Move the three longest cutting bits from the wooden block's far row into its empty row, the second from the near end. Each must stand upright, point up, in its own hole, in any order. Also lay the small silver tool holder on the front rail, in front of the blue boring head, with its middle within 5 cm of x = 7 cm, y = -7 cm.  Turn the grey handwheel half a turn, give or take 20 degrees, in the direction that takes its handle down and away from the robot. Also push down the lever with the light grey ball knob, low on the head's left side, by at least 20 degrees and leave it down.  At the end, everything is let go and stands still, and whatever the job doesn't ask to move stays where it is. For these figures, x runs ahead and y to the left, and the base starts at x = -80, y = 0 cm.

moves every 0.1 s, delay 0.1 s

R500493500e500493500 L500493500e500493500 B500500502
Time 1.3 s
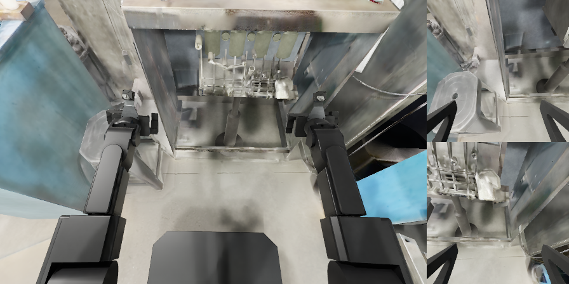C560 R576626351513551585599484495099e577604233 L435627351490551585599515502099e430605233

R501487499e501486499 L499487500e499486500
R501481499e501479499 L499480500e499479500
R501474499e501473500 L500474500e500473500
R501469499e501469500 L500469500e500469500
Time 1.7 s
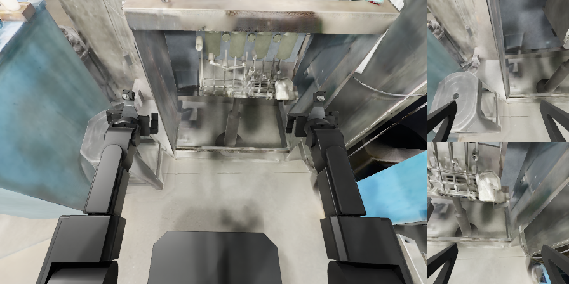C560 R583624350513551585599484495099e585603231 L443625350490551585599515502099e437603232

R501465500e501465500 L500465500e500465500
R500462500e500461500 L500461500e500461500
R500458501e500457499 L500458501e500457499
R501457501e500453499 L500458501e500453499
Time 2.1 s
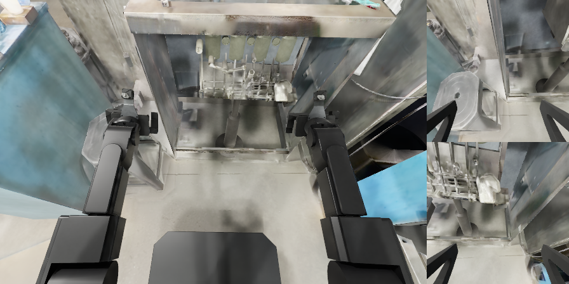C560 R579629352513552585599485494099e580608234 L438629353490552585599514502099e433609235

R501457501e499449499 L500458501e501450499
R501456501e498446499 L501458501e503446499
R500456502e497442499 L501457502e504442499
R501456502e496439499 L501457502e504438499
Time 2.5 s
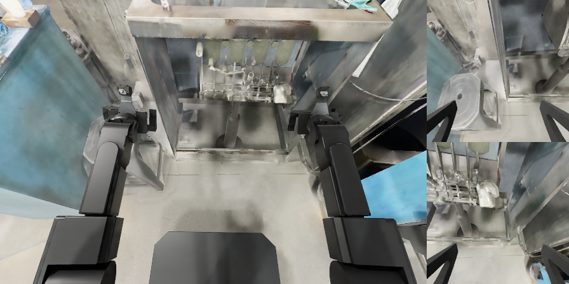C560 R577618354513552584599485494099e579601236 L436619355491553584599514502099e429602238

R501455503e495435499 L500457503e505435499
R501461503e493438499 L501463503e507438499
R500467503e492442499 L501470503e508442498
R500473502e491443498 L501474502e508443497
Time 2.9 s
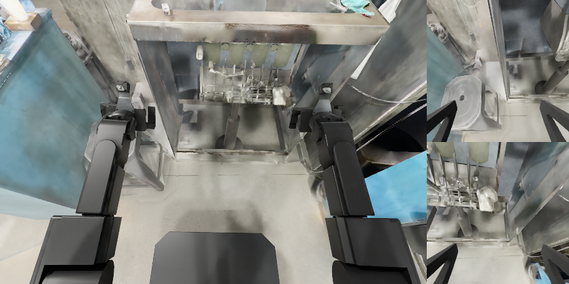C560 R577619354513552585599485494099e581605237 L437620354490552585599514503099e429605237

R501476501e492446498 L501477501e508446497
R501479501e492449498 L501480501e508449497
R501482500e492452498 L500482500e508452498
R501483500e492455498 L500483500e507455498
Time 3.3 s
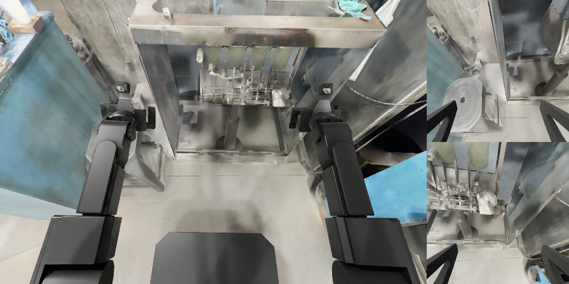C561 R581622348513551585599485494099e584607231 L439623349490551585599515502099e432608231

R500483499e493458498 L499483500e507458498
R500483499e493461498 L500484499e506461498
R499483500e493464498 L500483499e506463498
R500483500e494467499 L499482500e505466499
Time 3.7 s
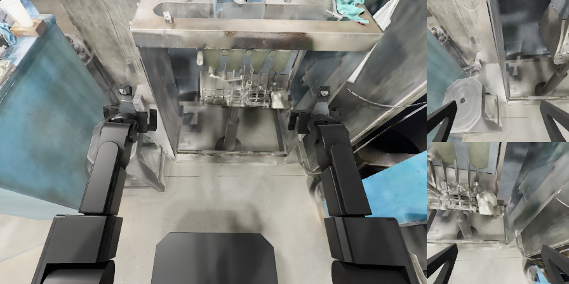C559 R581621351513551585599484494099e583604233 L440622352491551585599515501099e432604235

R500483499e495469499 L499483500e505469499
R501482500e497472499 L499484499e504472499
R500483500e497474499 L499483499e502474499
R500484500e498477500 L499483499e501477499
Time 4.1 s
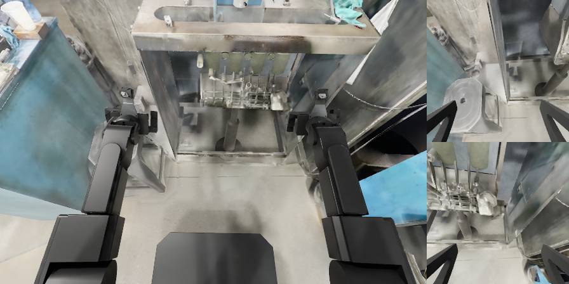C559 R581625353514551585599484493099e581605235 L439626355491551585599515501099e432606237

R500483500e499480500 L500484499e501480499
R500484500e500483500 L500486499e501483499
R500487500e500486500 L500489499e501486499
R500490500e500489500 L500492499e501489499
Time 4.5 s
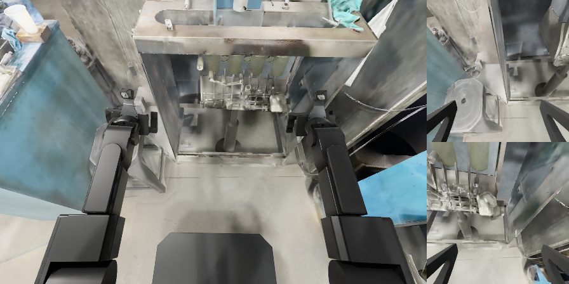C559 R581625353513551585599484495099e583604235 L440625353490551585599515502099e434605235

R499493500 L500494499
R499496501 L500495500
R499497501 L500497500
R499497501 L500497500
R499497501 L500497500
R499497501 L500497500
R500497500 L500497501
R500498500 L500497501
R501497500 L500498500
R500498500 L500498501
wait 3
R500489499502500504500 L502494498
R500480498503500509500 L506489495500499499500
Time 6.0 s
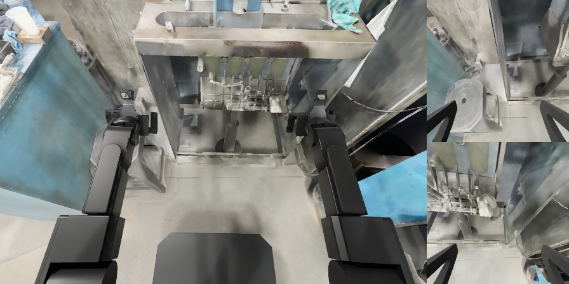C560 R580626350513551585599486494099e580606231 L439628351491552585599515501099e432607233

R502465496506500514495 L511480491500497498494
R504457494508501518495 L516477488499497498494
R505447492510501521492 L521470487500497497491
R504441492511501524495 L520467486500497497495
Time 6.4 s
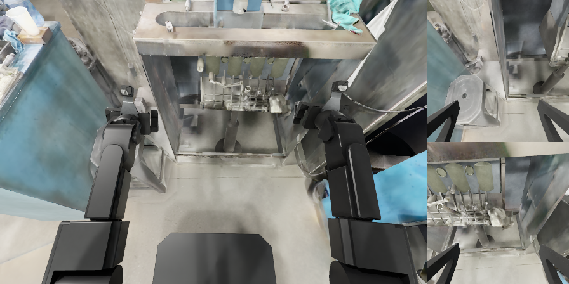C560 R579613349501545589599510494093e580606229 L441622347488554583599513506092e435608231

R503439492511501525492 L524465486500497497492
R501439493511501525495 L525465486500497497494
R503437495511501524492 L527465486501498496491
R503433496512501525495 L525465485501497497494
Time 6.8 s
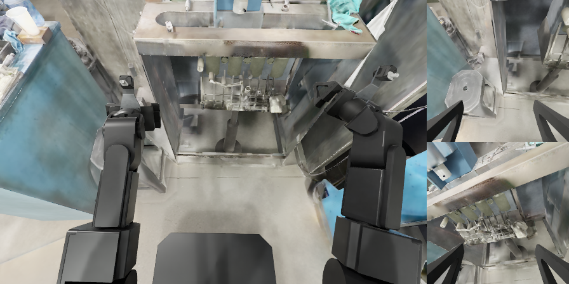C560 R579592345487531594589546498083e576607229 L448610341484557580599510512082e442609230

R503430497513502525492 L523466484500497497492
R502433496513502525495 L525466485500498496495e510499506
R501434495513501525493 L524465486501497496491e507499510
R503434494512501525495 L524464488501498498494
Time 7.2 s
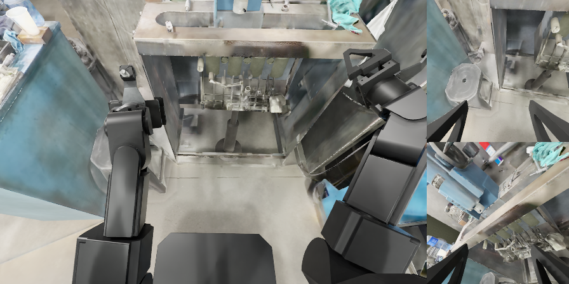C560 R580568343480510598566575506073e567608236 L455600333481561577598507518071e449610230

R503433494513502526492 L523462489501498497491
R501432493513501526495 L526460489502498495495
R500434493513500526493e484487539 L524461488502497496491e519497519
R502432492514501525495e490484540 L524462488502497496494e519496520
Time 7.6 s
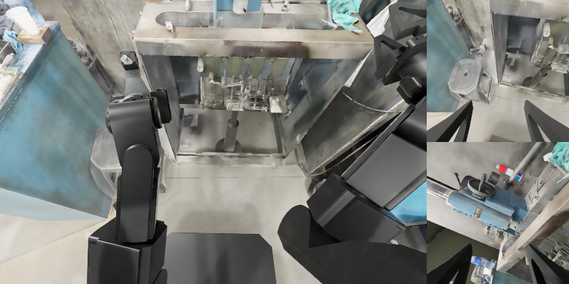C560 R581544341482487598533593518064e557605251 L461588327478564574597505524060e456609234

R501442492510501519494 L522466491502499497493
R500446493511500518500 L521470492501499496500
R499467495507500511500 L512481496
R500488498503500504500e499496506 L506490499502500496500
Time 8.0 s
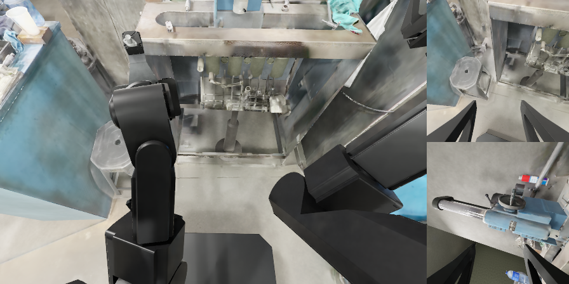C560 R581524339488470595507595531057e553599264 L469578323478565573596502527052e465608239

Re505501497 L497496501
R500503500 L497497501
L499498501
L499498501
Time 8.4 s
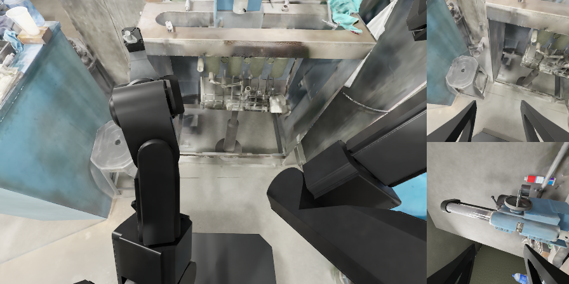C560 R581522338489467594504594533057e552598266 L470577322479565573596500527052e469608239

L499498501
L499498501
L499497501
L500498500
L500498500
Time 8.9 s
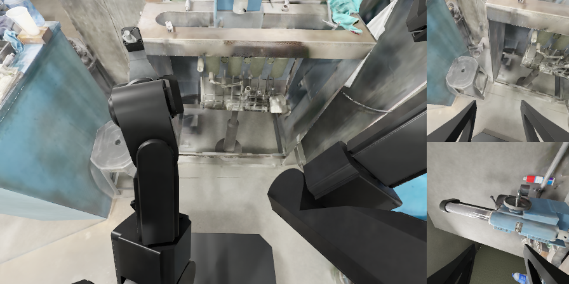C560 R581522338489468594505594533057e553599266 L469576322479565573596500527052e468608239

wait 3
B505501500
B510501499
B515501499
B519502500
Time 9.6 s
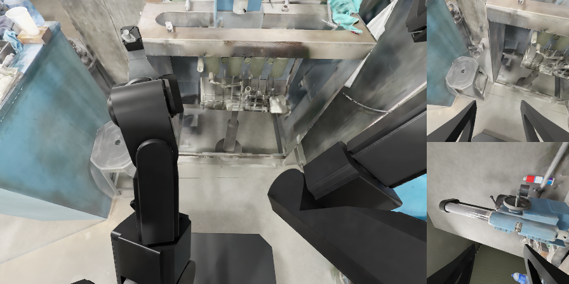C560 R581522338489468594505594533057e553599266 L469576323479564574596500527052e468608240

R500498501 B520502500
B521503499
R500498500 B521503499
R500498500 B521503500
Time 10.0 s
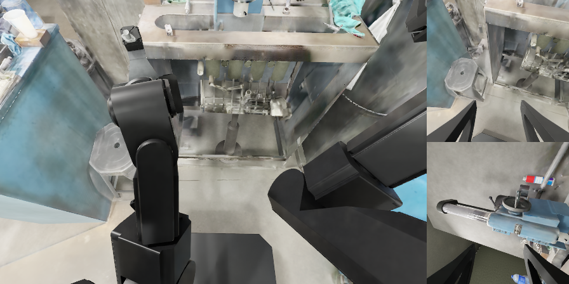C561 R581523338489468594505594533057e553599265 L469577322479564574596500527052e468609239

R500498500 B521503500
R500498500 B520503499
R500498500 B520503499
R500498500 B520503499
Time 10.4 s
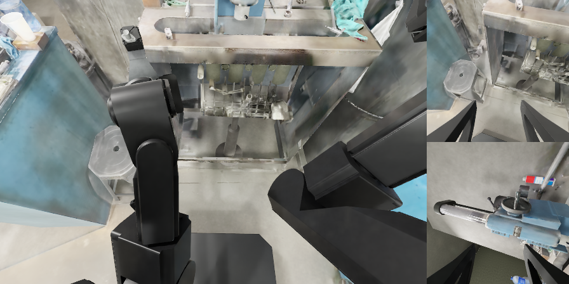C560 R578521339488468594505594533057e550597267 L466574323478564573596500529052e466606239

B520503499
B520503499
B521503499
B521503499
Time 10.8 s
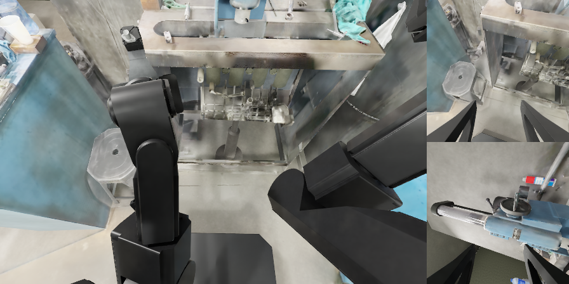C561 R580525340489468594505594533057e552601267 L468578324479564574596500527052e467610241

B521502499
B521502499
B520502499
B520503499
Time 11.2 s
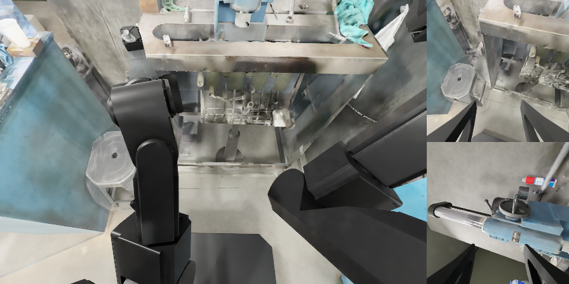C560 R587524340489468594505594533057e559600268 L475578324478564573596500528052e474610241

B520503499
B520503499
B520503499
B521503500
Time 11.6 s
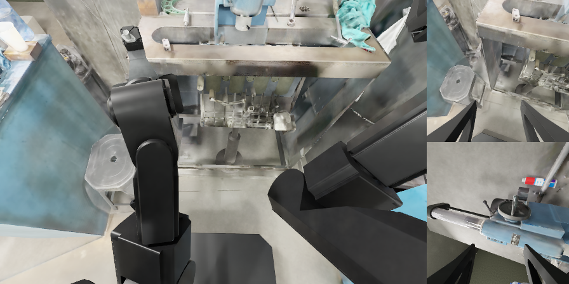C561 R582524342489468594505594533057e554600269 L470577326479564574596500528052e469609242

B521503500
B521503499
B521503499
B520503499
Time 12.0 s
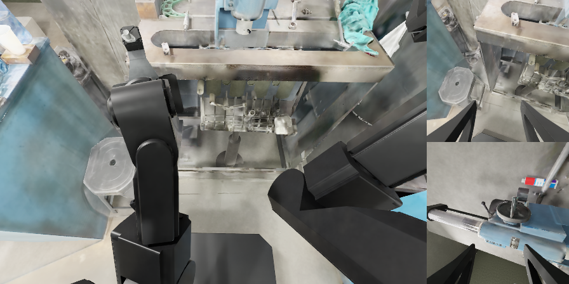C560 R582522341488468594505594533057e554598268 L470576324478564573596500529052e470608241

B520503499
B520503499
B520503499
B521503499
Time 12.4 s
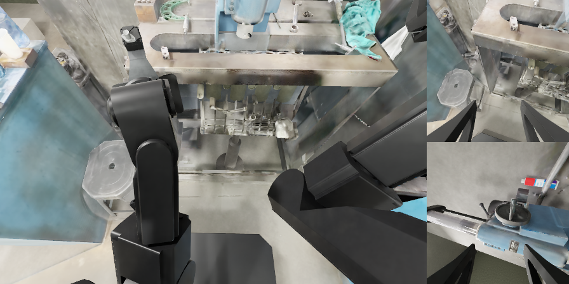C561 R584524334489468594505594533057e555601261 L472578318479564574596500527052e471610235

B521503499
B521503499
B520503499
B520503499
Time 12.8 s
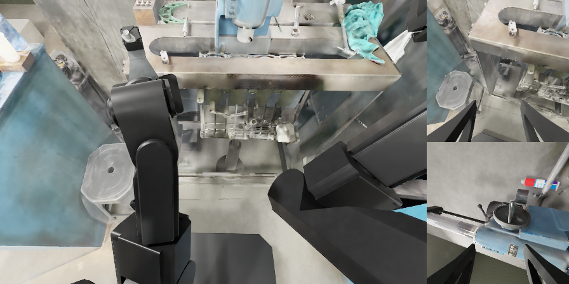C560 R581525339488468594505594533057e554602266 L469579322478564573596500529052e470611239

B520502499
B520502499
B520502500
B521503499
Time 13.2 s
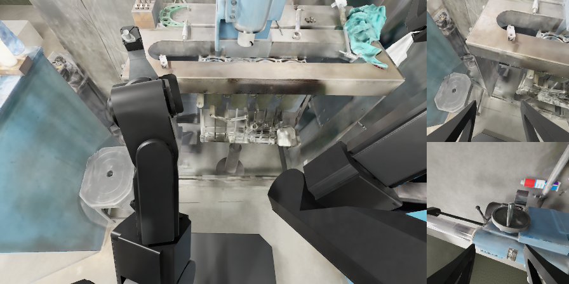C559 R580522344488468594505594533057e552598272 L468576328478564573596500528052e468607244

B521503499
B521503499
B521503499
B520503499
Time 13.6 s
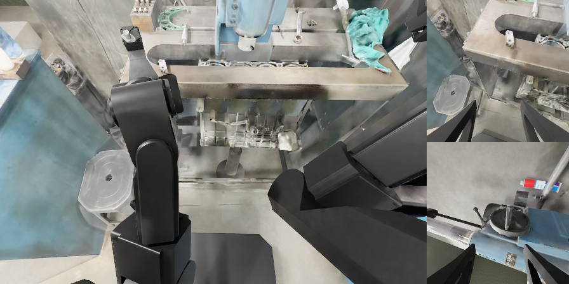C559 R582522341489468594505594533057e553599269 L470576326479564574596500527052e469608243

B520503499
B520503499
B520503499
B520503500
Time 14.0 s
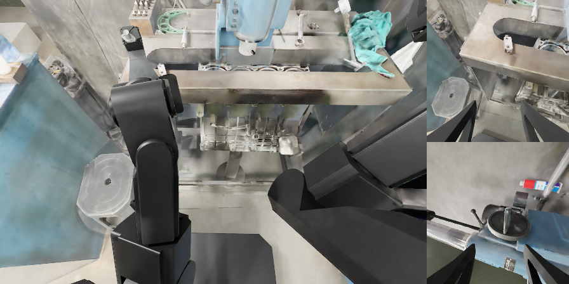C560 R578521339488468594505594533057e551597266 L467575322478564573596500529052e467606238

B520503499
B520503499
B521503499
B521503499
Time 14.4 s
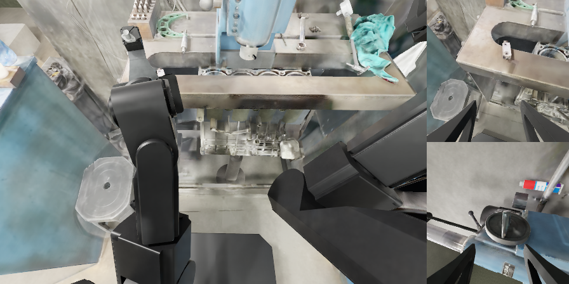C560 R579524336489468594505594533057e551600263 L467578320478564573596500528052e467609237

B521503499
B521503499
B520503499
B520503499
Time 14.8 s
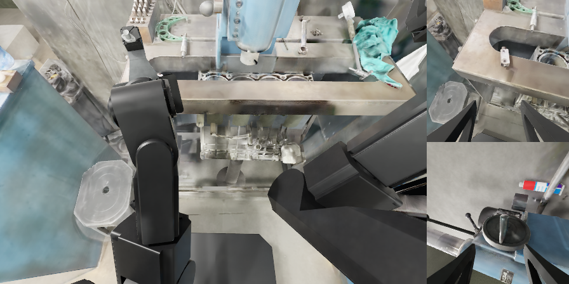C560 R577521339489468594505594533057e549597266 L465575323479564574596500527052e464607240

B520503499
B520503499
B520502499
B521502499
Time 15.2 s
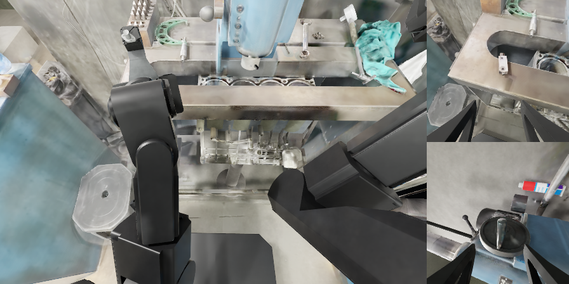C560 R585525337489468594505594533057e557601264 L473578321479564574596500527052e472610238

B521502500
B521503499
B521503499
B520503499
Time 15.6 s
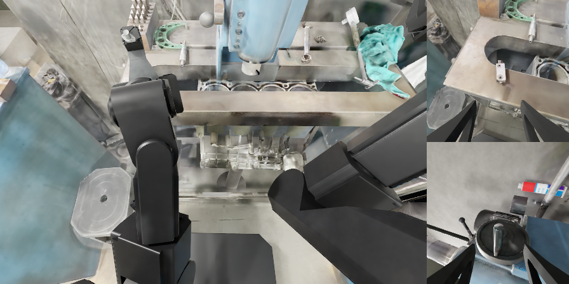C561 R582523338489468594505594533057e554599265 L470576322479564574596500528052e469608239

B520503499
B520503499
B520503499
B521503499
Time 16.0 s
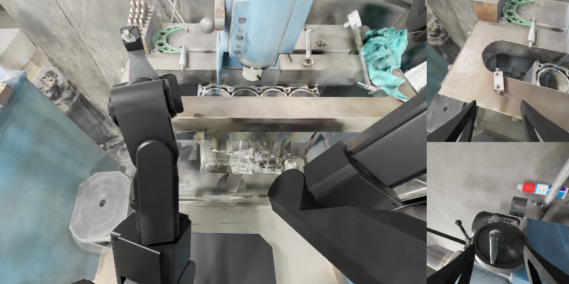C560 R580523341488468594505594533057e552600268 L468577324478564573596500529052e468609241

B521503499
B516502500
B511502500
B506502500
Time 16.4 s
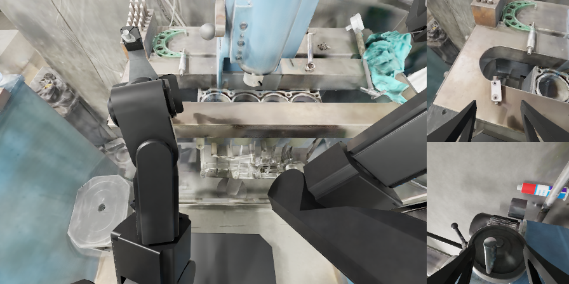C560 R580521342488468594505594533057e552597269 L468574325478564573596500529052e468606242

hold
hold
hold
R492495504 L498507503500501500494
R483491508501500502500 L496516506500503500494
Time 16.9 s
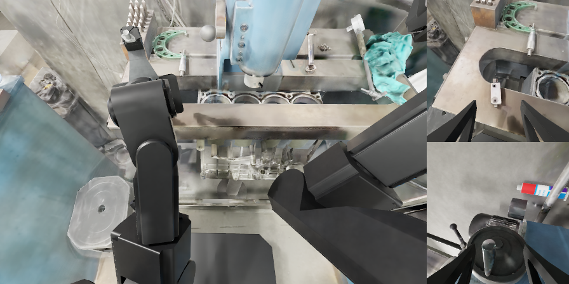C560 R580521342488468594505595532057e552597269 L468574325479564574596499528051e467606241

R471485514502499504491 L492530510498504501493
R464480519502498505491e490491513 L488539511496503502500e467503488
R472482521502496503487e506492512 L490534510496501502500e471502493
R485488519501497498492 L493525510498501503500
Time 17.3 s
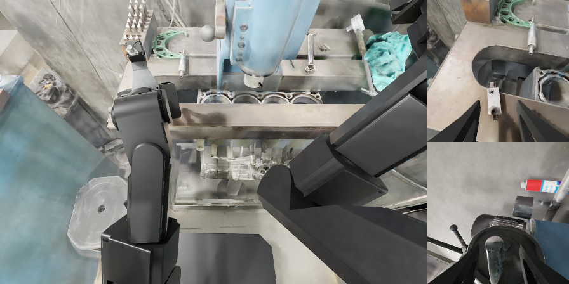C560 R570516347490466594499594534046e548594272 L466583329482563575597499524043e461607238

R499493516500500500492 L501517506
R497493512 L501514503
R498495507e515498502 L501508501e491499501
R498497504e515500500 L501505500e491499502
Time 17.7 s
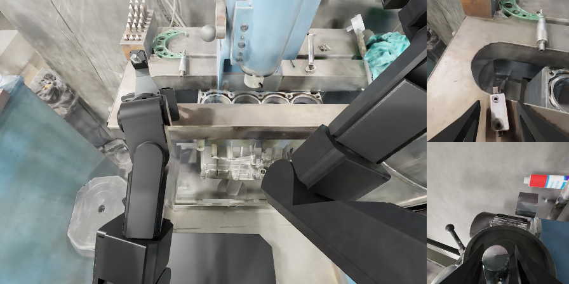C560 R568514352490466593498594534036e550593275 L465589332482563575597500524043e456608237

R499500502499500497500 L501502500
R500502502 L503501500
R500502501 L503501500
R500501501 L503501500
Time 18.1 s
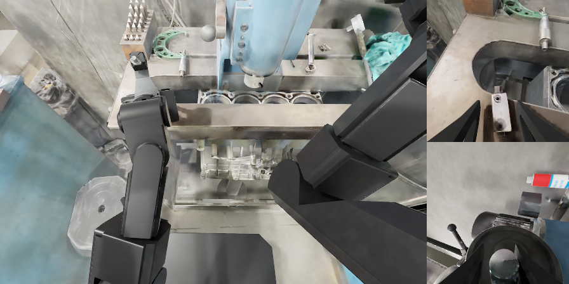C560 R568512352489465593499594535036e553593276 L464589332482564575597500524043e454608238

hold
hold
hold
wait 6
R500517506500500500487 L500499500500500500468
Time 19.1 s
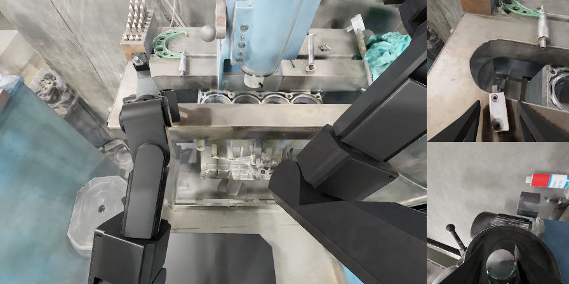C560 R568513353489466593499594534036e553593275 L465590332482564575597500523043e454608238

R500535512500500500487 L500499500500500500468
R499545516497499502493 L500499500500500500482
R501544518494499504500e508512475 L500499500500500500493e492498504
R500540523493499504500e515508482 L500493500500500500493e491498508
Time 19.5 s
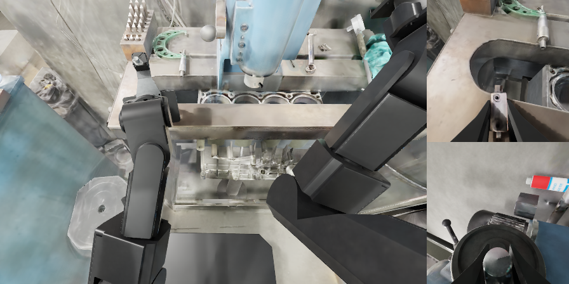C560 R568518354488461591504592540023e553597269 L465590332482564575597500523019e454608238

R500537524493499499500 L500488499499500501493
R499530527495499502500 L502478498500501500490
R499526530495499503500 L506468498502502499490
R499521530497499503500e514497503 L518468499505507499490
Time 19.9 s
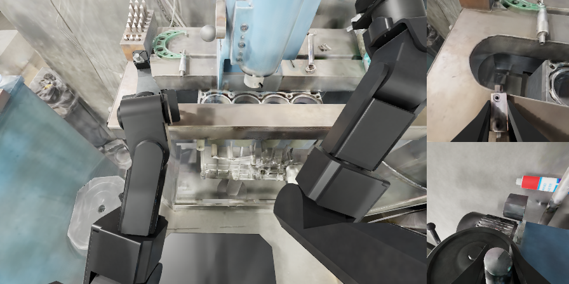C560 R568526360489462592502592539023e556599265 L465589331483568572598502522019e452607240

R498515530499499502500e517495505 L528475499505512499490
R498511527501499499500 L534488496502515499490
R499508526503499502500 L532491496502514499490
R499506525504498503500 L533492496502514499490
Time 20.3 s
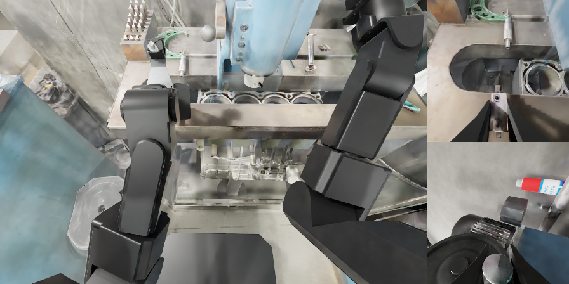C560 R568527368489456589503590544023e562598267 L477582330496566575600501504019e452606244

R499504524504499503500e509492511 L533492496502514499490
R499503523504499502500e511492511 L533493496502514499490
R498502522504498500500 L533492498503514499490
R499502522503499502500 L533492498502514499490
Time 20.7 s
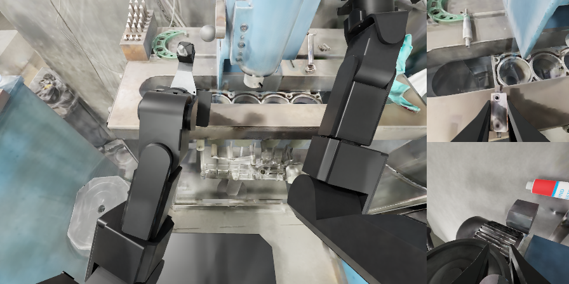C560 R568525373490445583502584555023e564595271 L490582327512566574599500483019e453606245

R500500522504499502500 L532494498502514499490
R499497520505499502500e507488515 L533495499502514499490e492494518
R500496519504499502500e509487515 L533497498501514500490e491493520
R499492520506499500500 L531496500502514502490
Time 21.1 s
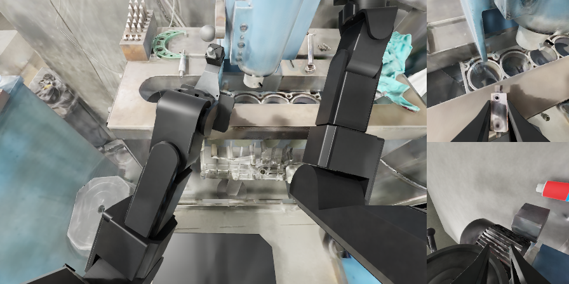C560 R568522378490437577501577563023e565592275 L504582325529565570593499462019e452605249

R499487520508499501500 L532496499501514500490
R499480521510499502500 L534498498500514499490
R499473518512499502500 L533498500501514500490e495490523
R500466516513499501500 L526507501501511500490e489491518
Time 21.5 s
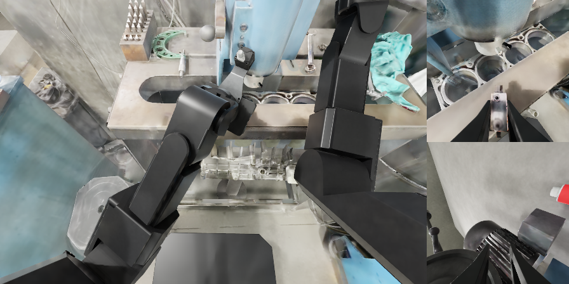C560 R568519382490428569501569573024e567588281 L515582324541566563584500446019e451603254

R500461512514499501500 L516514504502507501490
R500459506514499501500 L505520503
R500458501514499501500 L502517500
R500460497513499500500 L500511499e491498500
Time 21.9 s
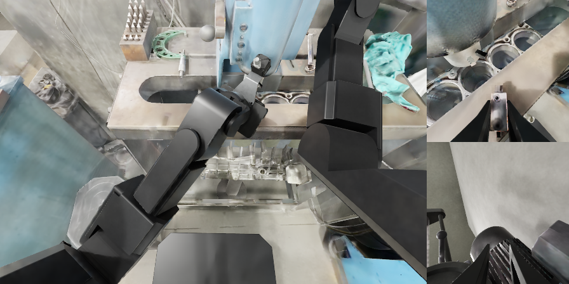C560 R568510386490417554500555584023e567579291 L524587325549564559577500436019e448602259

R500460494513499500500 L499507500e490496504
R500465493510500500500 L500502500
R500470494507500500500
R500474493505500500500
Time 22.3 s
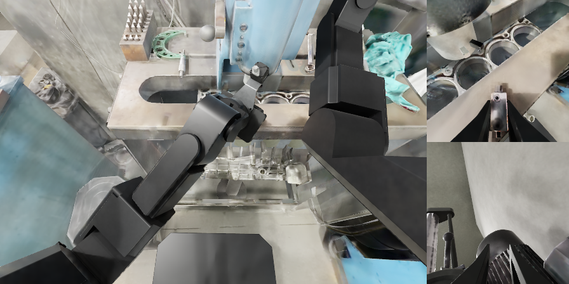C560 R568505387490412547499548588023e568574295 L524590324549565558577499436019e446601259

R500475493505500500500
R500475492506500500500
R500475492506500500500
R500478493505500500500
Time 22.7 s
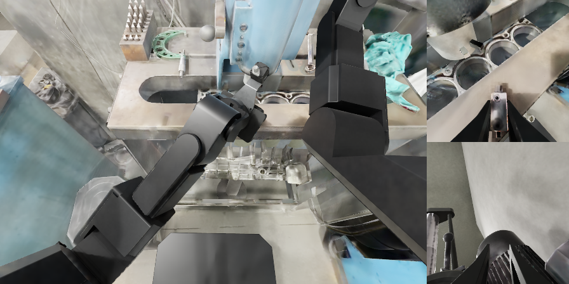C560 R568504387490412547499547588023e568574295 L524590324549565558577499436019e446601259

R500483494504500500500
R500490495
R501496498
hold
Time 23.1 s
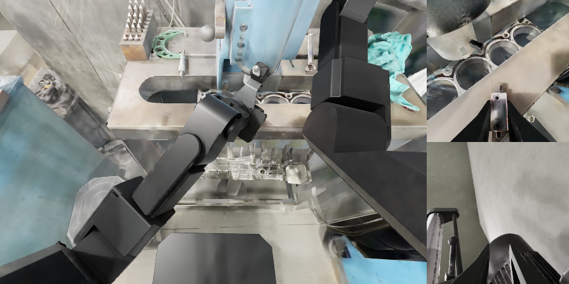C560 R568499385490411543499544590023e568572296 L524590325549565558577499436019e446601259

hold
hold
R501505498 L499500501500500500518
R502511496 L499500501500500500518
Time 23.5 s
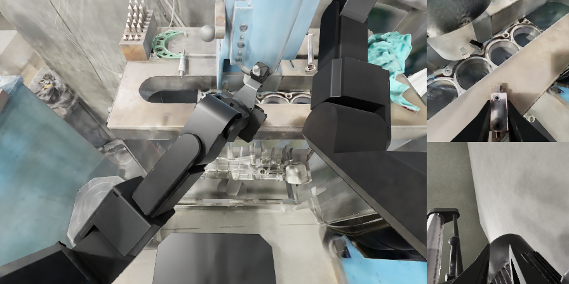C560 R568499385490410543499543590023e568572297 L524590325549565558577499436020e445601259

R505516495 L499499500500500500514
R508521494 L502495499
R518520493499501500537 L500487497
R527522494498501500536 L499479494e497494510
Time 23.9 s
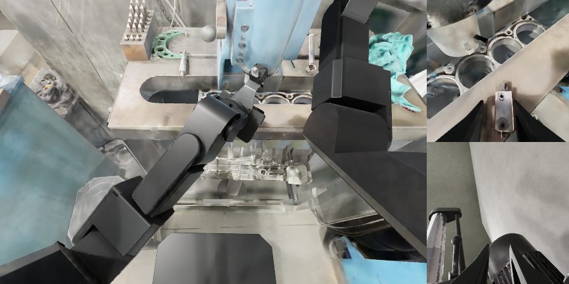C560 R569499383489409540498541591030e569572296 L523591325548566558577500436035e445601260

R534525501495502500522 L492461493503502498500e491490517
R534527505494501501500 L488450492505505498500
R533529506494500501500 L477443495507508495494
R534531507493501501500 L469440499508511492494
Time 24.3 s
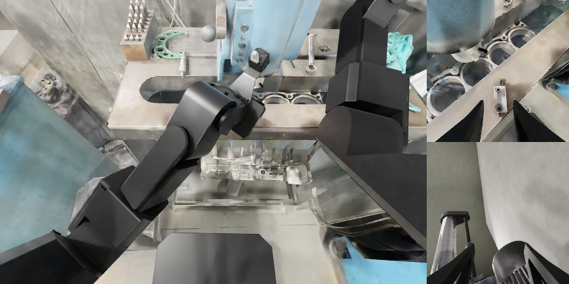C560 R579499379488408537499538593059e575573294 L521579321553565554573498431034e440597265

R532531493492501502500 L457439506509509493489e446468526
R526531479491501502500 L458440505509509493493e441462526
R513530459492501500500 L461442508510509495491
R506523450492501500500 L465444509509509495495
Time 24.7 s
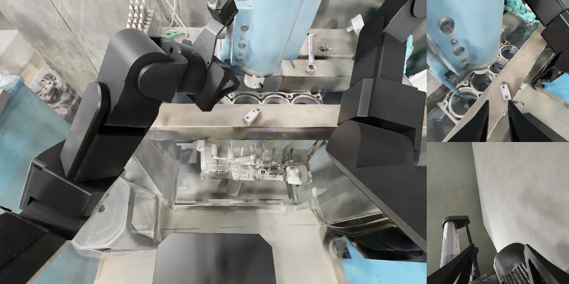C560 R589504374488411543499544590059e581579287 L508559320569556547558496419021e423586275

R503515442494501500500 L475451522507506495495e464458521
R502513441495501500500 L481457534505503497500e469454525
R503514443495502500500 L489474543
R503515445493501500500 L500483544
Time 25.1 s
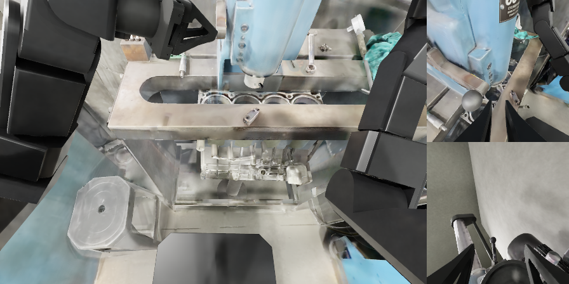C560 R589507352488414549499549587059e583592268 L499540329576548544550501413016e410571282

R504516446493501500500 L505502529e499485511
R504515445493502499500 L505517515e493494499
R504515447492502500500 L500524503
R503514446493502500500e497513440 L498523501
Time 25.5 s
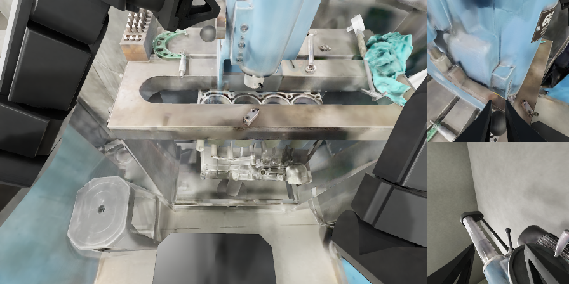C560 R590509331489417554499555584059e585600249 L500540338577547544550501413016e409566287

R503513455494501500500e494510449 L499522501
R505513464494502501500 L500522502
R505514479494502501500 L500526505
R505515486494501501500 L500531506497499501500
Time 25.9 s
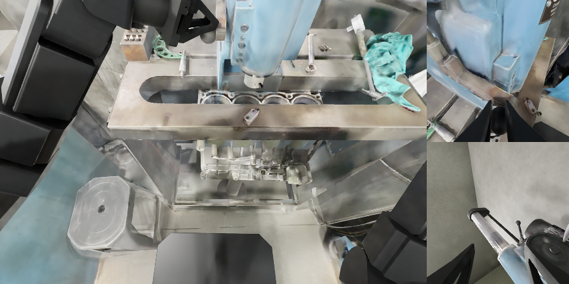C560 R589509313488419557500557582059e585603233 L500545339577545545549502413016e408568284

R506514497494501502500 L500531508497499501500
R506514503494502502500e488503492 L500529509496499501500
R506513506495501502500e487503496 L500525510497499501500
R508512505496502503500 L500522509497499501500
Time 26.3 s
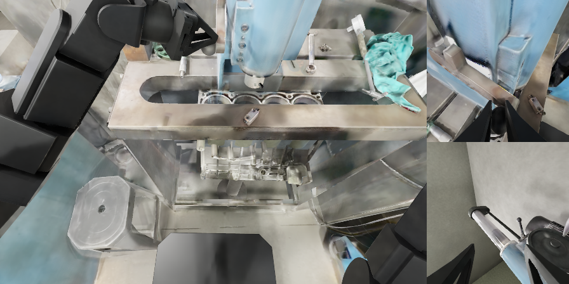C560 R589510310487420559500559581059e584604228 L500552341577545545549502413016e407570281

R507510505496502502500 L500518507497499501500
R507510505496502502500 L500514505
R506510505497501502500 L500512503
R504508504e491502499 L500510502
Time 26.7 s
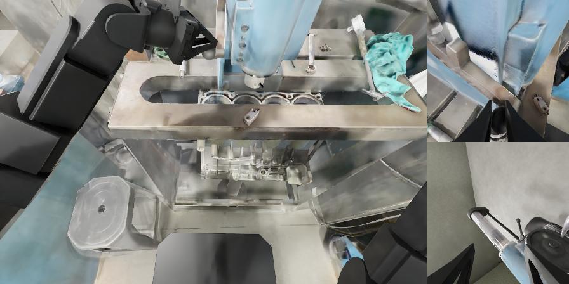C560 R590511310488420559500560580059e583604228 L500556343577546544549501413016e407571281

R504507504e493501499 L500509502
R502504503 L500509502
R501501501 L500509502
L500509501
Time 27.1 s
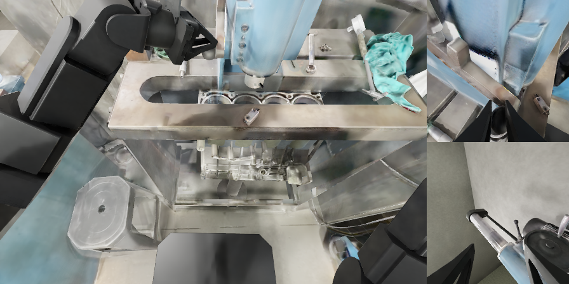C560 R591513311490421560500561579059e581605228 L500556343577546544549501413016e407571281

L500509501
L500509501
L500507501
L500507501
L499506500
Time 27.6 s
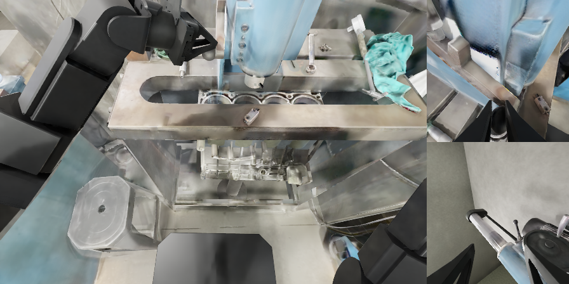C560 R591513311490421561500561579059e581605228 L500556343577546545550501413016e407571281

L499505500
L500505500
L499494500
L498483499
L489473502498502505500
L481464504500505508500
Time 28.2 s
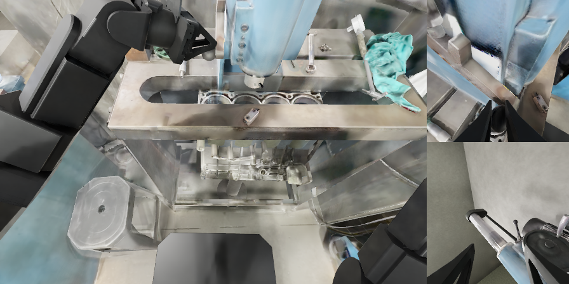C560 R591513311490421561500561579059e581605228 L499556343576550542550498413016e407569282

L464471515501506515500
L454489519498508520500
L450501522495508522500
L451502523495508522500e478440510
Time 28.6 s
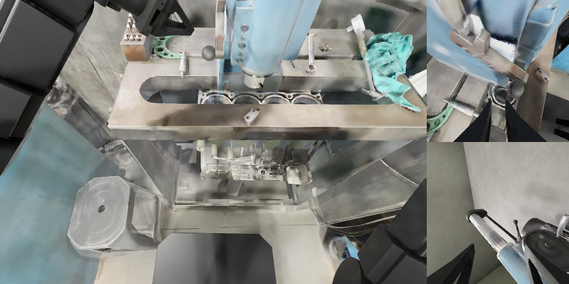C560 R591513311490421561500561579059e581605228 L486552346566569530537505407016e401554288

L452499523496508521500e483438511
L447500522496507524500
L451501522495507522500
L455502520494509521500e503435513
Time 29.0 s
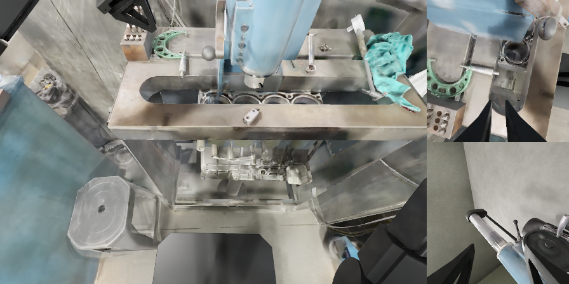C560 R591513311490421561500561579059e581605228 L467556353542589516521507402016e396533292

L452499521495508522500e509425514
L445496523496506524500
L455499518495505519500
L468501515496504515500
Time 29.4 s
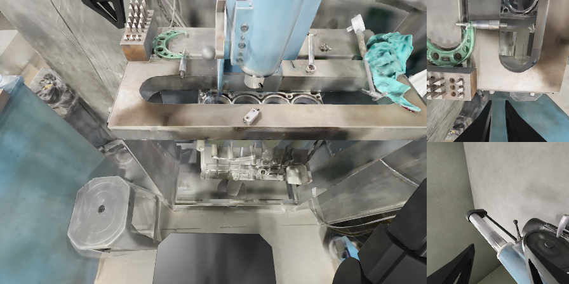C560 R591513311490421561500561579059e581605228 L447558360514599504505503400016e400511297

L485498510498505510500
L491493508499503506500
L497490505e510483503
L502491503e505487501
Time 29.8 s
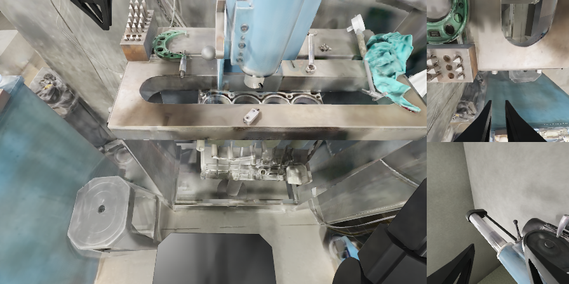C560 R591513311490421561500561579059e581605228 L438561363500600498501498400016e407503301

L505490502
L507491501
L507492501
L508492501502502499500
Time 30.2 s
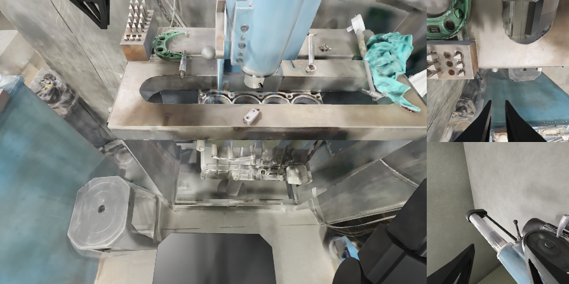C560 R591513311490421561500561579059e581605228 L437561363499600498501498400016e408502301

L507493501
L505495500
L504495500
L503496500
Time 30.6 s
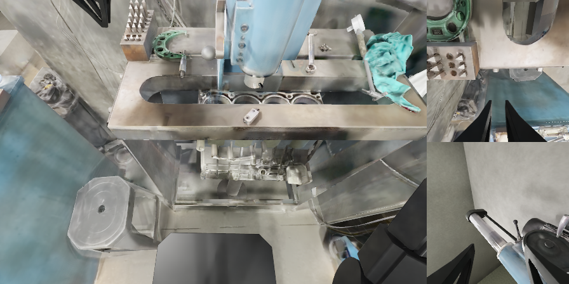C560 R591513311490421561500561579059e581605228 L438560363499600499500499400016e408501301

L502497500
hold
hold
hold
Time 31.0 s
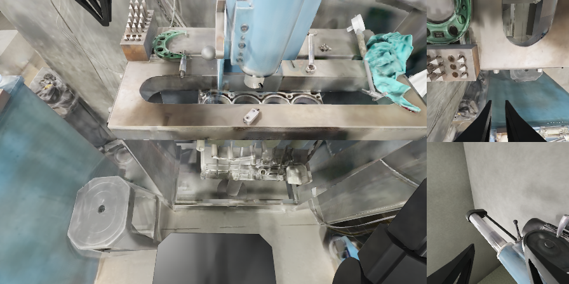C560 R591513311490421561500561579059e581605228 L439559363499600500500500400016e408501302

B505500500
B510500500
B514500500
B518500500
B520500500
B520499500
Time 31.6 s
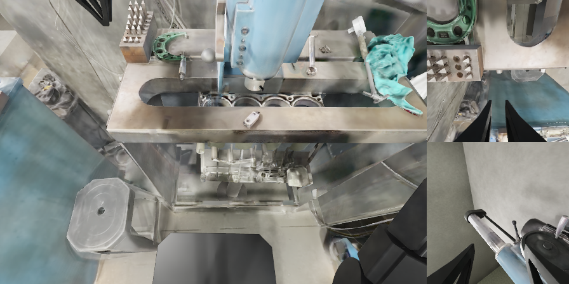C560 R594514309491421561500561579059e583606226 L443560363500600500499500400016e411502301

B521499500
B520499500
B520499500
B520499500
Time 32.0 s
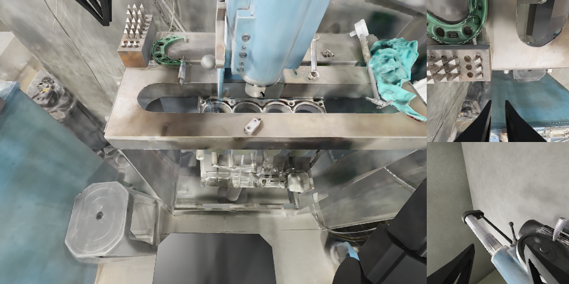C560 R592514309490421561500561579059e581606226 L440560363500600500499500400016e408502301

B520499500
B521499501
B521499501
B521498500
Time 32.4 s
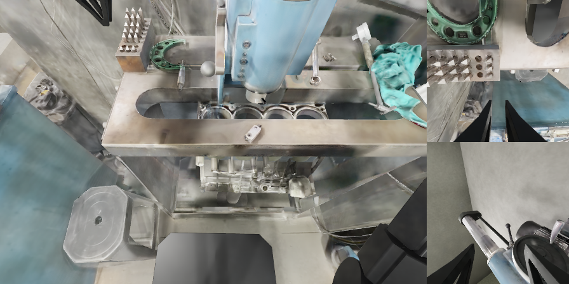C560 R589515312490421561500561579059e578606229 L438561365500600500499500400016e406503303

B521498500
B520498500
B520498500
B520499500
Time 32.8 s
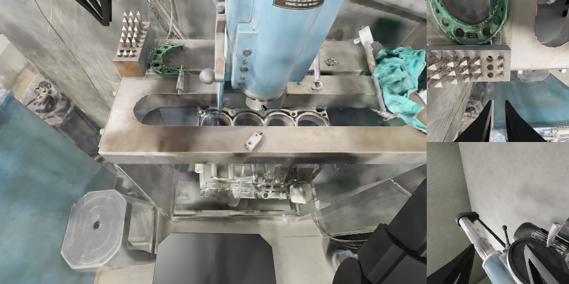C560 R592515306491421561501561579059e581606224 L442561361500600500498500400016e409502299

B520499501
B521499501
B521499500
B521498500
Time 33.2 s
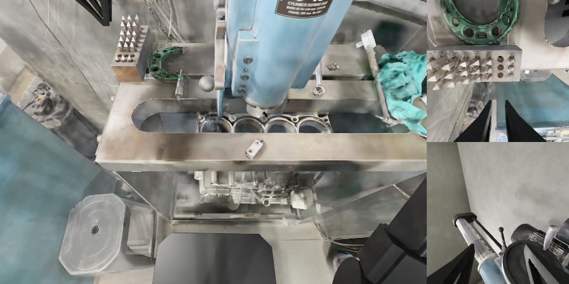C560 R592515310490421561500561579059e582607227 L440562362500600500500500400016e409503300

B521498501
B520498501
B520499500
B520499500
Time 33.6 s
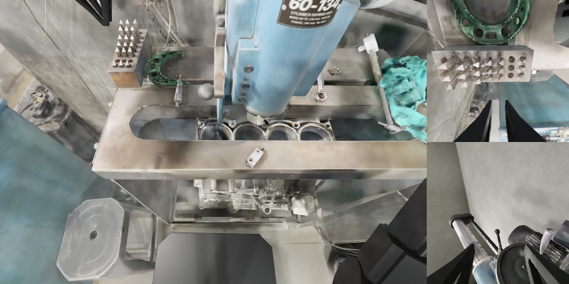C560 R591515307491421561500561579059e580607224 L440561361500600500499500400016e408503300

B520499501
B520499501
B521498500
B521498500
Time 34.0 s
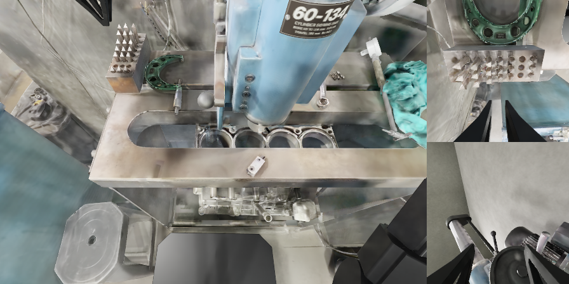C560 R590514308490421561500561579059e579606226 L439560362500600500499500400016e407502300

B521498501
B521498501
B515499500
B510499500
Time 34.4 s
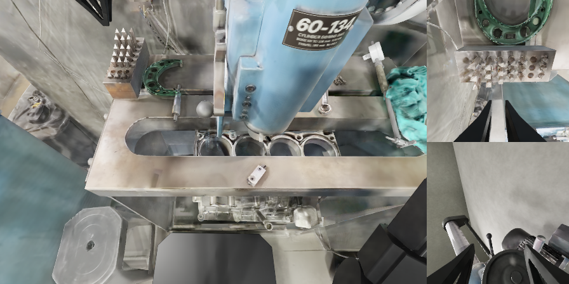C560 R592518310490421561500561579059e581610227 L441564364500600500499500400016e409506302

B505499500
hold
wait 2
L498503508
L497506515500499500500
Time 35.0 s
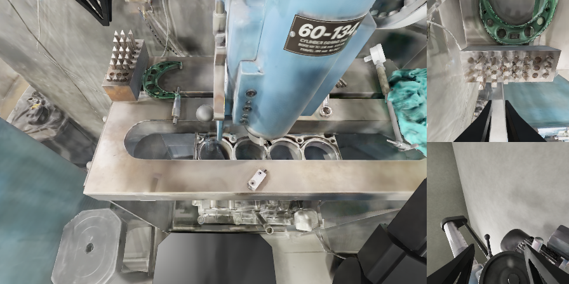C560 R592514307491421561500561579059e581606225 L441560362500600500498500400016e409502300

L497508517499497500500
L497511512499497500500e520496511
L497515508e515496507
L491515504499499504500
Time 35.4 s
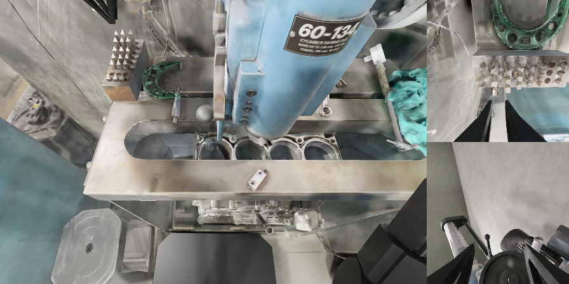C560 R592514307491421561500561579059e581606225 L441563367502600501499501400016e415503303

L496508503
L500505501
L502505499
L502505499
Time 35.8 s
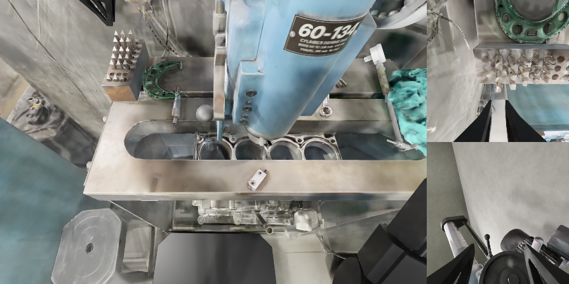C560 R592514307491421561500561579059e581606225 L439564368499600501500501400016e416502304

L501505499
L501505499
L501503499
hold
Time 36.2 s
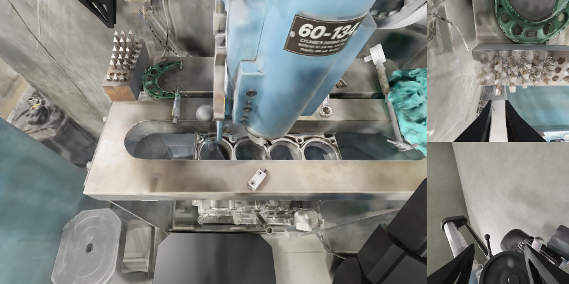C560 R592514307491421561500561579059e581606225 L439565368499600501500501400016e417503304

hold
hold
L499505499
L499509498
L500509497
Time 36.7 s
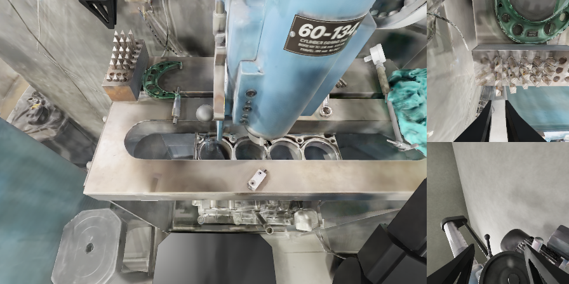C560 R592514307491421561500561579059e581606225 L440566368499600501500501400016e417503304

L501507497e501496500
L500505499e502494500
L494504499
L498502501
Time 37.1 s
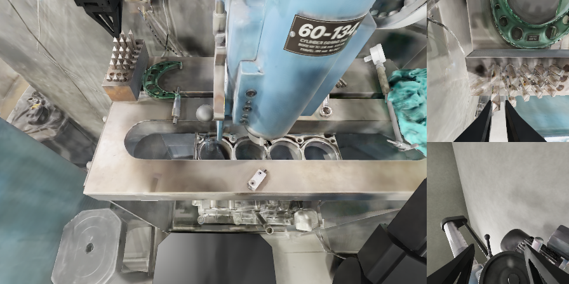C560 R592514307491421561500561579059e581606225 L440571367500600500500500400016e417505305

L499504501
L499502501
L500503500
L500503501
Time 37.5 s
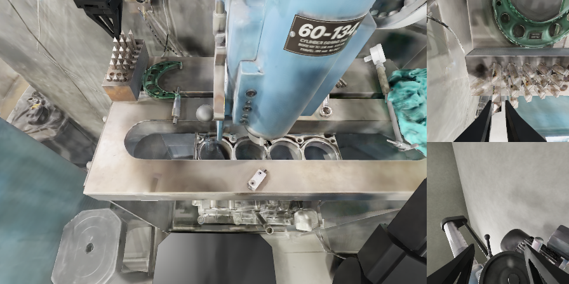C560 R592514307491421561500561579059e581606225 L440572368499600500499500400016e417505305

L500502501
hold
hold
hold
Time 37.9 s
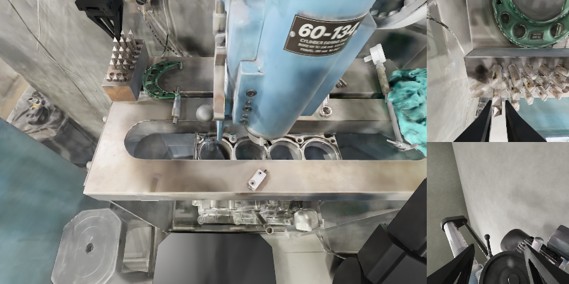C560 R592514307491421561500561579059e581606225 L440573368499600500500500400016e417506305

hold
L500499501500499500491
L500499500500499500491
hold
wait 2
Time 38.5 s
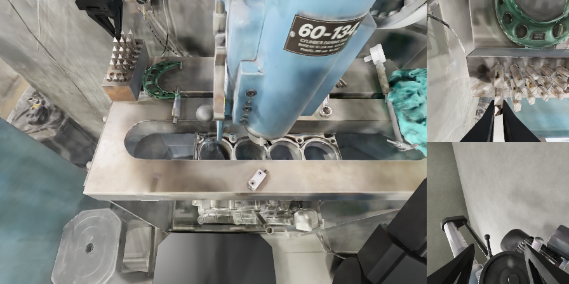C560 R592514307491421561500561579059e581606225 L440573368499600501501501400009e417506305

L499495501
L499490502501500500500
L499485503
L499481502
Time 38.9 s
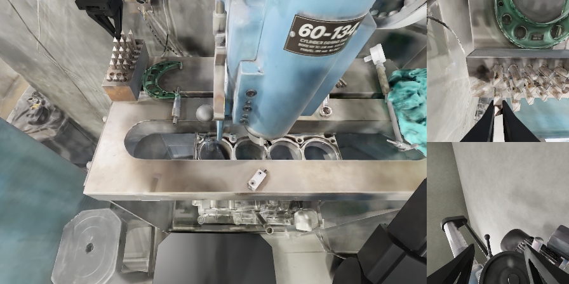C560 R592514307491421561500561579059e581606225 L440573368500600500501500400009e417506305

L499474503
L499472503
L498465503
L498460503
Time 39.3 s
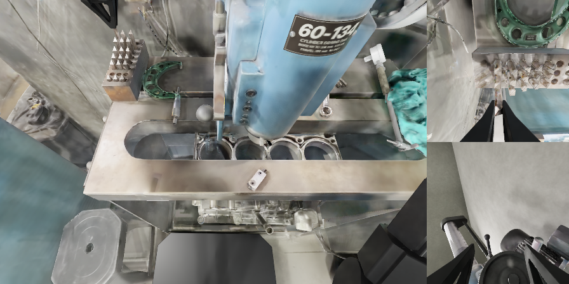C560 R592514307491421561500561579059e581606225 L441564368502600500500500400009e418500304

L496463493500500504500e509462493
L496469483498500506500e503461489
L497486463493502510500
L499503451491502510500
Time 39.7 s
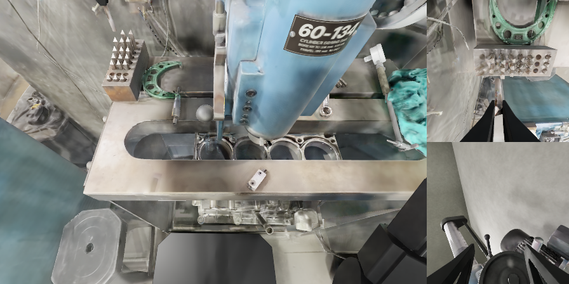C560 R592514307491421561500561579059e581606225 L442552364498600498501498400009e421488302

L499515445489503510500
L503517447488503509500
L504521466491503507500e492503497
L502526482494502505500e495514504
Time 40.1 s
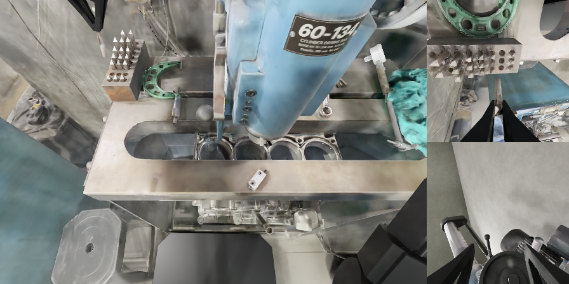C560 R592514307491421561500561579059e581606225 L442556348486598486502486401009e416481297

L500523494497500501500
L500515497
L501502500
L501497501
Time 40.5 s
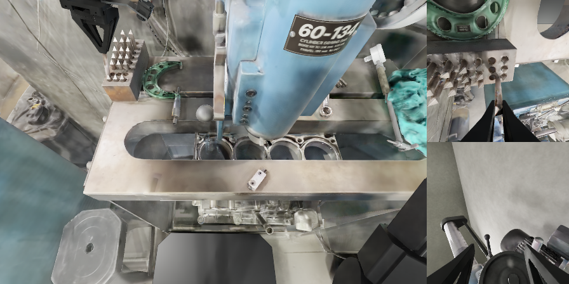C560 R592514307491421561500561579059e581606225 L442565343480596480501480402009e416487299

L500496501
L500496501
L500496501
L500497501
L499498500
L500498500
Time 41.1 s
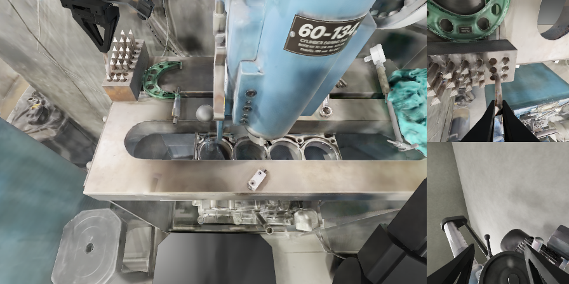C560 R592514307491421561500561579059e581606225 L442565343481596481501481402009e415487299

L499498500
L500498500
L500498500
hold
L500498501
L500498501
L500498501
L500498501
L500498501
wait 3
L499500501
L497502503499499500500
L498504504
L500507503
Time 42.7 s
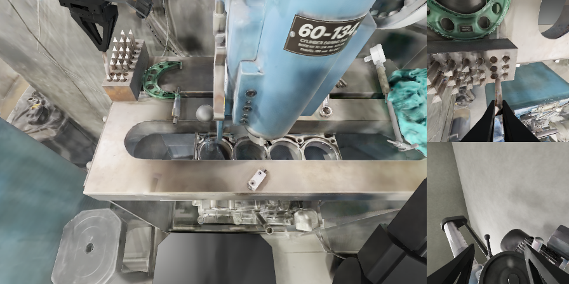C560 R592514307491421561500561579059e581606225 L441564344481596482501481402009e415487299

L501508500
L502508499
L504505500
L506504499
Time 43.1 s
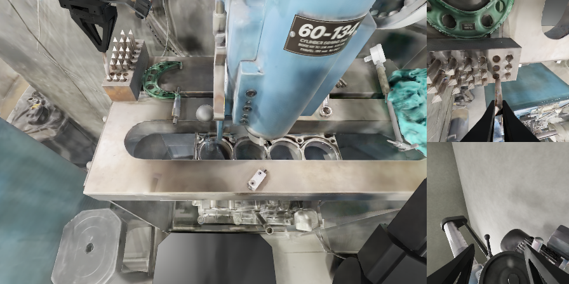C560 R592514307491421561500561579059e581606225 L441566345481596481502481402009e415487299

L505504500
L503505500
L502506500500501499500
L500507499501501497500
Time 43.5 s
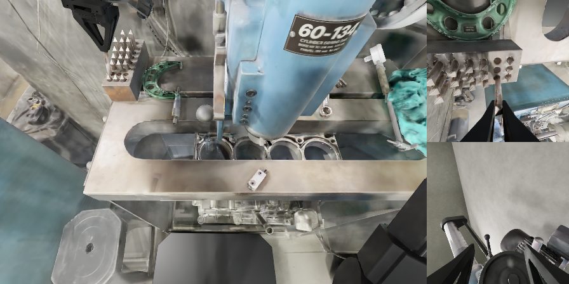C560 R592514307491421561500561579059e581606225 L442566345482597482502482402009e415488299

L499506496504500494500
L496506494506500492500
L496505492504500494500
L498508492503500495500
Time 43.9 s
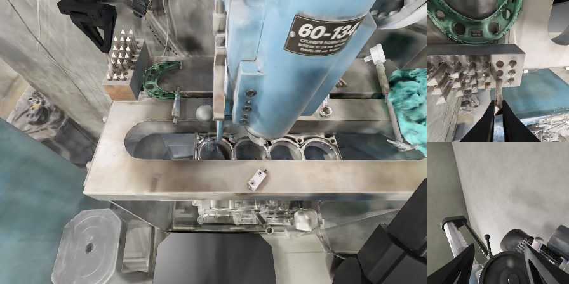C560 R592514307491421561500561579059e581606225 L441567345489599490500490401009e409489296

L498510492503501495500
L497509492502499495500
L498509492501500496500e484513492
L500510493502501497500e486514494
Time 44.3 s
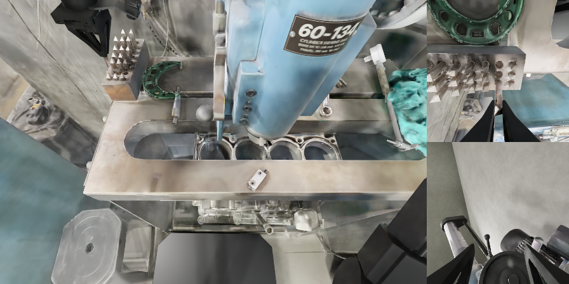C560 R592514307491421561500561579059e581606225 L440568344495600496500496400009e402492292

L500510494
L500508494
L501509496500501499500
L501509496
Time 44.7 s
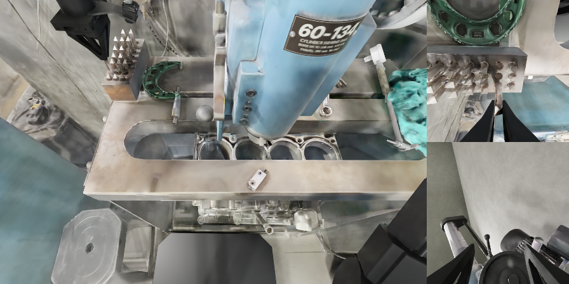C560 R592514307491421561500561579059e581606225 L440570344498600499500499400009e399494291

L500507494
L500504496
L500503496
L500504496
L501504496
L500504496
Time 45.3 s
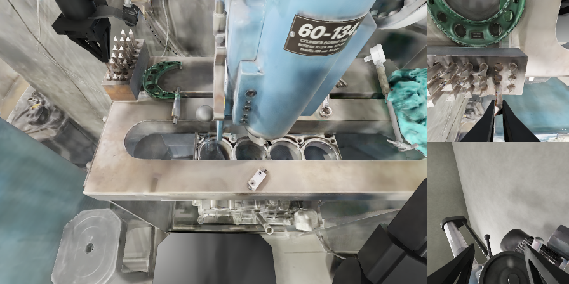C560 R592514307491421561500561579059e581606225 L440571344498600499500499400009e398495290

L500503497
L500502497
L500501498
hold
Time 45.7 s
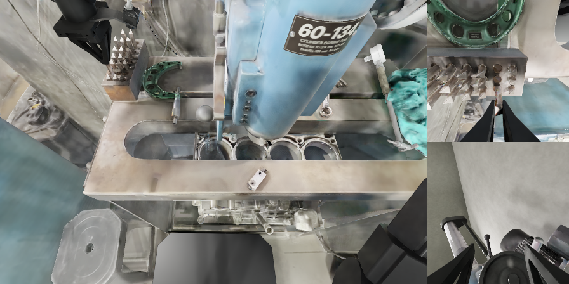C560 R592514307491421561500561579059e581606225 L440572343499600499500499400009e398496290

hold
hold
L500500500500500500515
L500499500500500500515
L500498501500500500511
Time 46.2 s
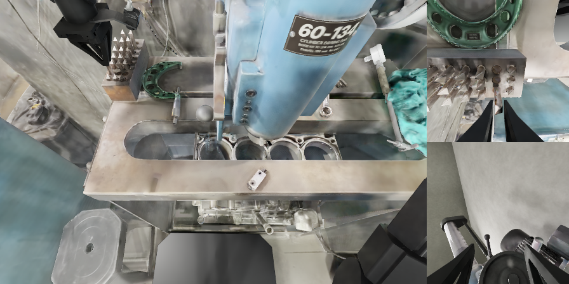C560 R592514307491421561500561579059e581606225 L440572342499600498499498400017e398496290

L499497502
L499497503
L499497502
L500484504
L500471505
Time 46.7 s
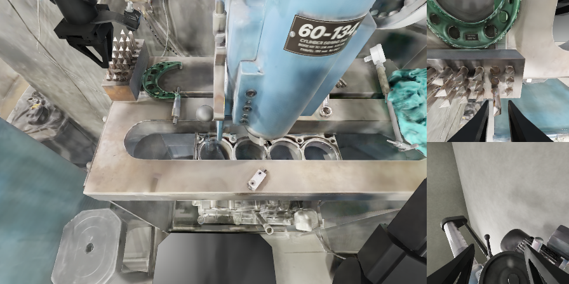C560 R592514307491421561500561579059e581606225 L440572342499600497499497400022e399496291

L501470524502499500492
L503478540503499500492
L507492551502498501495
L508498553
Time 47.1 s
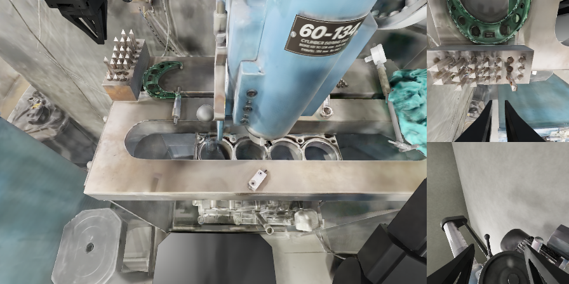C560 R592514307491421561500561579059e581606225 L441563351499600499498499400015e405492294

L505501546501497499500
L503498539502496499500
L500503524502497500500
L499510514502497500500
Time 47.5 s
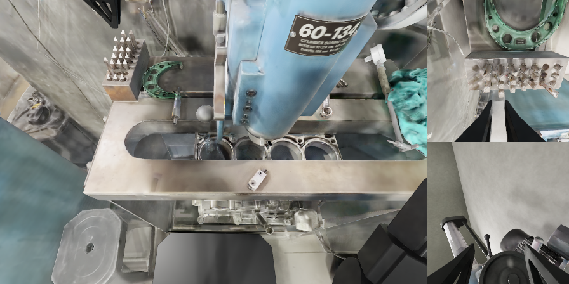C560 R592514307491421561500561579059e581606225 L443563366499600499499499400015e419496304

L503509503
L502503501
L503497502
L503497502
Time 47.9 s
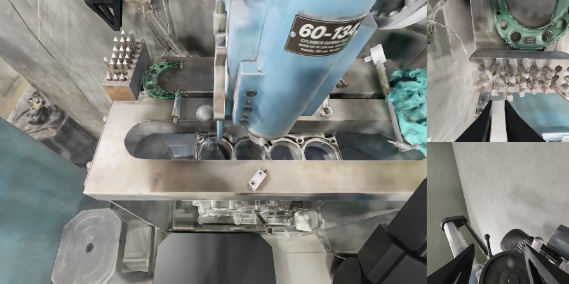C560 R592514307491421561500561579059e581606225 L442567368499600500500500400015e420499305

L504497502
L504497501
L503497501
L502498501
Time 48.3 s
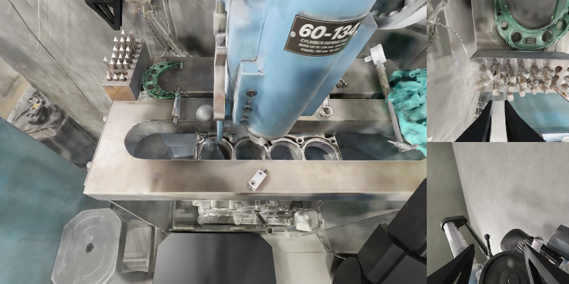C560 R592514307491421561500561579059e581606225 L443566368499600500501500400015e420499305

L502499501
hold
hold
hold
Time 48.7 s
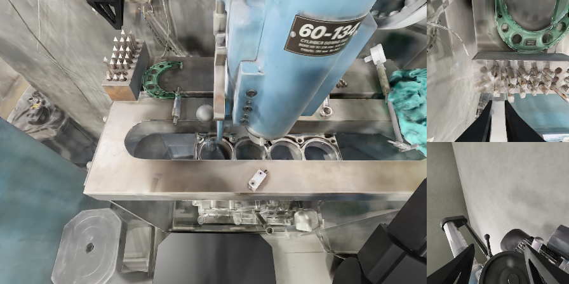C560 R592514307491421561500561579059e581606225 L443566368500600500500500400015e421499305

L502503500
L505507500
L505507499
L503510497
L501510497
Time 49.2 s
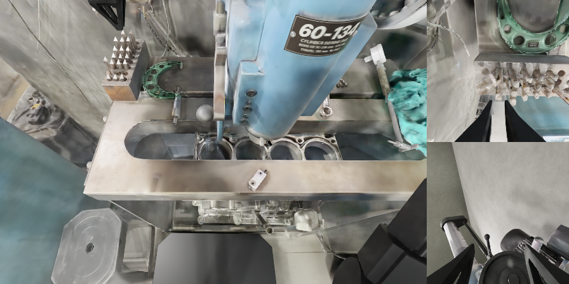C560 R592514307491421561500561579059e581606225 L444567369500600501501501400015e421500305

L501510497
L501510498
L501510499
L501508499
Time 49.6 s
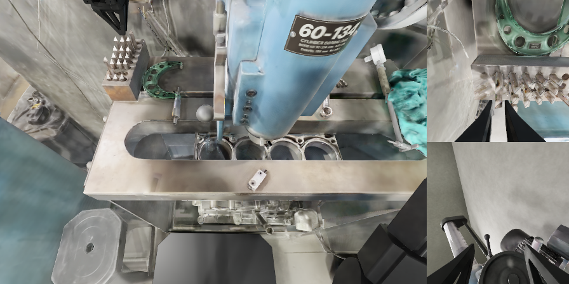C560 R592514307491421561500561579059e581606225 L444570369500600501500501400015e421501306

L501506499
L500504500
L500504500
L500504500
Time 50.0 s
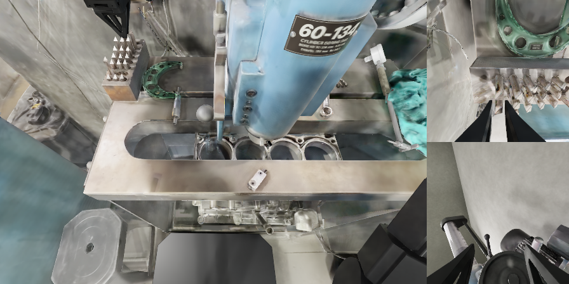C560 R592514307491421561500561579059e581606225 L445572369500600501500501400015e421502306

L500503499
L500502499
L500502499
L500502499
hold
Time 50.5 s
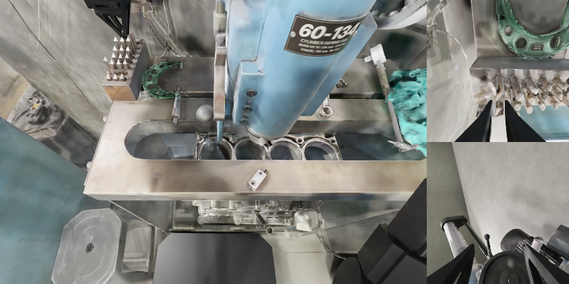C560 R592514307491421561500561579059e581606225 L445572369500600501500501400015e421503306

hold
hold
hold
L500499500500500500492
L500499500500500500492
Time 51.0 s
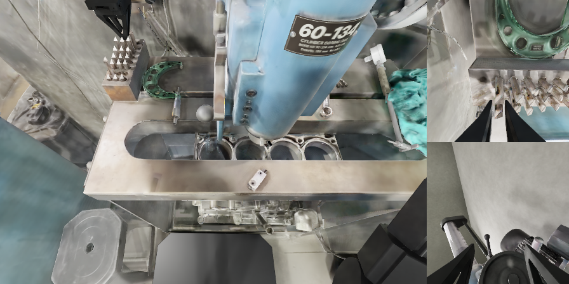C560 R592514307491421561500561579059e581606225 L445573369500600500500500400015e421503306

hold
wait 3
L499494501
L500490503501500500500
L500484503
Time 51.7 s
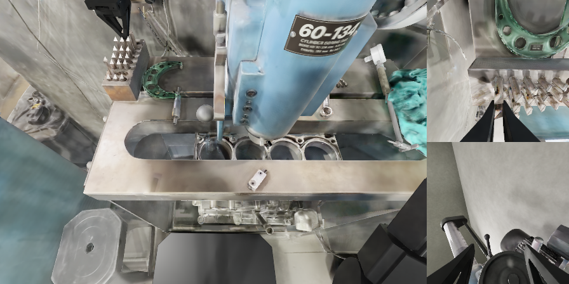C560 R592514307491421561500561579059e581606225 L445573369500600500500500400009e421503306

L499481502
L498474502
L498472502
L497466502
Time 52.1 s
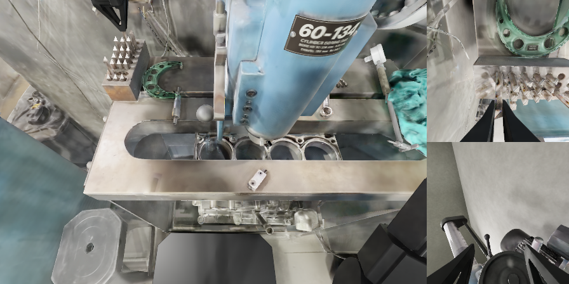C560 R592514307491421561500561579059e581606225 L445567369501600500500500400009e422499306

L497460502
L496463492500499504500
L496469482498499506500
L499489461493502508500
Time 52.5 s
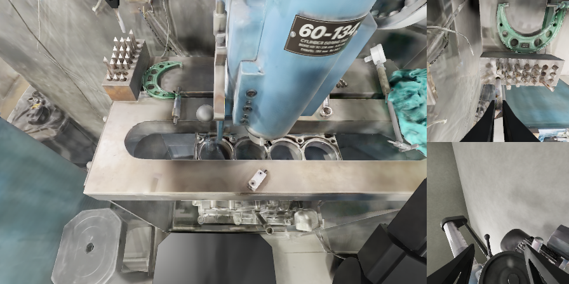C560 R592514307491421561500561579059e581606225 L446554368500600500501500400009e424490304

L496504449490501510500
L499515443488502509500
L501517447489503509500e482492488
L502522463491503506500e489504497
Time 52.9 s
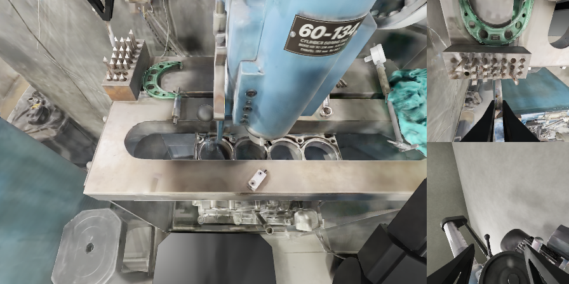C560 R592514307491421561500561579059e581606225 L446555352487599489503490401009e419482299

L502528479493502503500
L501523492496500503500
L500517495
L501506497
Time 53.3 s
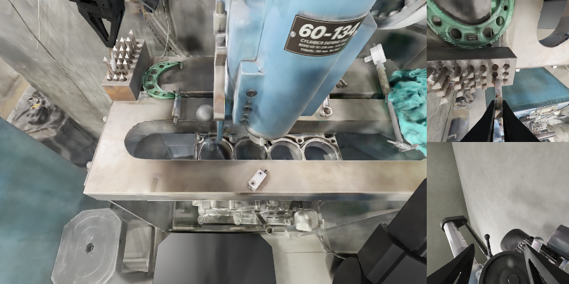C560 R592514307491421561500561579059e581606225 L446564345482597482503482402009e417485299

L500501498
L500499498
L500499498
L500499498
L500499498
L500499498
hold
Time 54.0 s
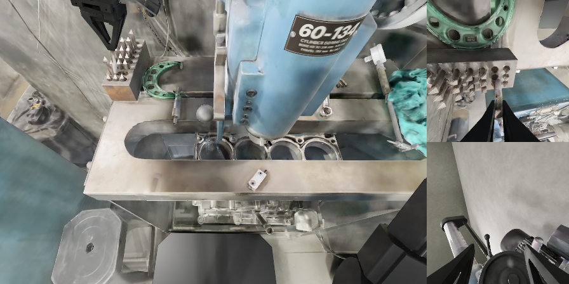C560 R592514307491421561500561579059e581606225 L446565344482597482503482402009e418486299

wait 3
L499501501
L499503502499499499500
L499504503
L498506504
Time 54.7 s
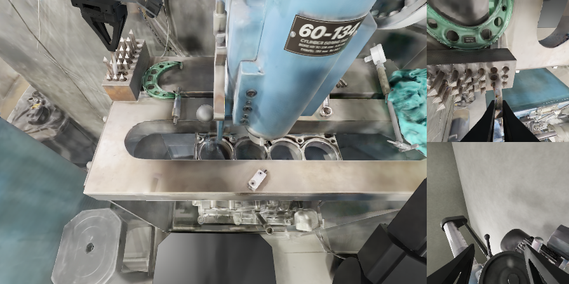C560 R592514307491421561500561579059e581606225 L446565344482597482502482402009e418486300

L499505503
L500503504
L501502502
L503502501
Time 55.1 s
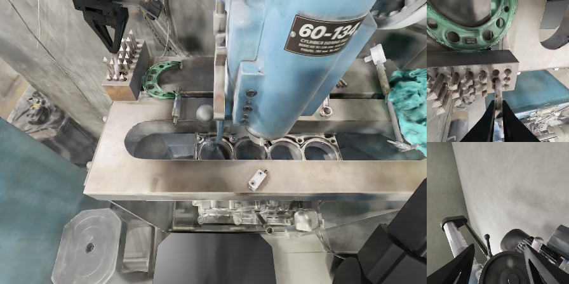C560 R592514307491421561500561579059e581606225 L446566345482597481503481402009e418487300

L502502501
L502502502e498506502
L500503501501501499500e493507500
L500505500502500496500
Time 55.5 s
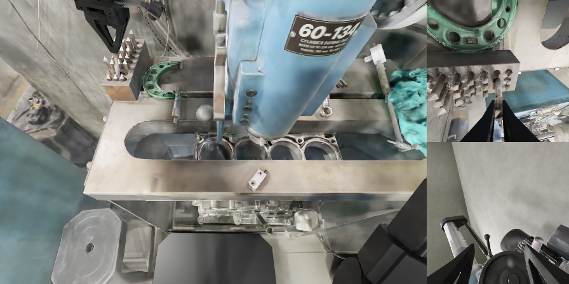C560 R592514307491421561500561579059e581606225 L447566345481596481503481402009e418488301

L497504497505499494500
L495501496508499491500
L496499495505500492500
L497501495504500494500
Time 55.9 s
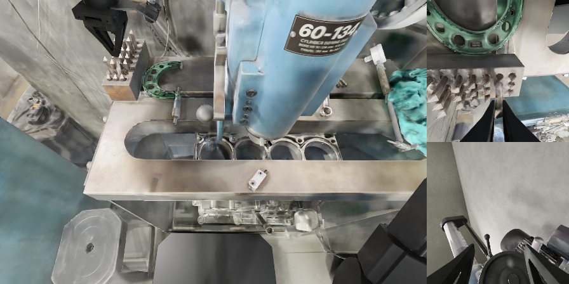C560 R592514307491421561500561579059e581606225 L446568345488599489501489401009e411490298

L497504496505500494500
L498503495504499494500
L498502497503499495500
L499504497503501496500
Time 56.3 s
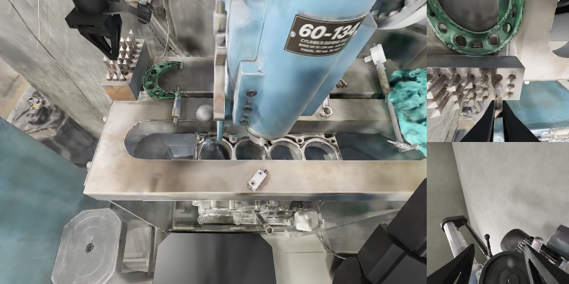C560 R592514307491421561500561579059e581606225 L445570344495600495501495400009e405492294

L498503498502500496500e487511494
L499503498501499497500e488511495
L500504499502499497500
L499503499
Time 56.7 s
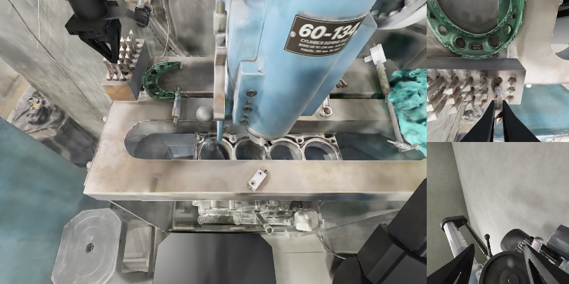C560 R592514307491421561500561579059e581606225 L445572343498600498500498400009e401495293

L499499499
L500497500
L500498500
L500498499
L500498499
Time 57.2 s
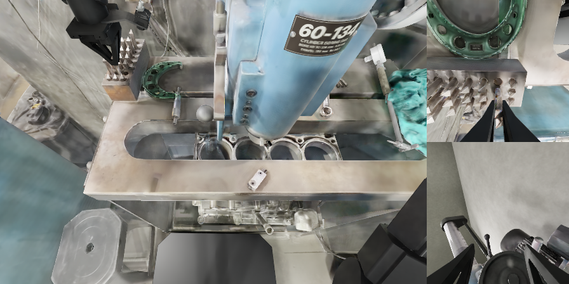C560 R592514307491421561500561579059e581606225 L445573343498600499501499400009e400496292

hold
hold
hold
hold
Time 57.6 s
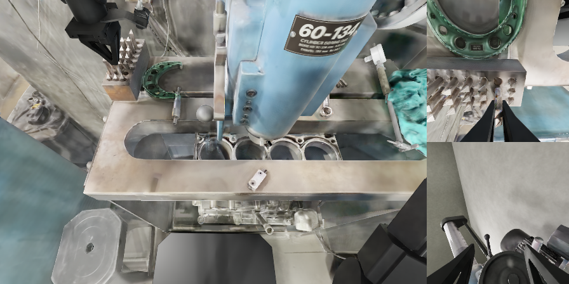C560 R592514307491421561500561579059e581606225 L445572343499600499501499400009e400496292

L499499500500500500515
L500499500500500500515
L499499501500500500511
hold
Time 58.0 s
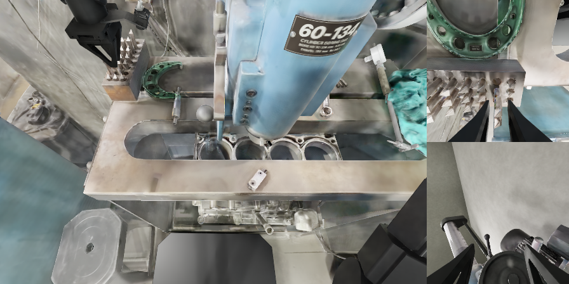C560 R592514307491421561500561579059e581606225 L445573343500600499501499400022e400496292

L499498501
L499499501
L499485503
L499472505
L503470523501500500492
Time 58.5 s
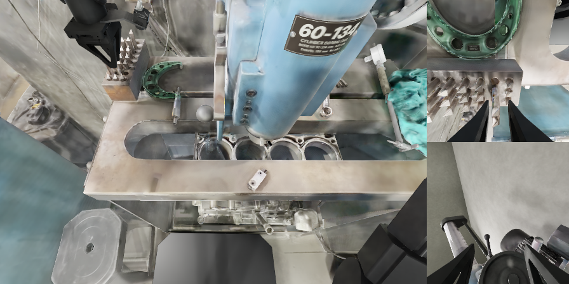C560 R592514307491421561500561579059e581606225 L445572342499600498500498400022e400496292

L505476540502500500492
L509490550502499501495
L509496553
L506499545
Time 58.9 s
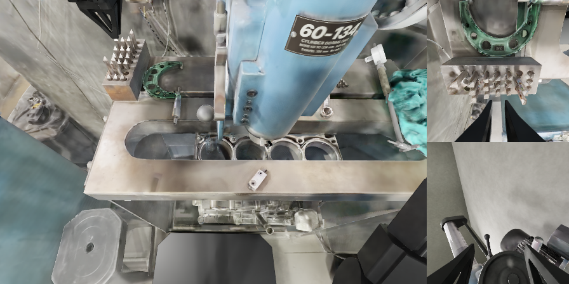C560 R592514307491421561500561579059e581606225 L447563356500600499497499400015e410493298

L504497539502496500500
L502501523
L500509514
L502508504
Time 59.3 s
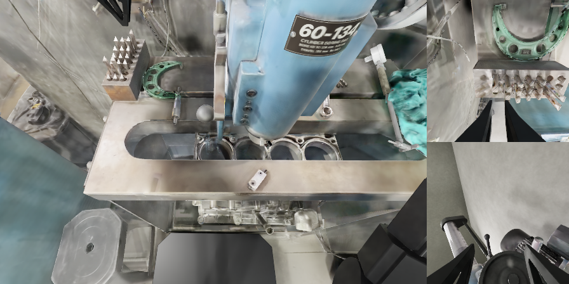C560 R592514307491421561500561579059e581606225 L449564368500600500500500400015e422497305

L502503502
L504496502
L504495502
L504496502
L505496502
L504496501
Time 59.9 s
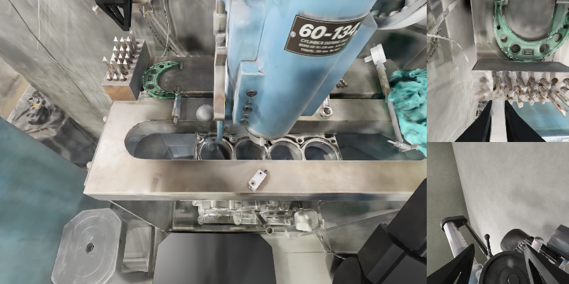C560 R592514307491421561500561579059e581606225 L448567368500600500500500400015e422499306

L502497501
L500498500
L500498500
L500498500
L500498500
hold
hold
L500498500
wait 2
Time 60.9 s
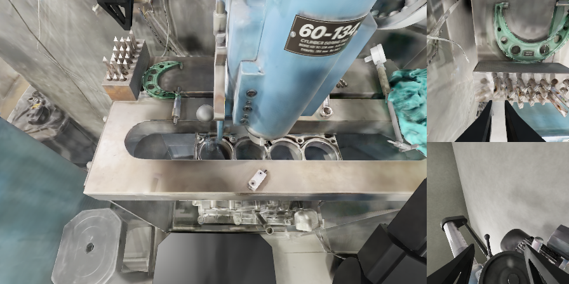C560 R592514307491421561500561579059e581606225 L449566368500600500500500400015e423499306

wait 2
L502503500
L504507500
L504511499
L504512498
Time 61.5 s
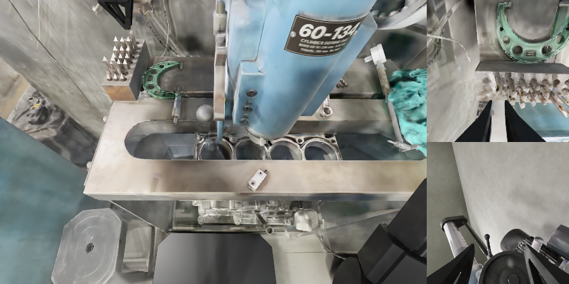C560 R592514307491421561500561579059e581606225 L449566369500600501501501400015e423499306

L503514497
L502512498
L503511499
L503509499
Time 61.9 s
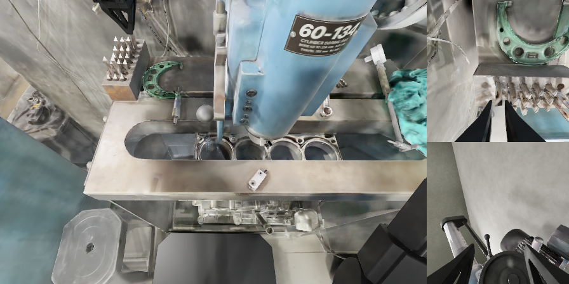C560 R592514307491421561500561579059e581606225 L449570369500600501500501400015e423500306

L503508499
L501507500
L501506500
L500506500
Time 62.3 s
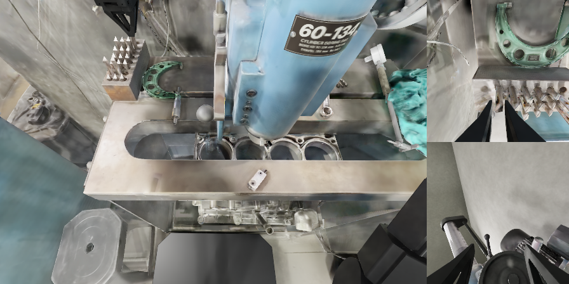C560 R592514307491421561500561579059e581606225 L450571369500600501500501400015e423501307

L500505500
L501504499
L501504499
L501504499
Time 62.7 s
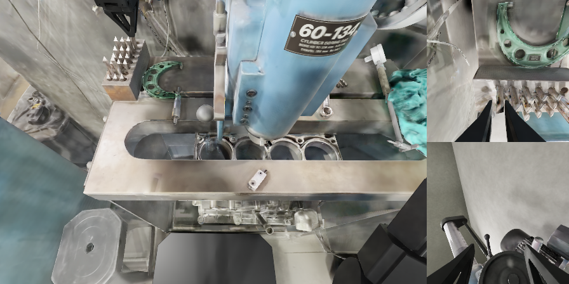C560 R592514307491421561500561579059e581606225 L450571369500600501500501400015e423502307

L501503499
hold
hold
hold
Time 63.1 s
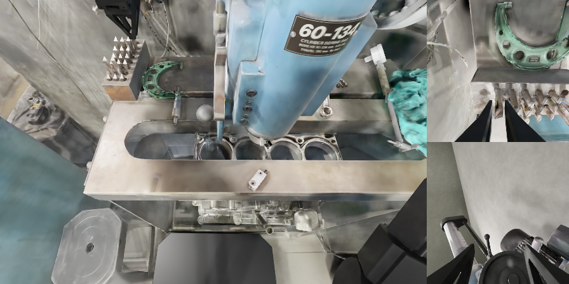C560 R592514307491421561500561579059e581606225 L450572369500600500500500400015e423502307

L499499500500500500492
L499499500500500500492
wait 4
L500495501
L499490503501500500500
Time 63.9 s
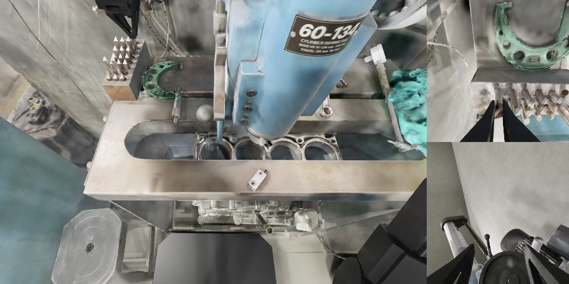C560 R592514307491421561500561579059e581606225 L450572369500600500500500400009e423502307

L500485503
L500481502
L500474503
L499472502
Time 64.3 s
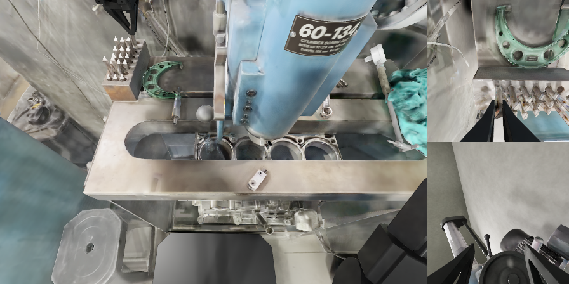C560 R592514307491421561500561579059e581606225 L450569369501600500500500400009e424500307

L499466502
L499461501
L498463493500500504500
L497469482498500505500
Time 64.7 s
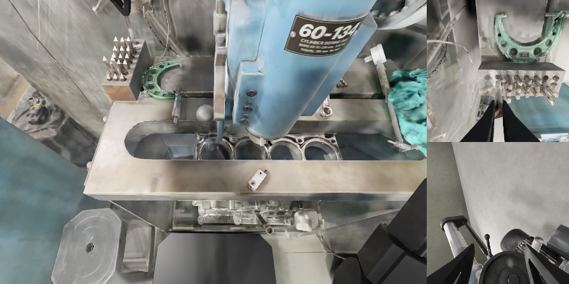C560 R592514307491421561500561579059e581606225 L451557369502600500500500400009e425493305

L499488462493502506500
L497504449490501507500
L497515444489502507500
L501517446489503507500
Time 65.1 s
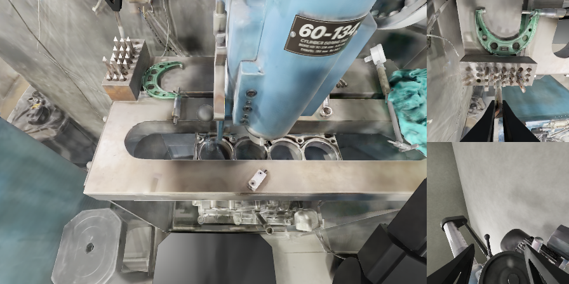C560 R592514307491421561500561579059e581606225 L450553356494600492503493400009e421484300

L503522464491503506500
L502527480493502505500
L499523492496500503500
L499519494497500502500e497513505
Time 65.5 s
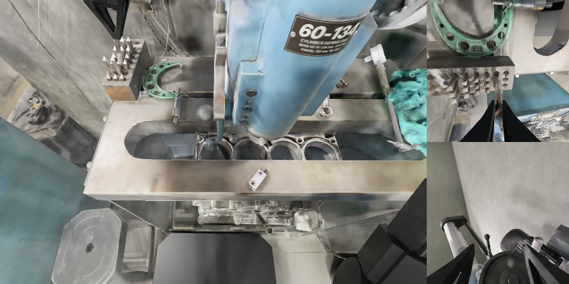C560 R592514307491421561500561579059e581606225 L451560345488598484502484401009e418484299

L500507497e497507502
L503501497
L501498498
L501497498
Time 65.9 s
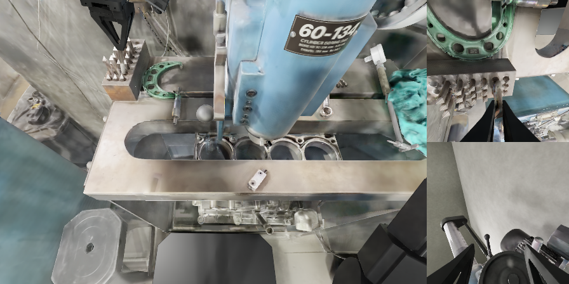C560 R592514307491421561500561579059e581606225 L451565345486597482503482402009e418487300

L501497498
L501498498
L501498498
hold
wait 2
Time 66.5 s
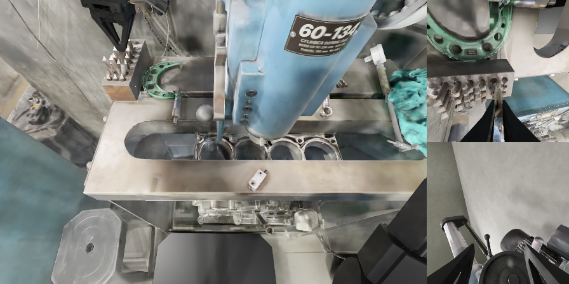C560 R592514307491421561500561579059e581606225 L451565344486597481502481402009e418487300

L499498501
L499498501
L499498501
L499498501
L499498501
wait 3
L498500500501500499500
L497501501502500499500
L497503501
L501506500
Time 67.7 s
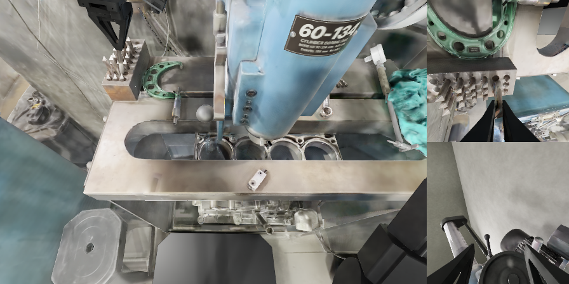C560 R592514307491421561500561579059e581606225 L450565345487598483502484401009e417487300

L503507500
L504507500
L504507499
L505505498
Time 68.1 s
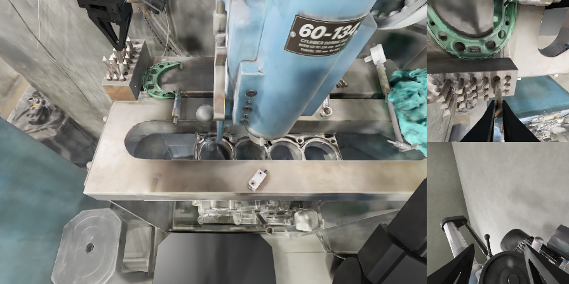C560 R592514307491421561500561579059e581606225 L450565345487598484502484401009e416488300

L504504499
L504504500
L503505500501501499500
L502507499502501498500
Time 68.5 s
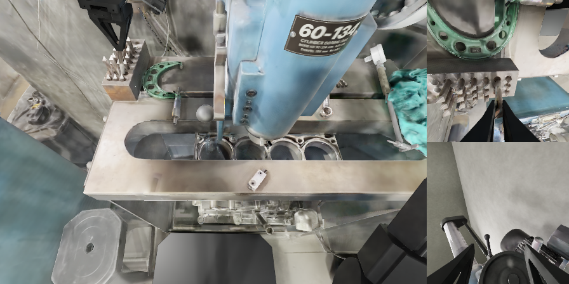C560 R592514307491421561500561579059e581606225 L450565346487598485503485401009e416488299

L500507495503501495500
L497508492505501492500
L497507490503500493500
L499510489502500495500
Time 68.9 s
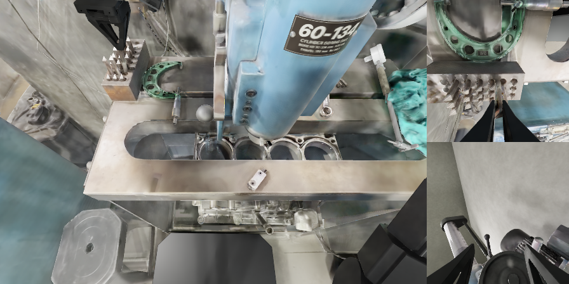C560 R592514307491421561500561579059e581606225 L449565346495600493502493400009e410489297

L501512491503501495500
L502513489501502496500e483516494
L498515490500501497500e484517495
L500518490500501497500
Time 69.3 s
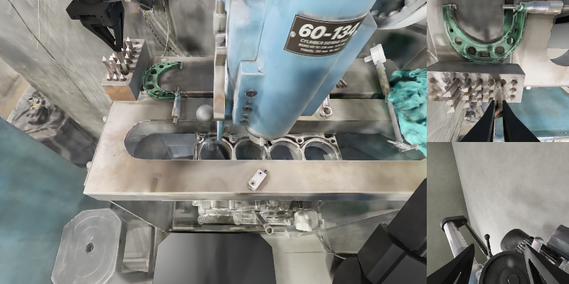C560 R592514307491421561500561579059e581606225 L449565345501600500501500400009e403491293

L500518491
L499520490498501499500
L499523491
L498523489496500500500
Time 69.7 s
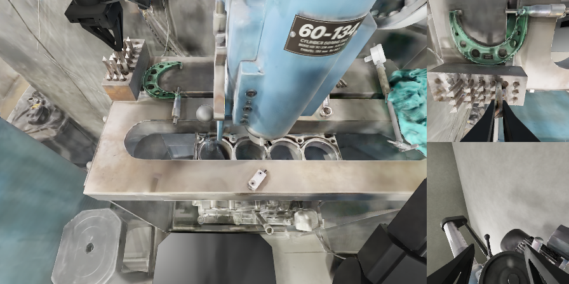C560 R592514307491421561500561579059e581606225 L449565346506600505501505400009e400493291

L500500500500500500500
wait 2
L501503499
L500498498
L498493497
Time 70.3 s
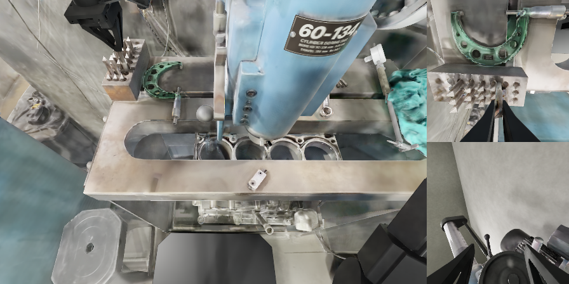C560 R592514307491421561500561579059e581606225 L449565346506600506501505400009e400493291

L500490498496500504500
L501491499492500509500
L503496503490500512500
L505498503489500512500
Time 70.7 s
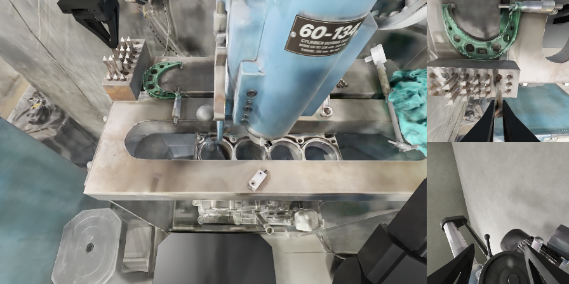C560 R592514307491421561500561579059e581606225 L449562344499600497501497400009e403490292

L501499503489499512500
L498499504490499513500
L499502505495499508500
L501505504499500503500e515495506
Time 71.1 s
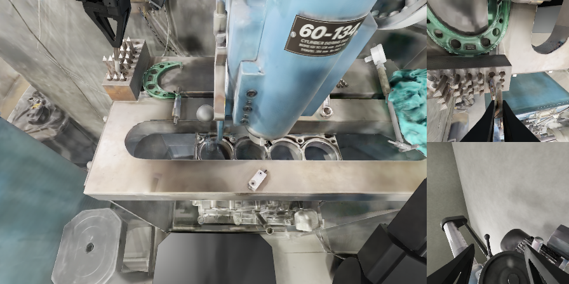C560 R592514307491421561500561579059e581606225 L450562344484597482502482402009e416487299

L500507502e508497503
L496507502
L502503502
L502503500
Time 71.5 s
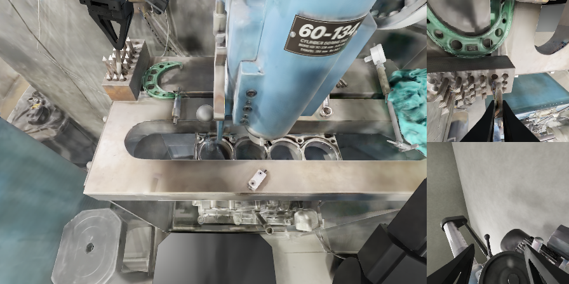C560 R592514307491421561500561579059e581606225 L450564345484597481503482402009e418487300

L501501500
hold
hold
L501502500
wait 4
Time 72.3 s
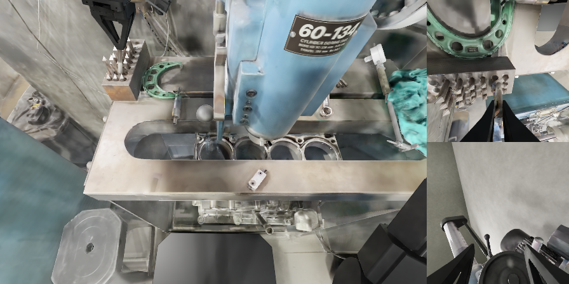C560 R592514307491421561500561579059e581606225 L451564345483597482502482402009e419487300

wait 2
L498502498501499494500
L497503497502498489500
L498502497501498492500
L500501499500500497500
L505503499
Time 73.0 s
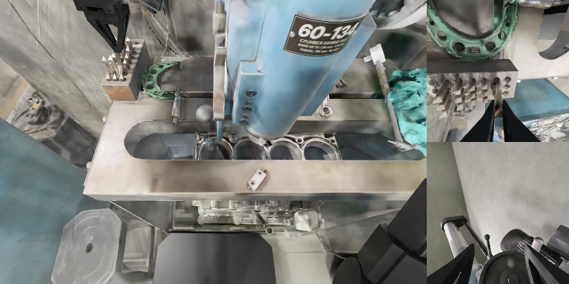C560 R592514307491421561500561579059e581606225 L449566345491598483504483401009e415489299

L505505499
L505506499
L504507499
L503506499
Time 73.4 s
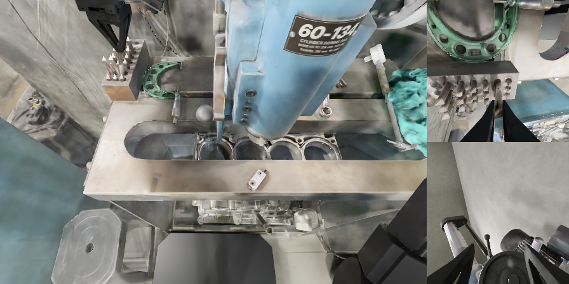C560 R592514307491421561500561579059e581606225 L450566345492598484503484401009e415489299

L502506498
L501506497
L501506497
L501506497
L501506497
L501506497
L501506497
L501505497499500499491
L502504497499500499491
L502504496498500500492
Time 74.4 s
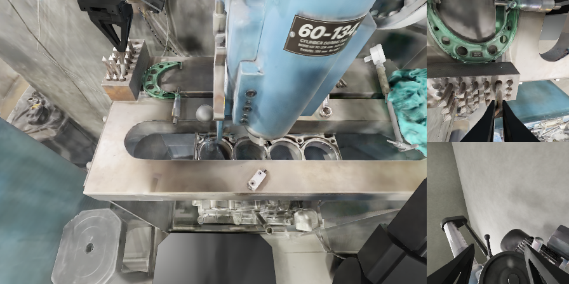C560 R592514307491421561500561579059e581606225 L451566346492598484502485401009e415489299

L503504496
L503504496498500499492
L503504496498500497492
L502505497498500496492
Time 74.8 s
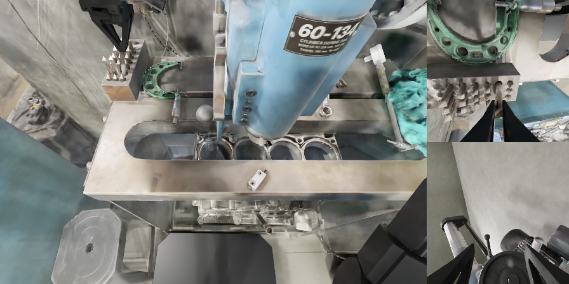C560 R592514307491421561500561579059e581606225 L451566346492598484503485401009e415489300

L502505497498499496492
L501504498500499496492
L501499498502500496492
L501498498502500496492
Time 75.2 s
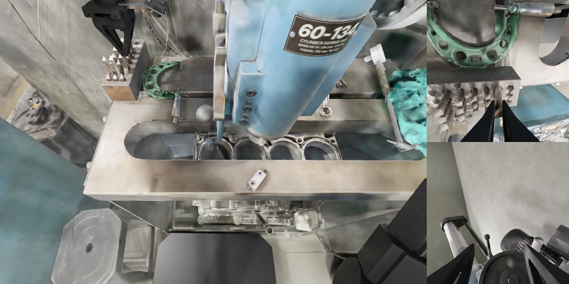C560 R592514307491421561500561579059e581606225 L451569345495599483503484401009e415491300

L502497498
L502497498
L503497498
L503497498
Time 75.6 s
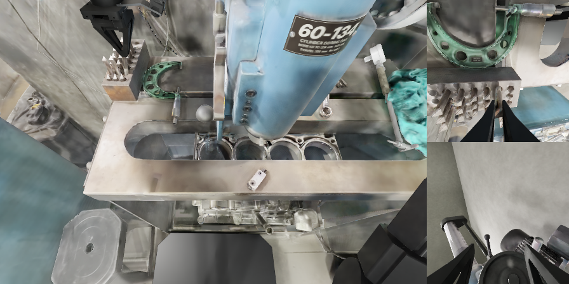C560 R592514307491421561500561579059e581606225 L451569345497599484503485401009e413491299

L502497499
L502498499
L502498499
L502498499
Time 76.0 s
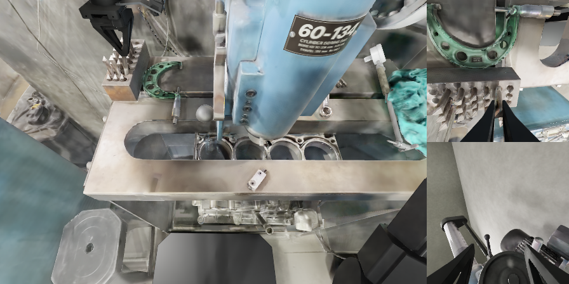C560 R592514307491421561500561579059e581606225 L451568345498599485503485401009e412491299

hold
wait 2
L499501498503500498492
L497502497506500495492
L496503494506499493492
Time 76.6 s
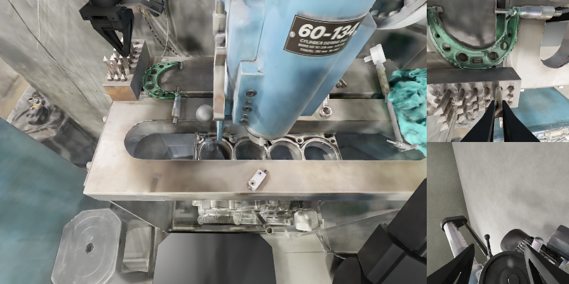C560 R592514307491421561500561579059e581606225 L452569345500599488502488401009e411492298

L497502496503499496492
L498503496503500497492
L497504497505500495492e481512490
L497504496503500495492e483512491
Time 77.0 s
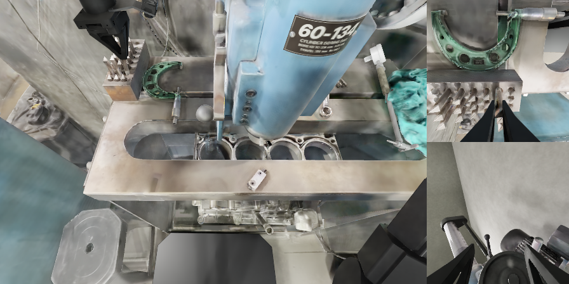C560 R592514307491421561500561579059e581606225 L451570344506600495501495400009e404494294

L497505497502499496492
L497506498502500498492
L498506498502500498492
L497507499
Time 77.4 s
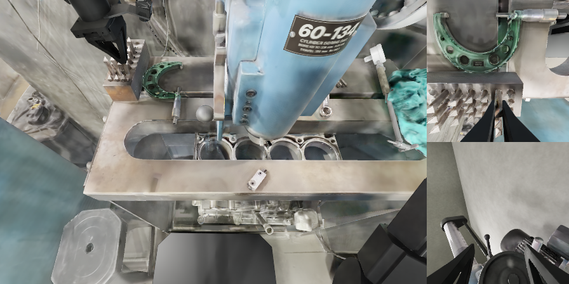C560 R592514307491421561500561579059e581606225 L450572343512599499501499400009e399497291

L498504499
L498502500
L498502500
L498502500
L498502500
L498502500
L498502500
L498502500
L498502500
L498501500500499500516
L498500500500499500516
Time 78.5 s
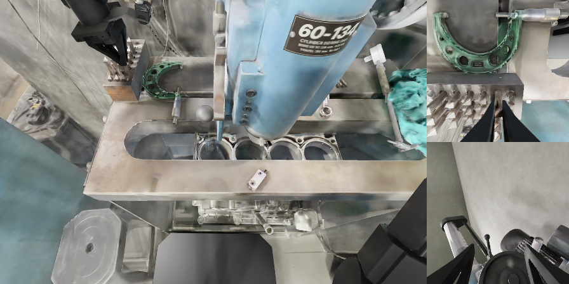C560 R592514307491421561500561579059e581606225 L450572343513599500501500400009e398498291

L498488500500500500514
L498472503
L495459498501499496505
L490454493502499494505
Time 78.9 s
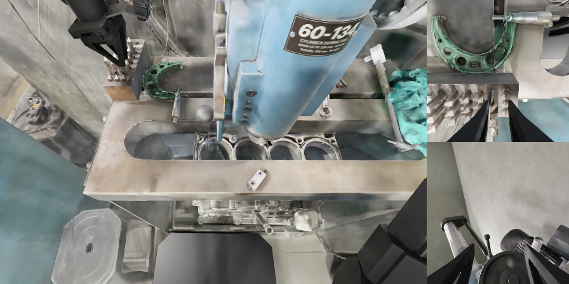C560 R592514307491421561500561579059e581606225 L451568341515599498500498400024e397497289

L481458482502499491510
L480460473501499487508
L483465474501499488509
L487469480502499490505
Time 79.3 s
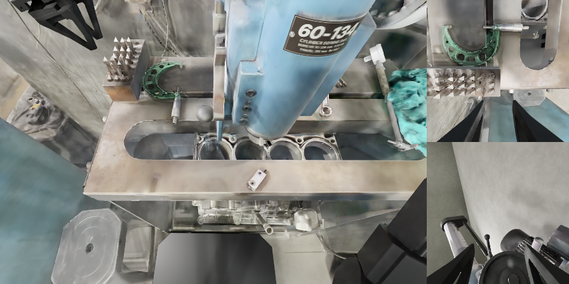C560 R592514307491421561500561579059e581606225 L445555335528596498501498400033e389492280

L494477486502500493505e486500480
L496482491502501495500
L499487496501501497500
L499492500
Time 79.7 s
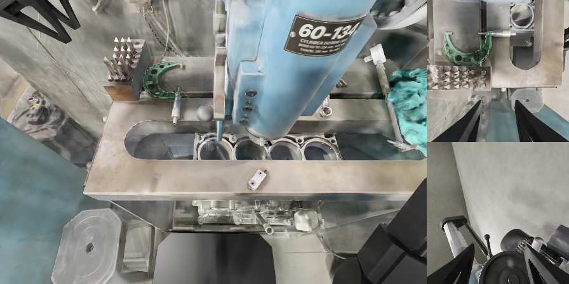C560 R592514307491421561500561579059e581606225 L441547329538593499501499400039e382493271

L501494501
L501494501
L501494501
L501494501
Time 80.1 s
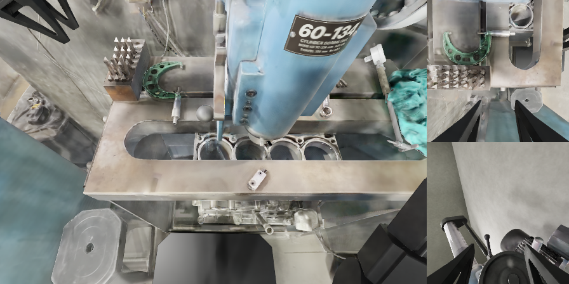C560 R592514307491421561500561579059e581606225 L441547328538592499501498400039e382493270

L500494501
L500496501
hold
hold
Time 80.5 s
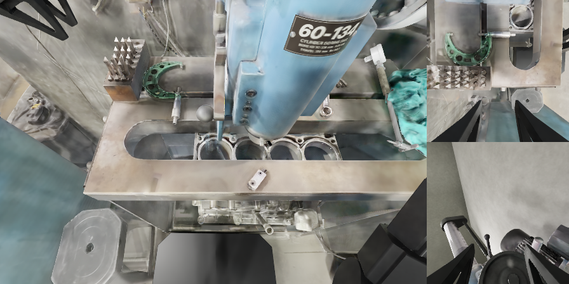C560 R592514307491421561500561579059e581606225 L441546328538592500501499400039e382492270

hold
hold
hold
hold
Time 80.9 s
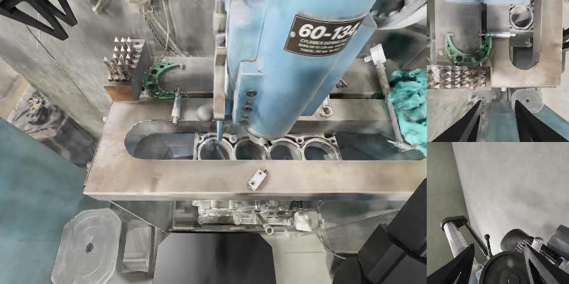C560 R592514307491421561500561579059e581606225 L441546328538592500501499400039e382492270

hold
hold
hold
hold
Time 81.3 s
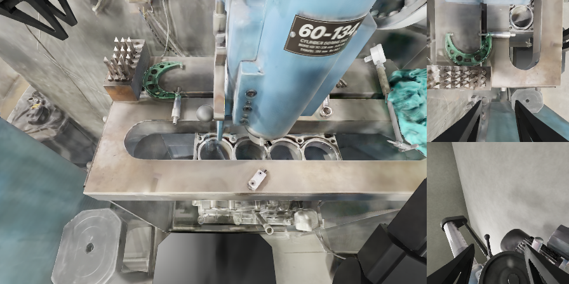C560 R592514307491421561500561579059e581606225 L441546329538592500501499400039e382492270

hold
hold
hold
hold
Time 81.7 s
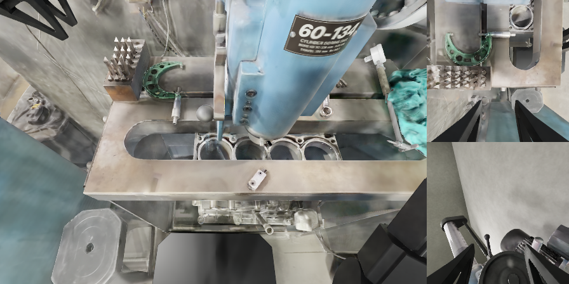C560 R592514307491421561500561579059e581606225 L441546328538592500501499400039e382492270

done
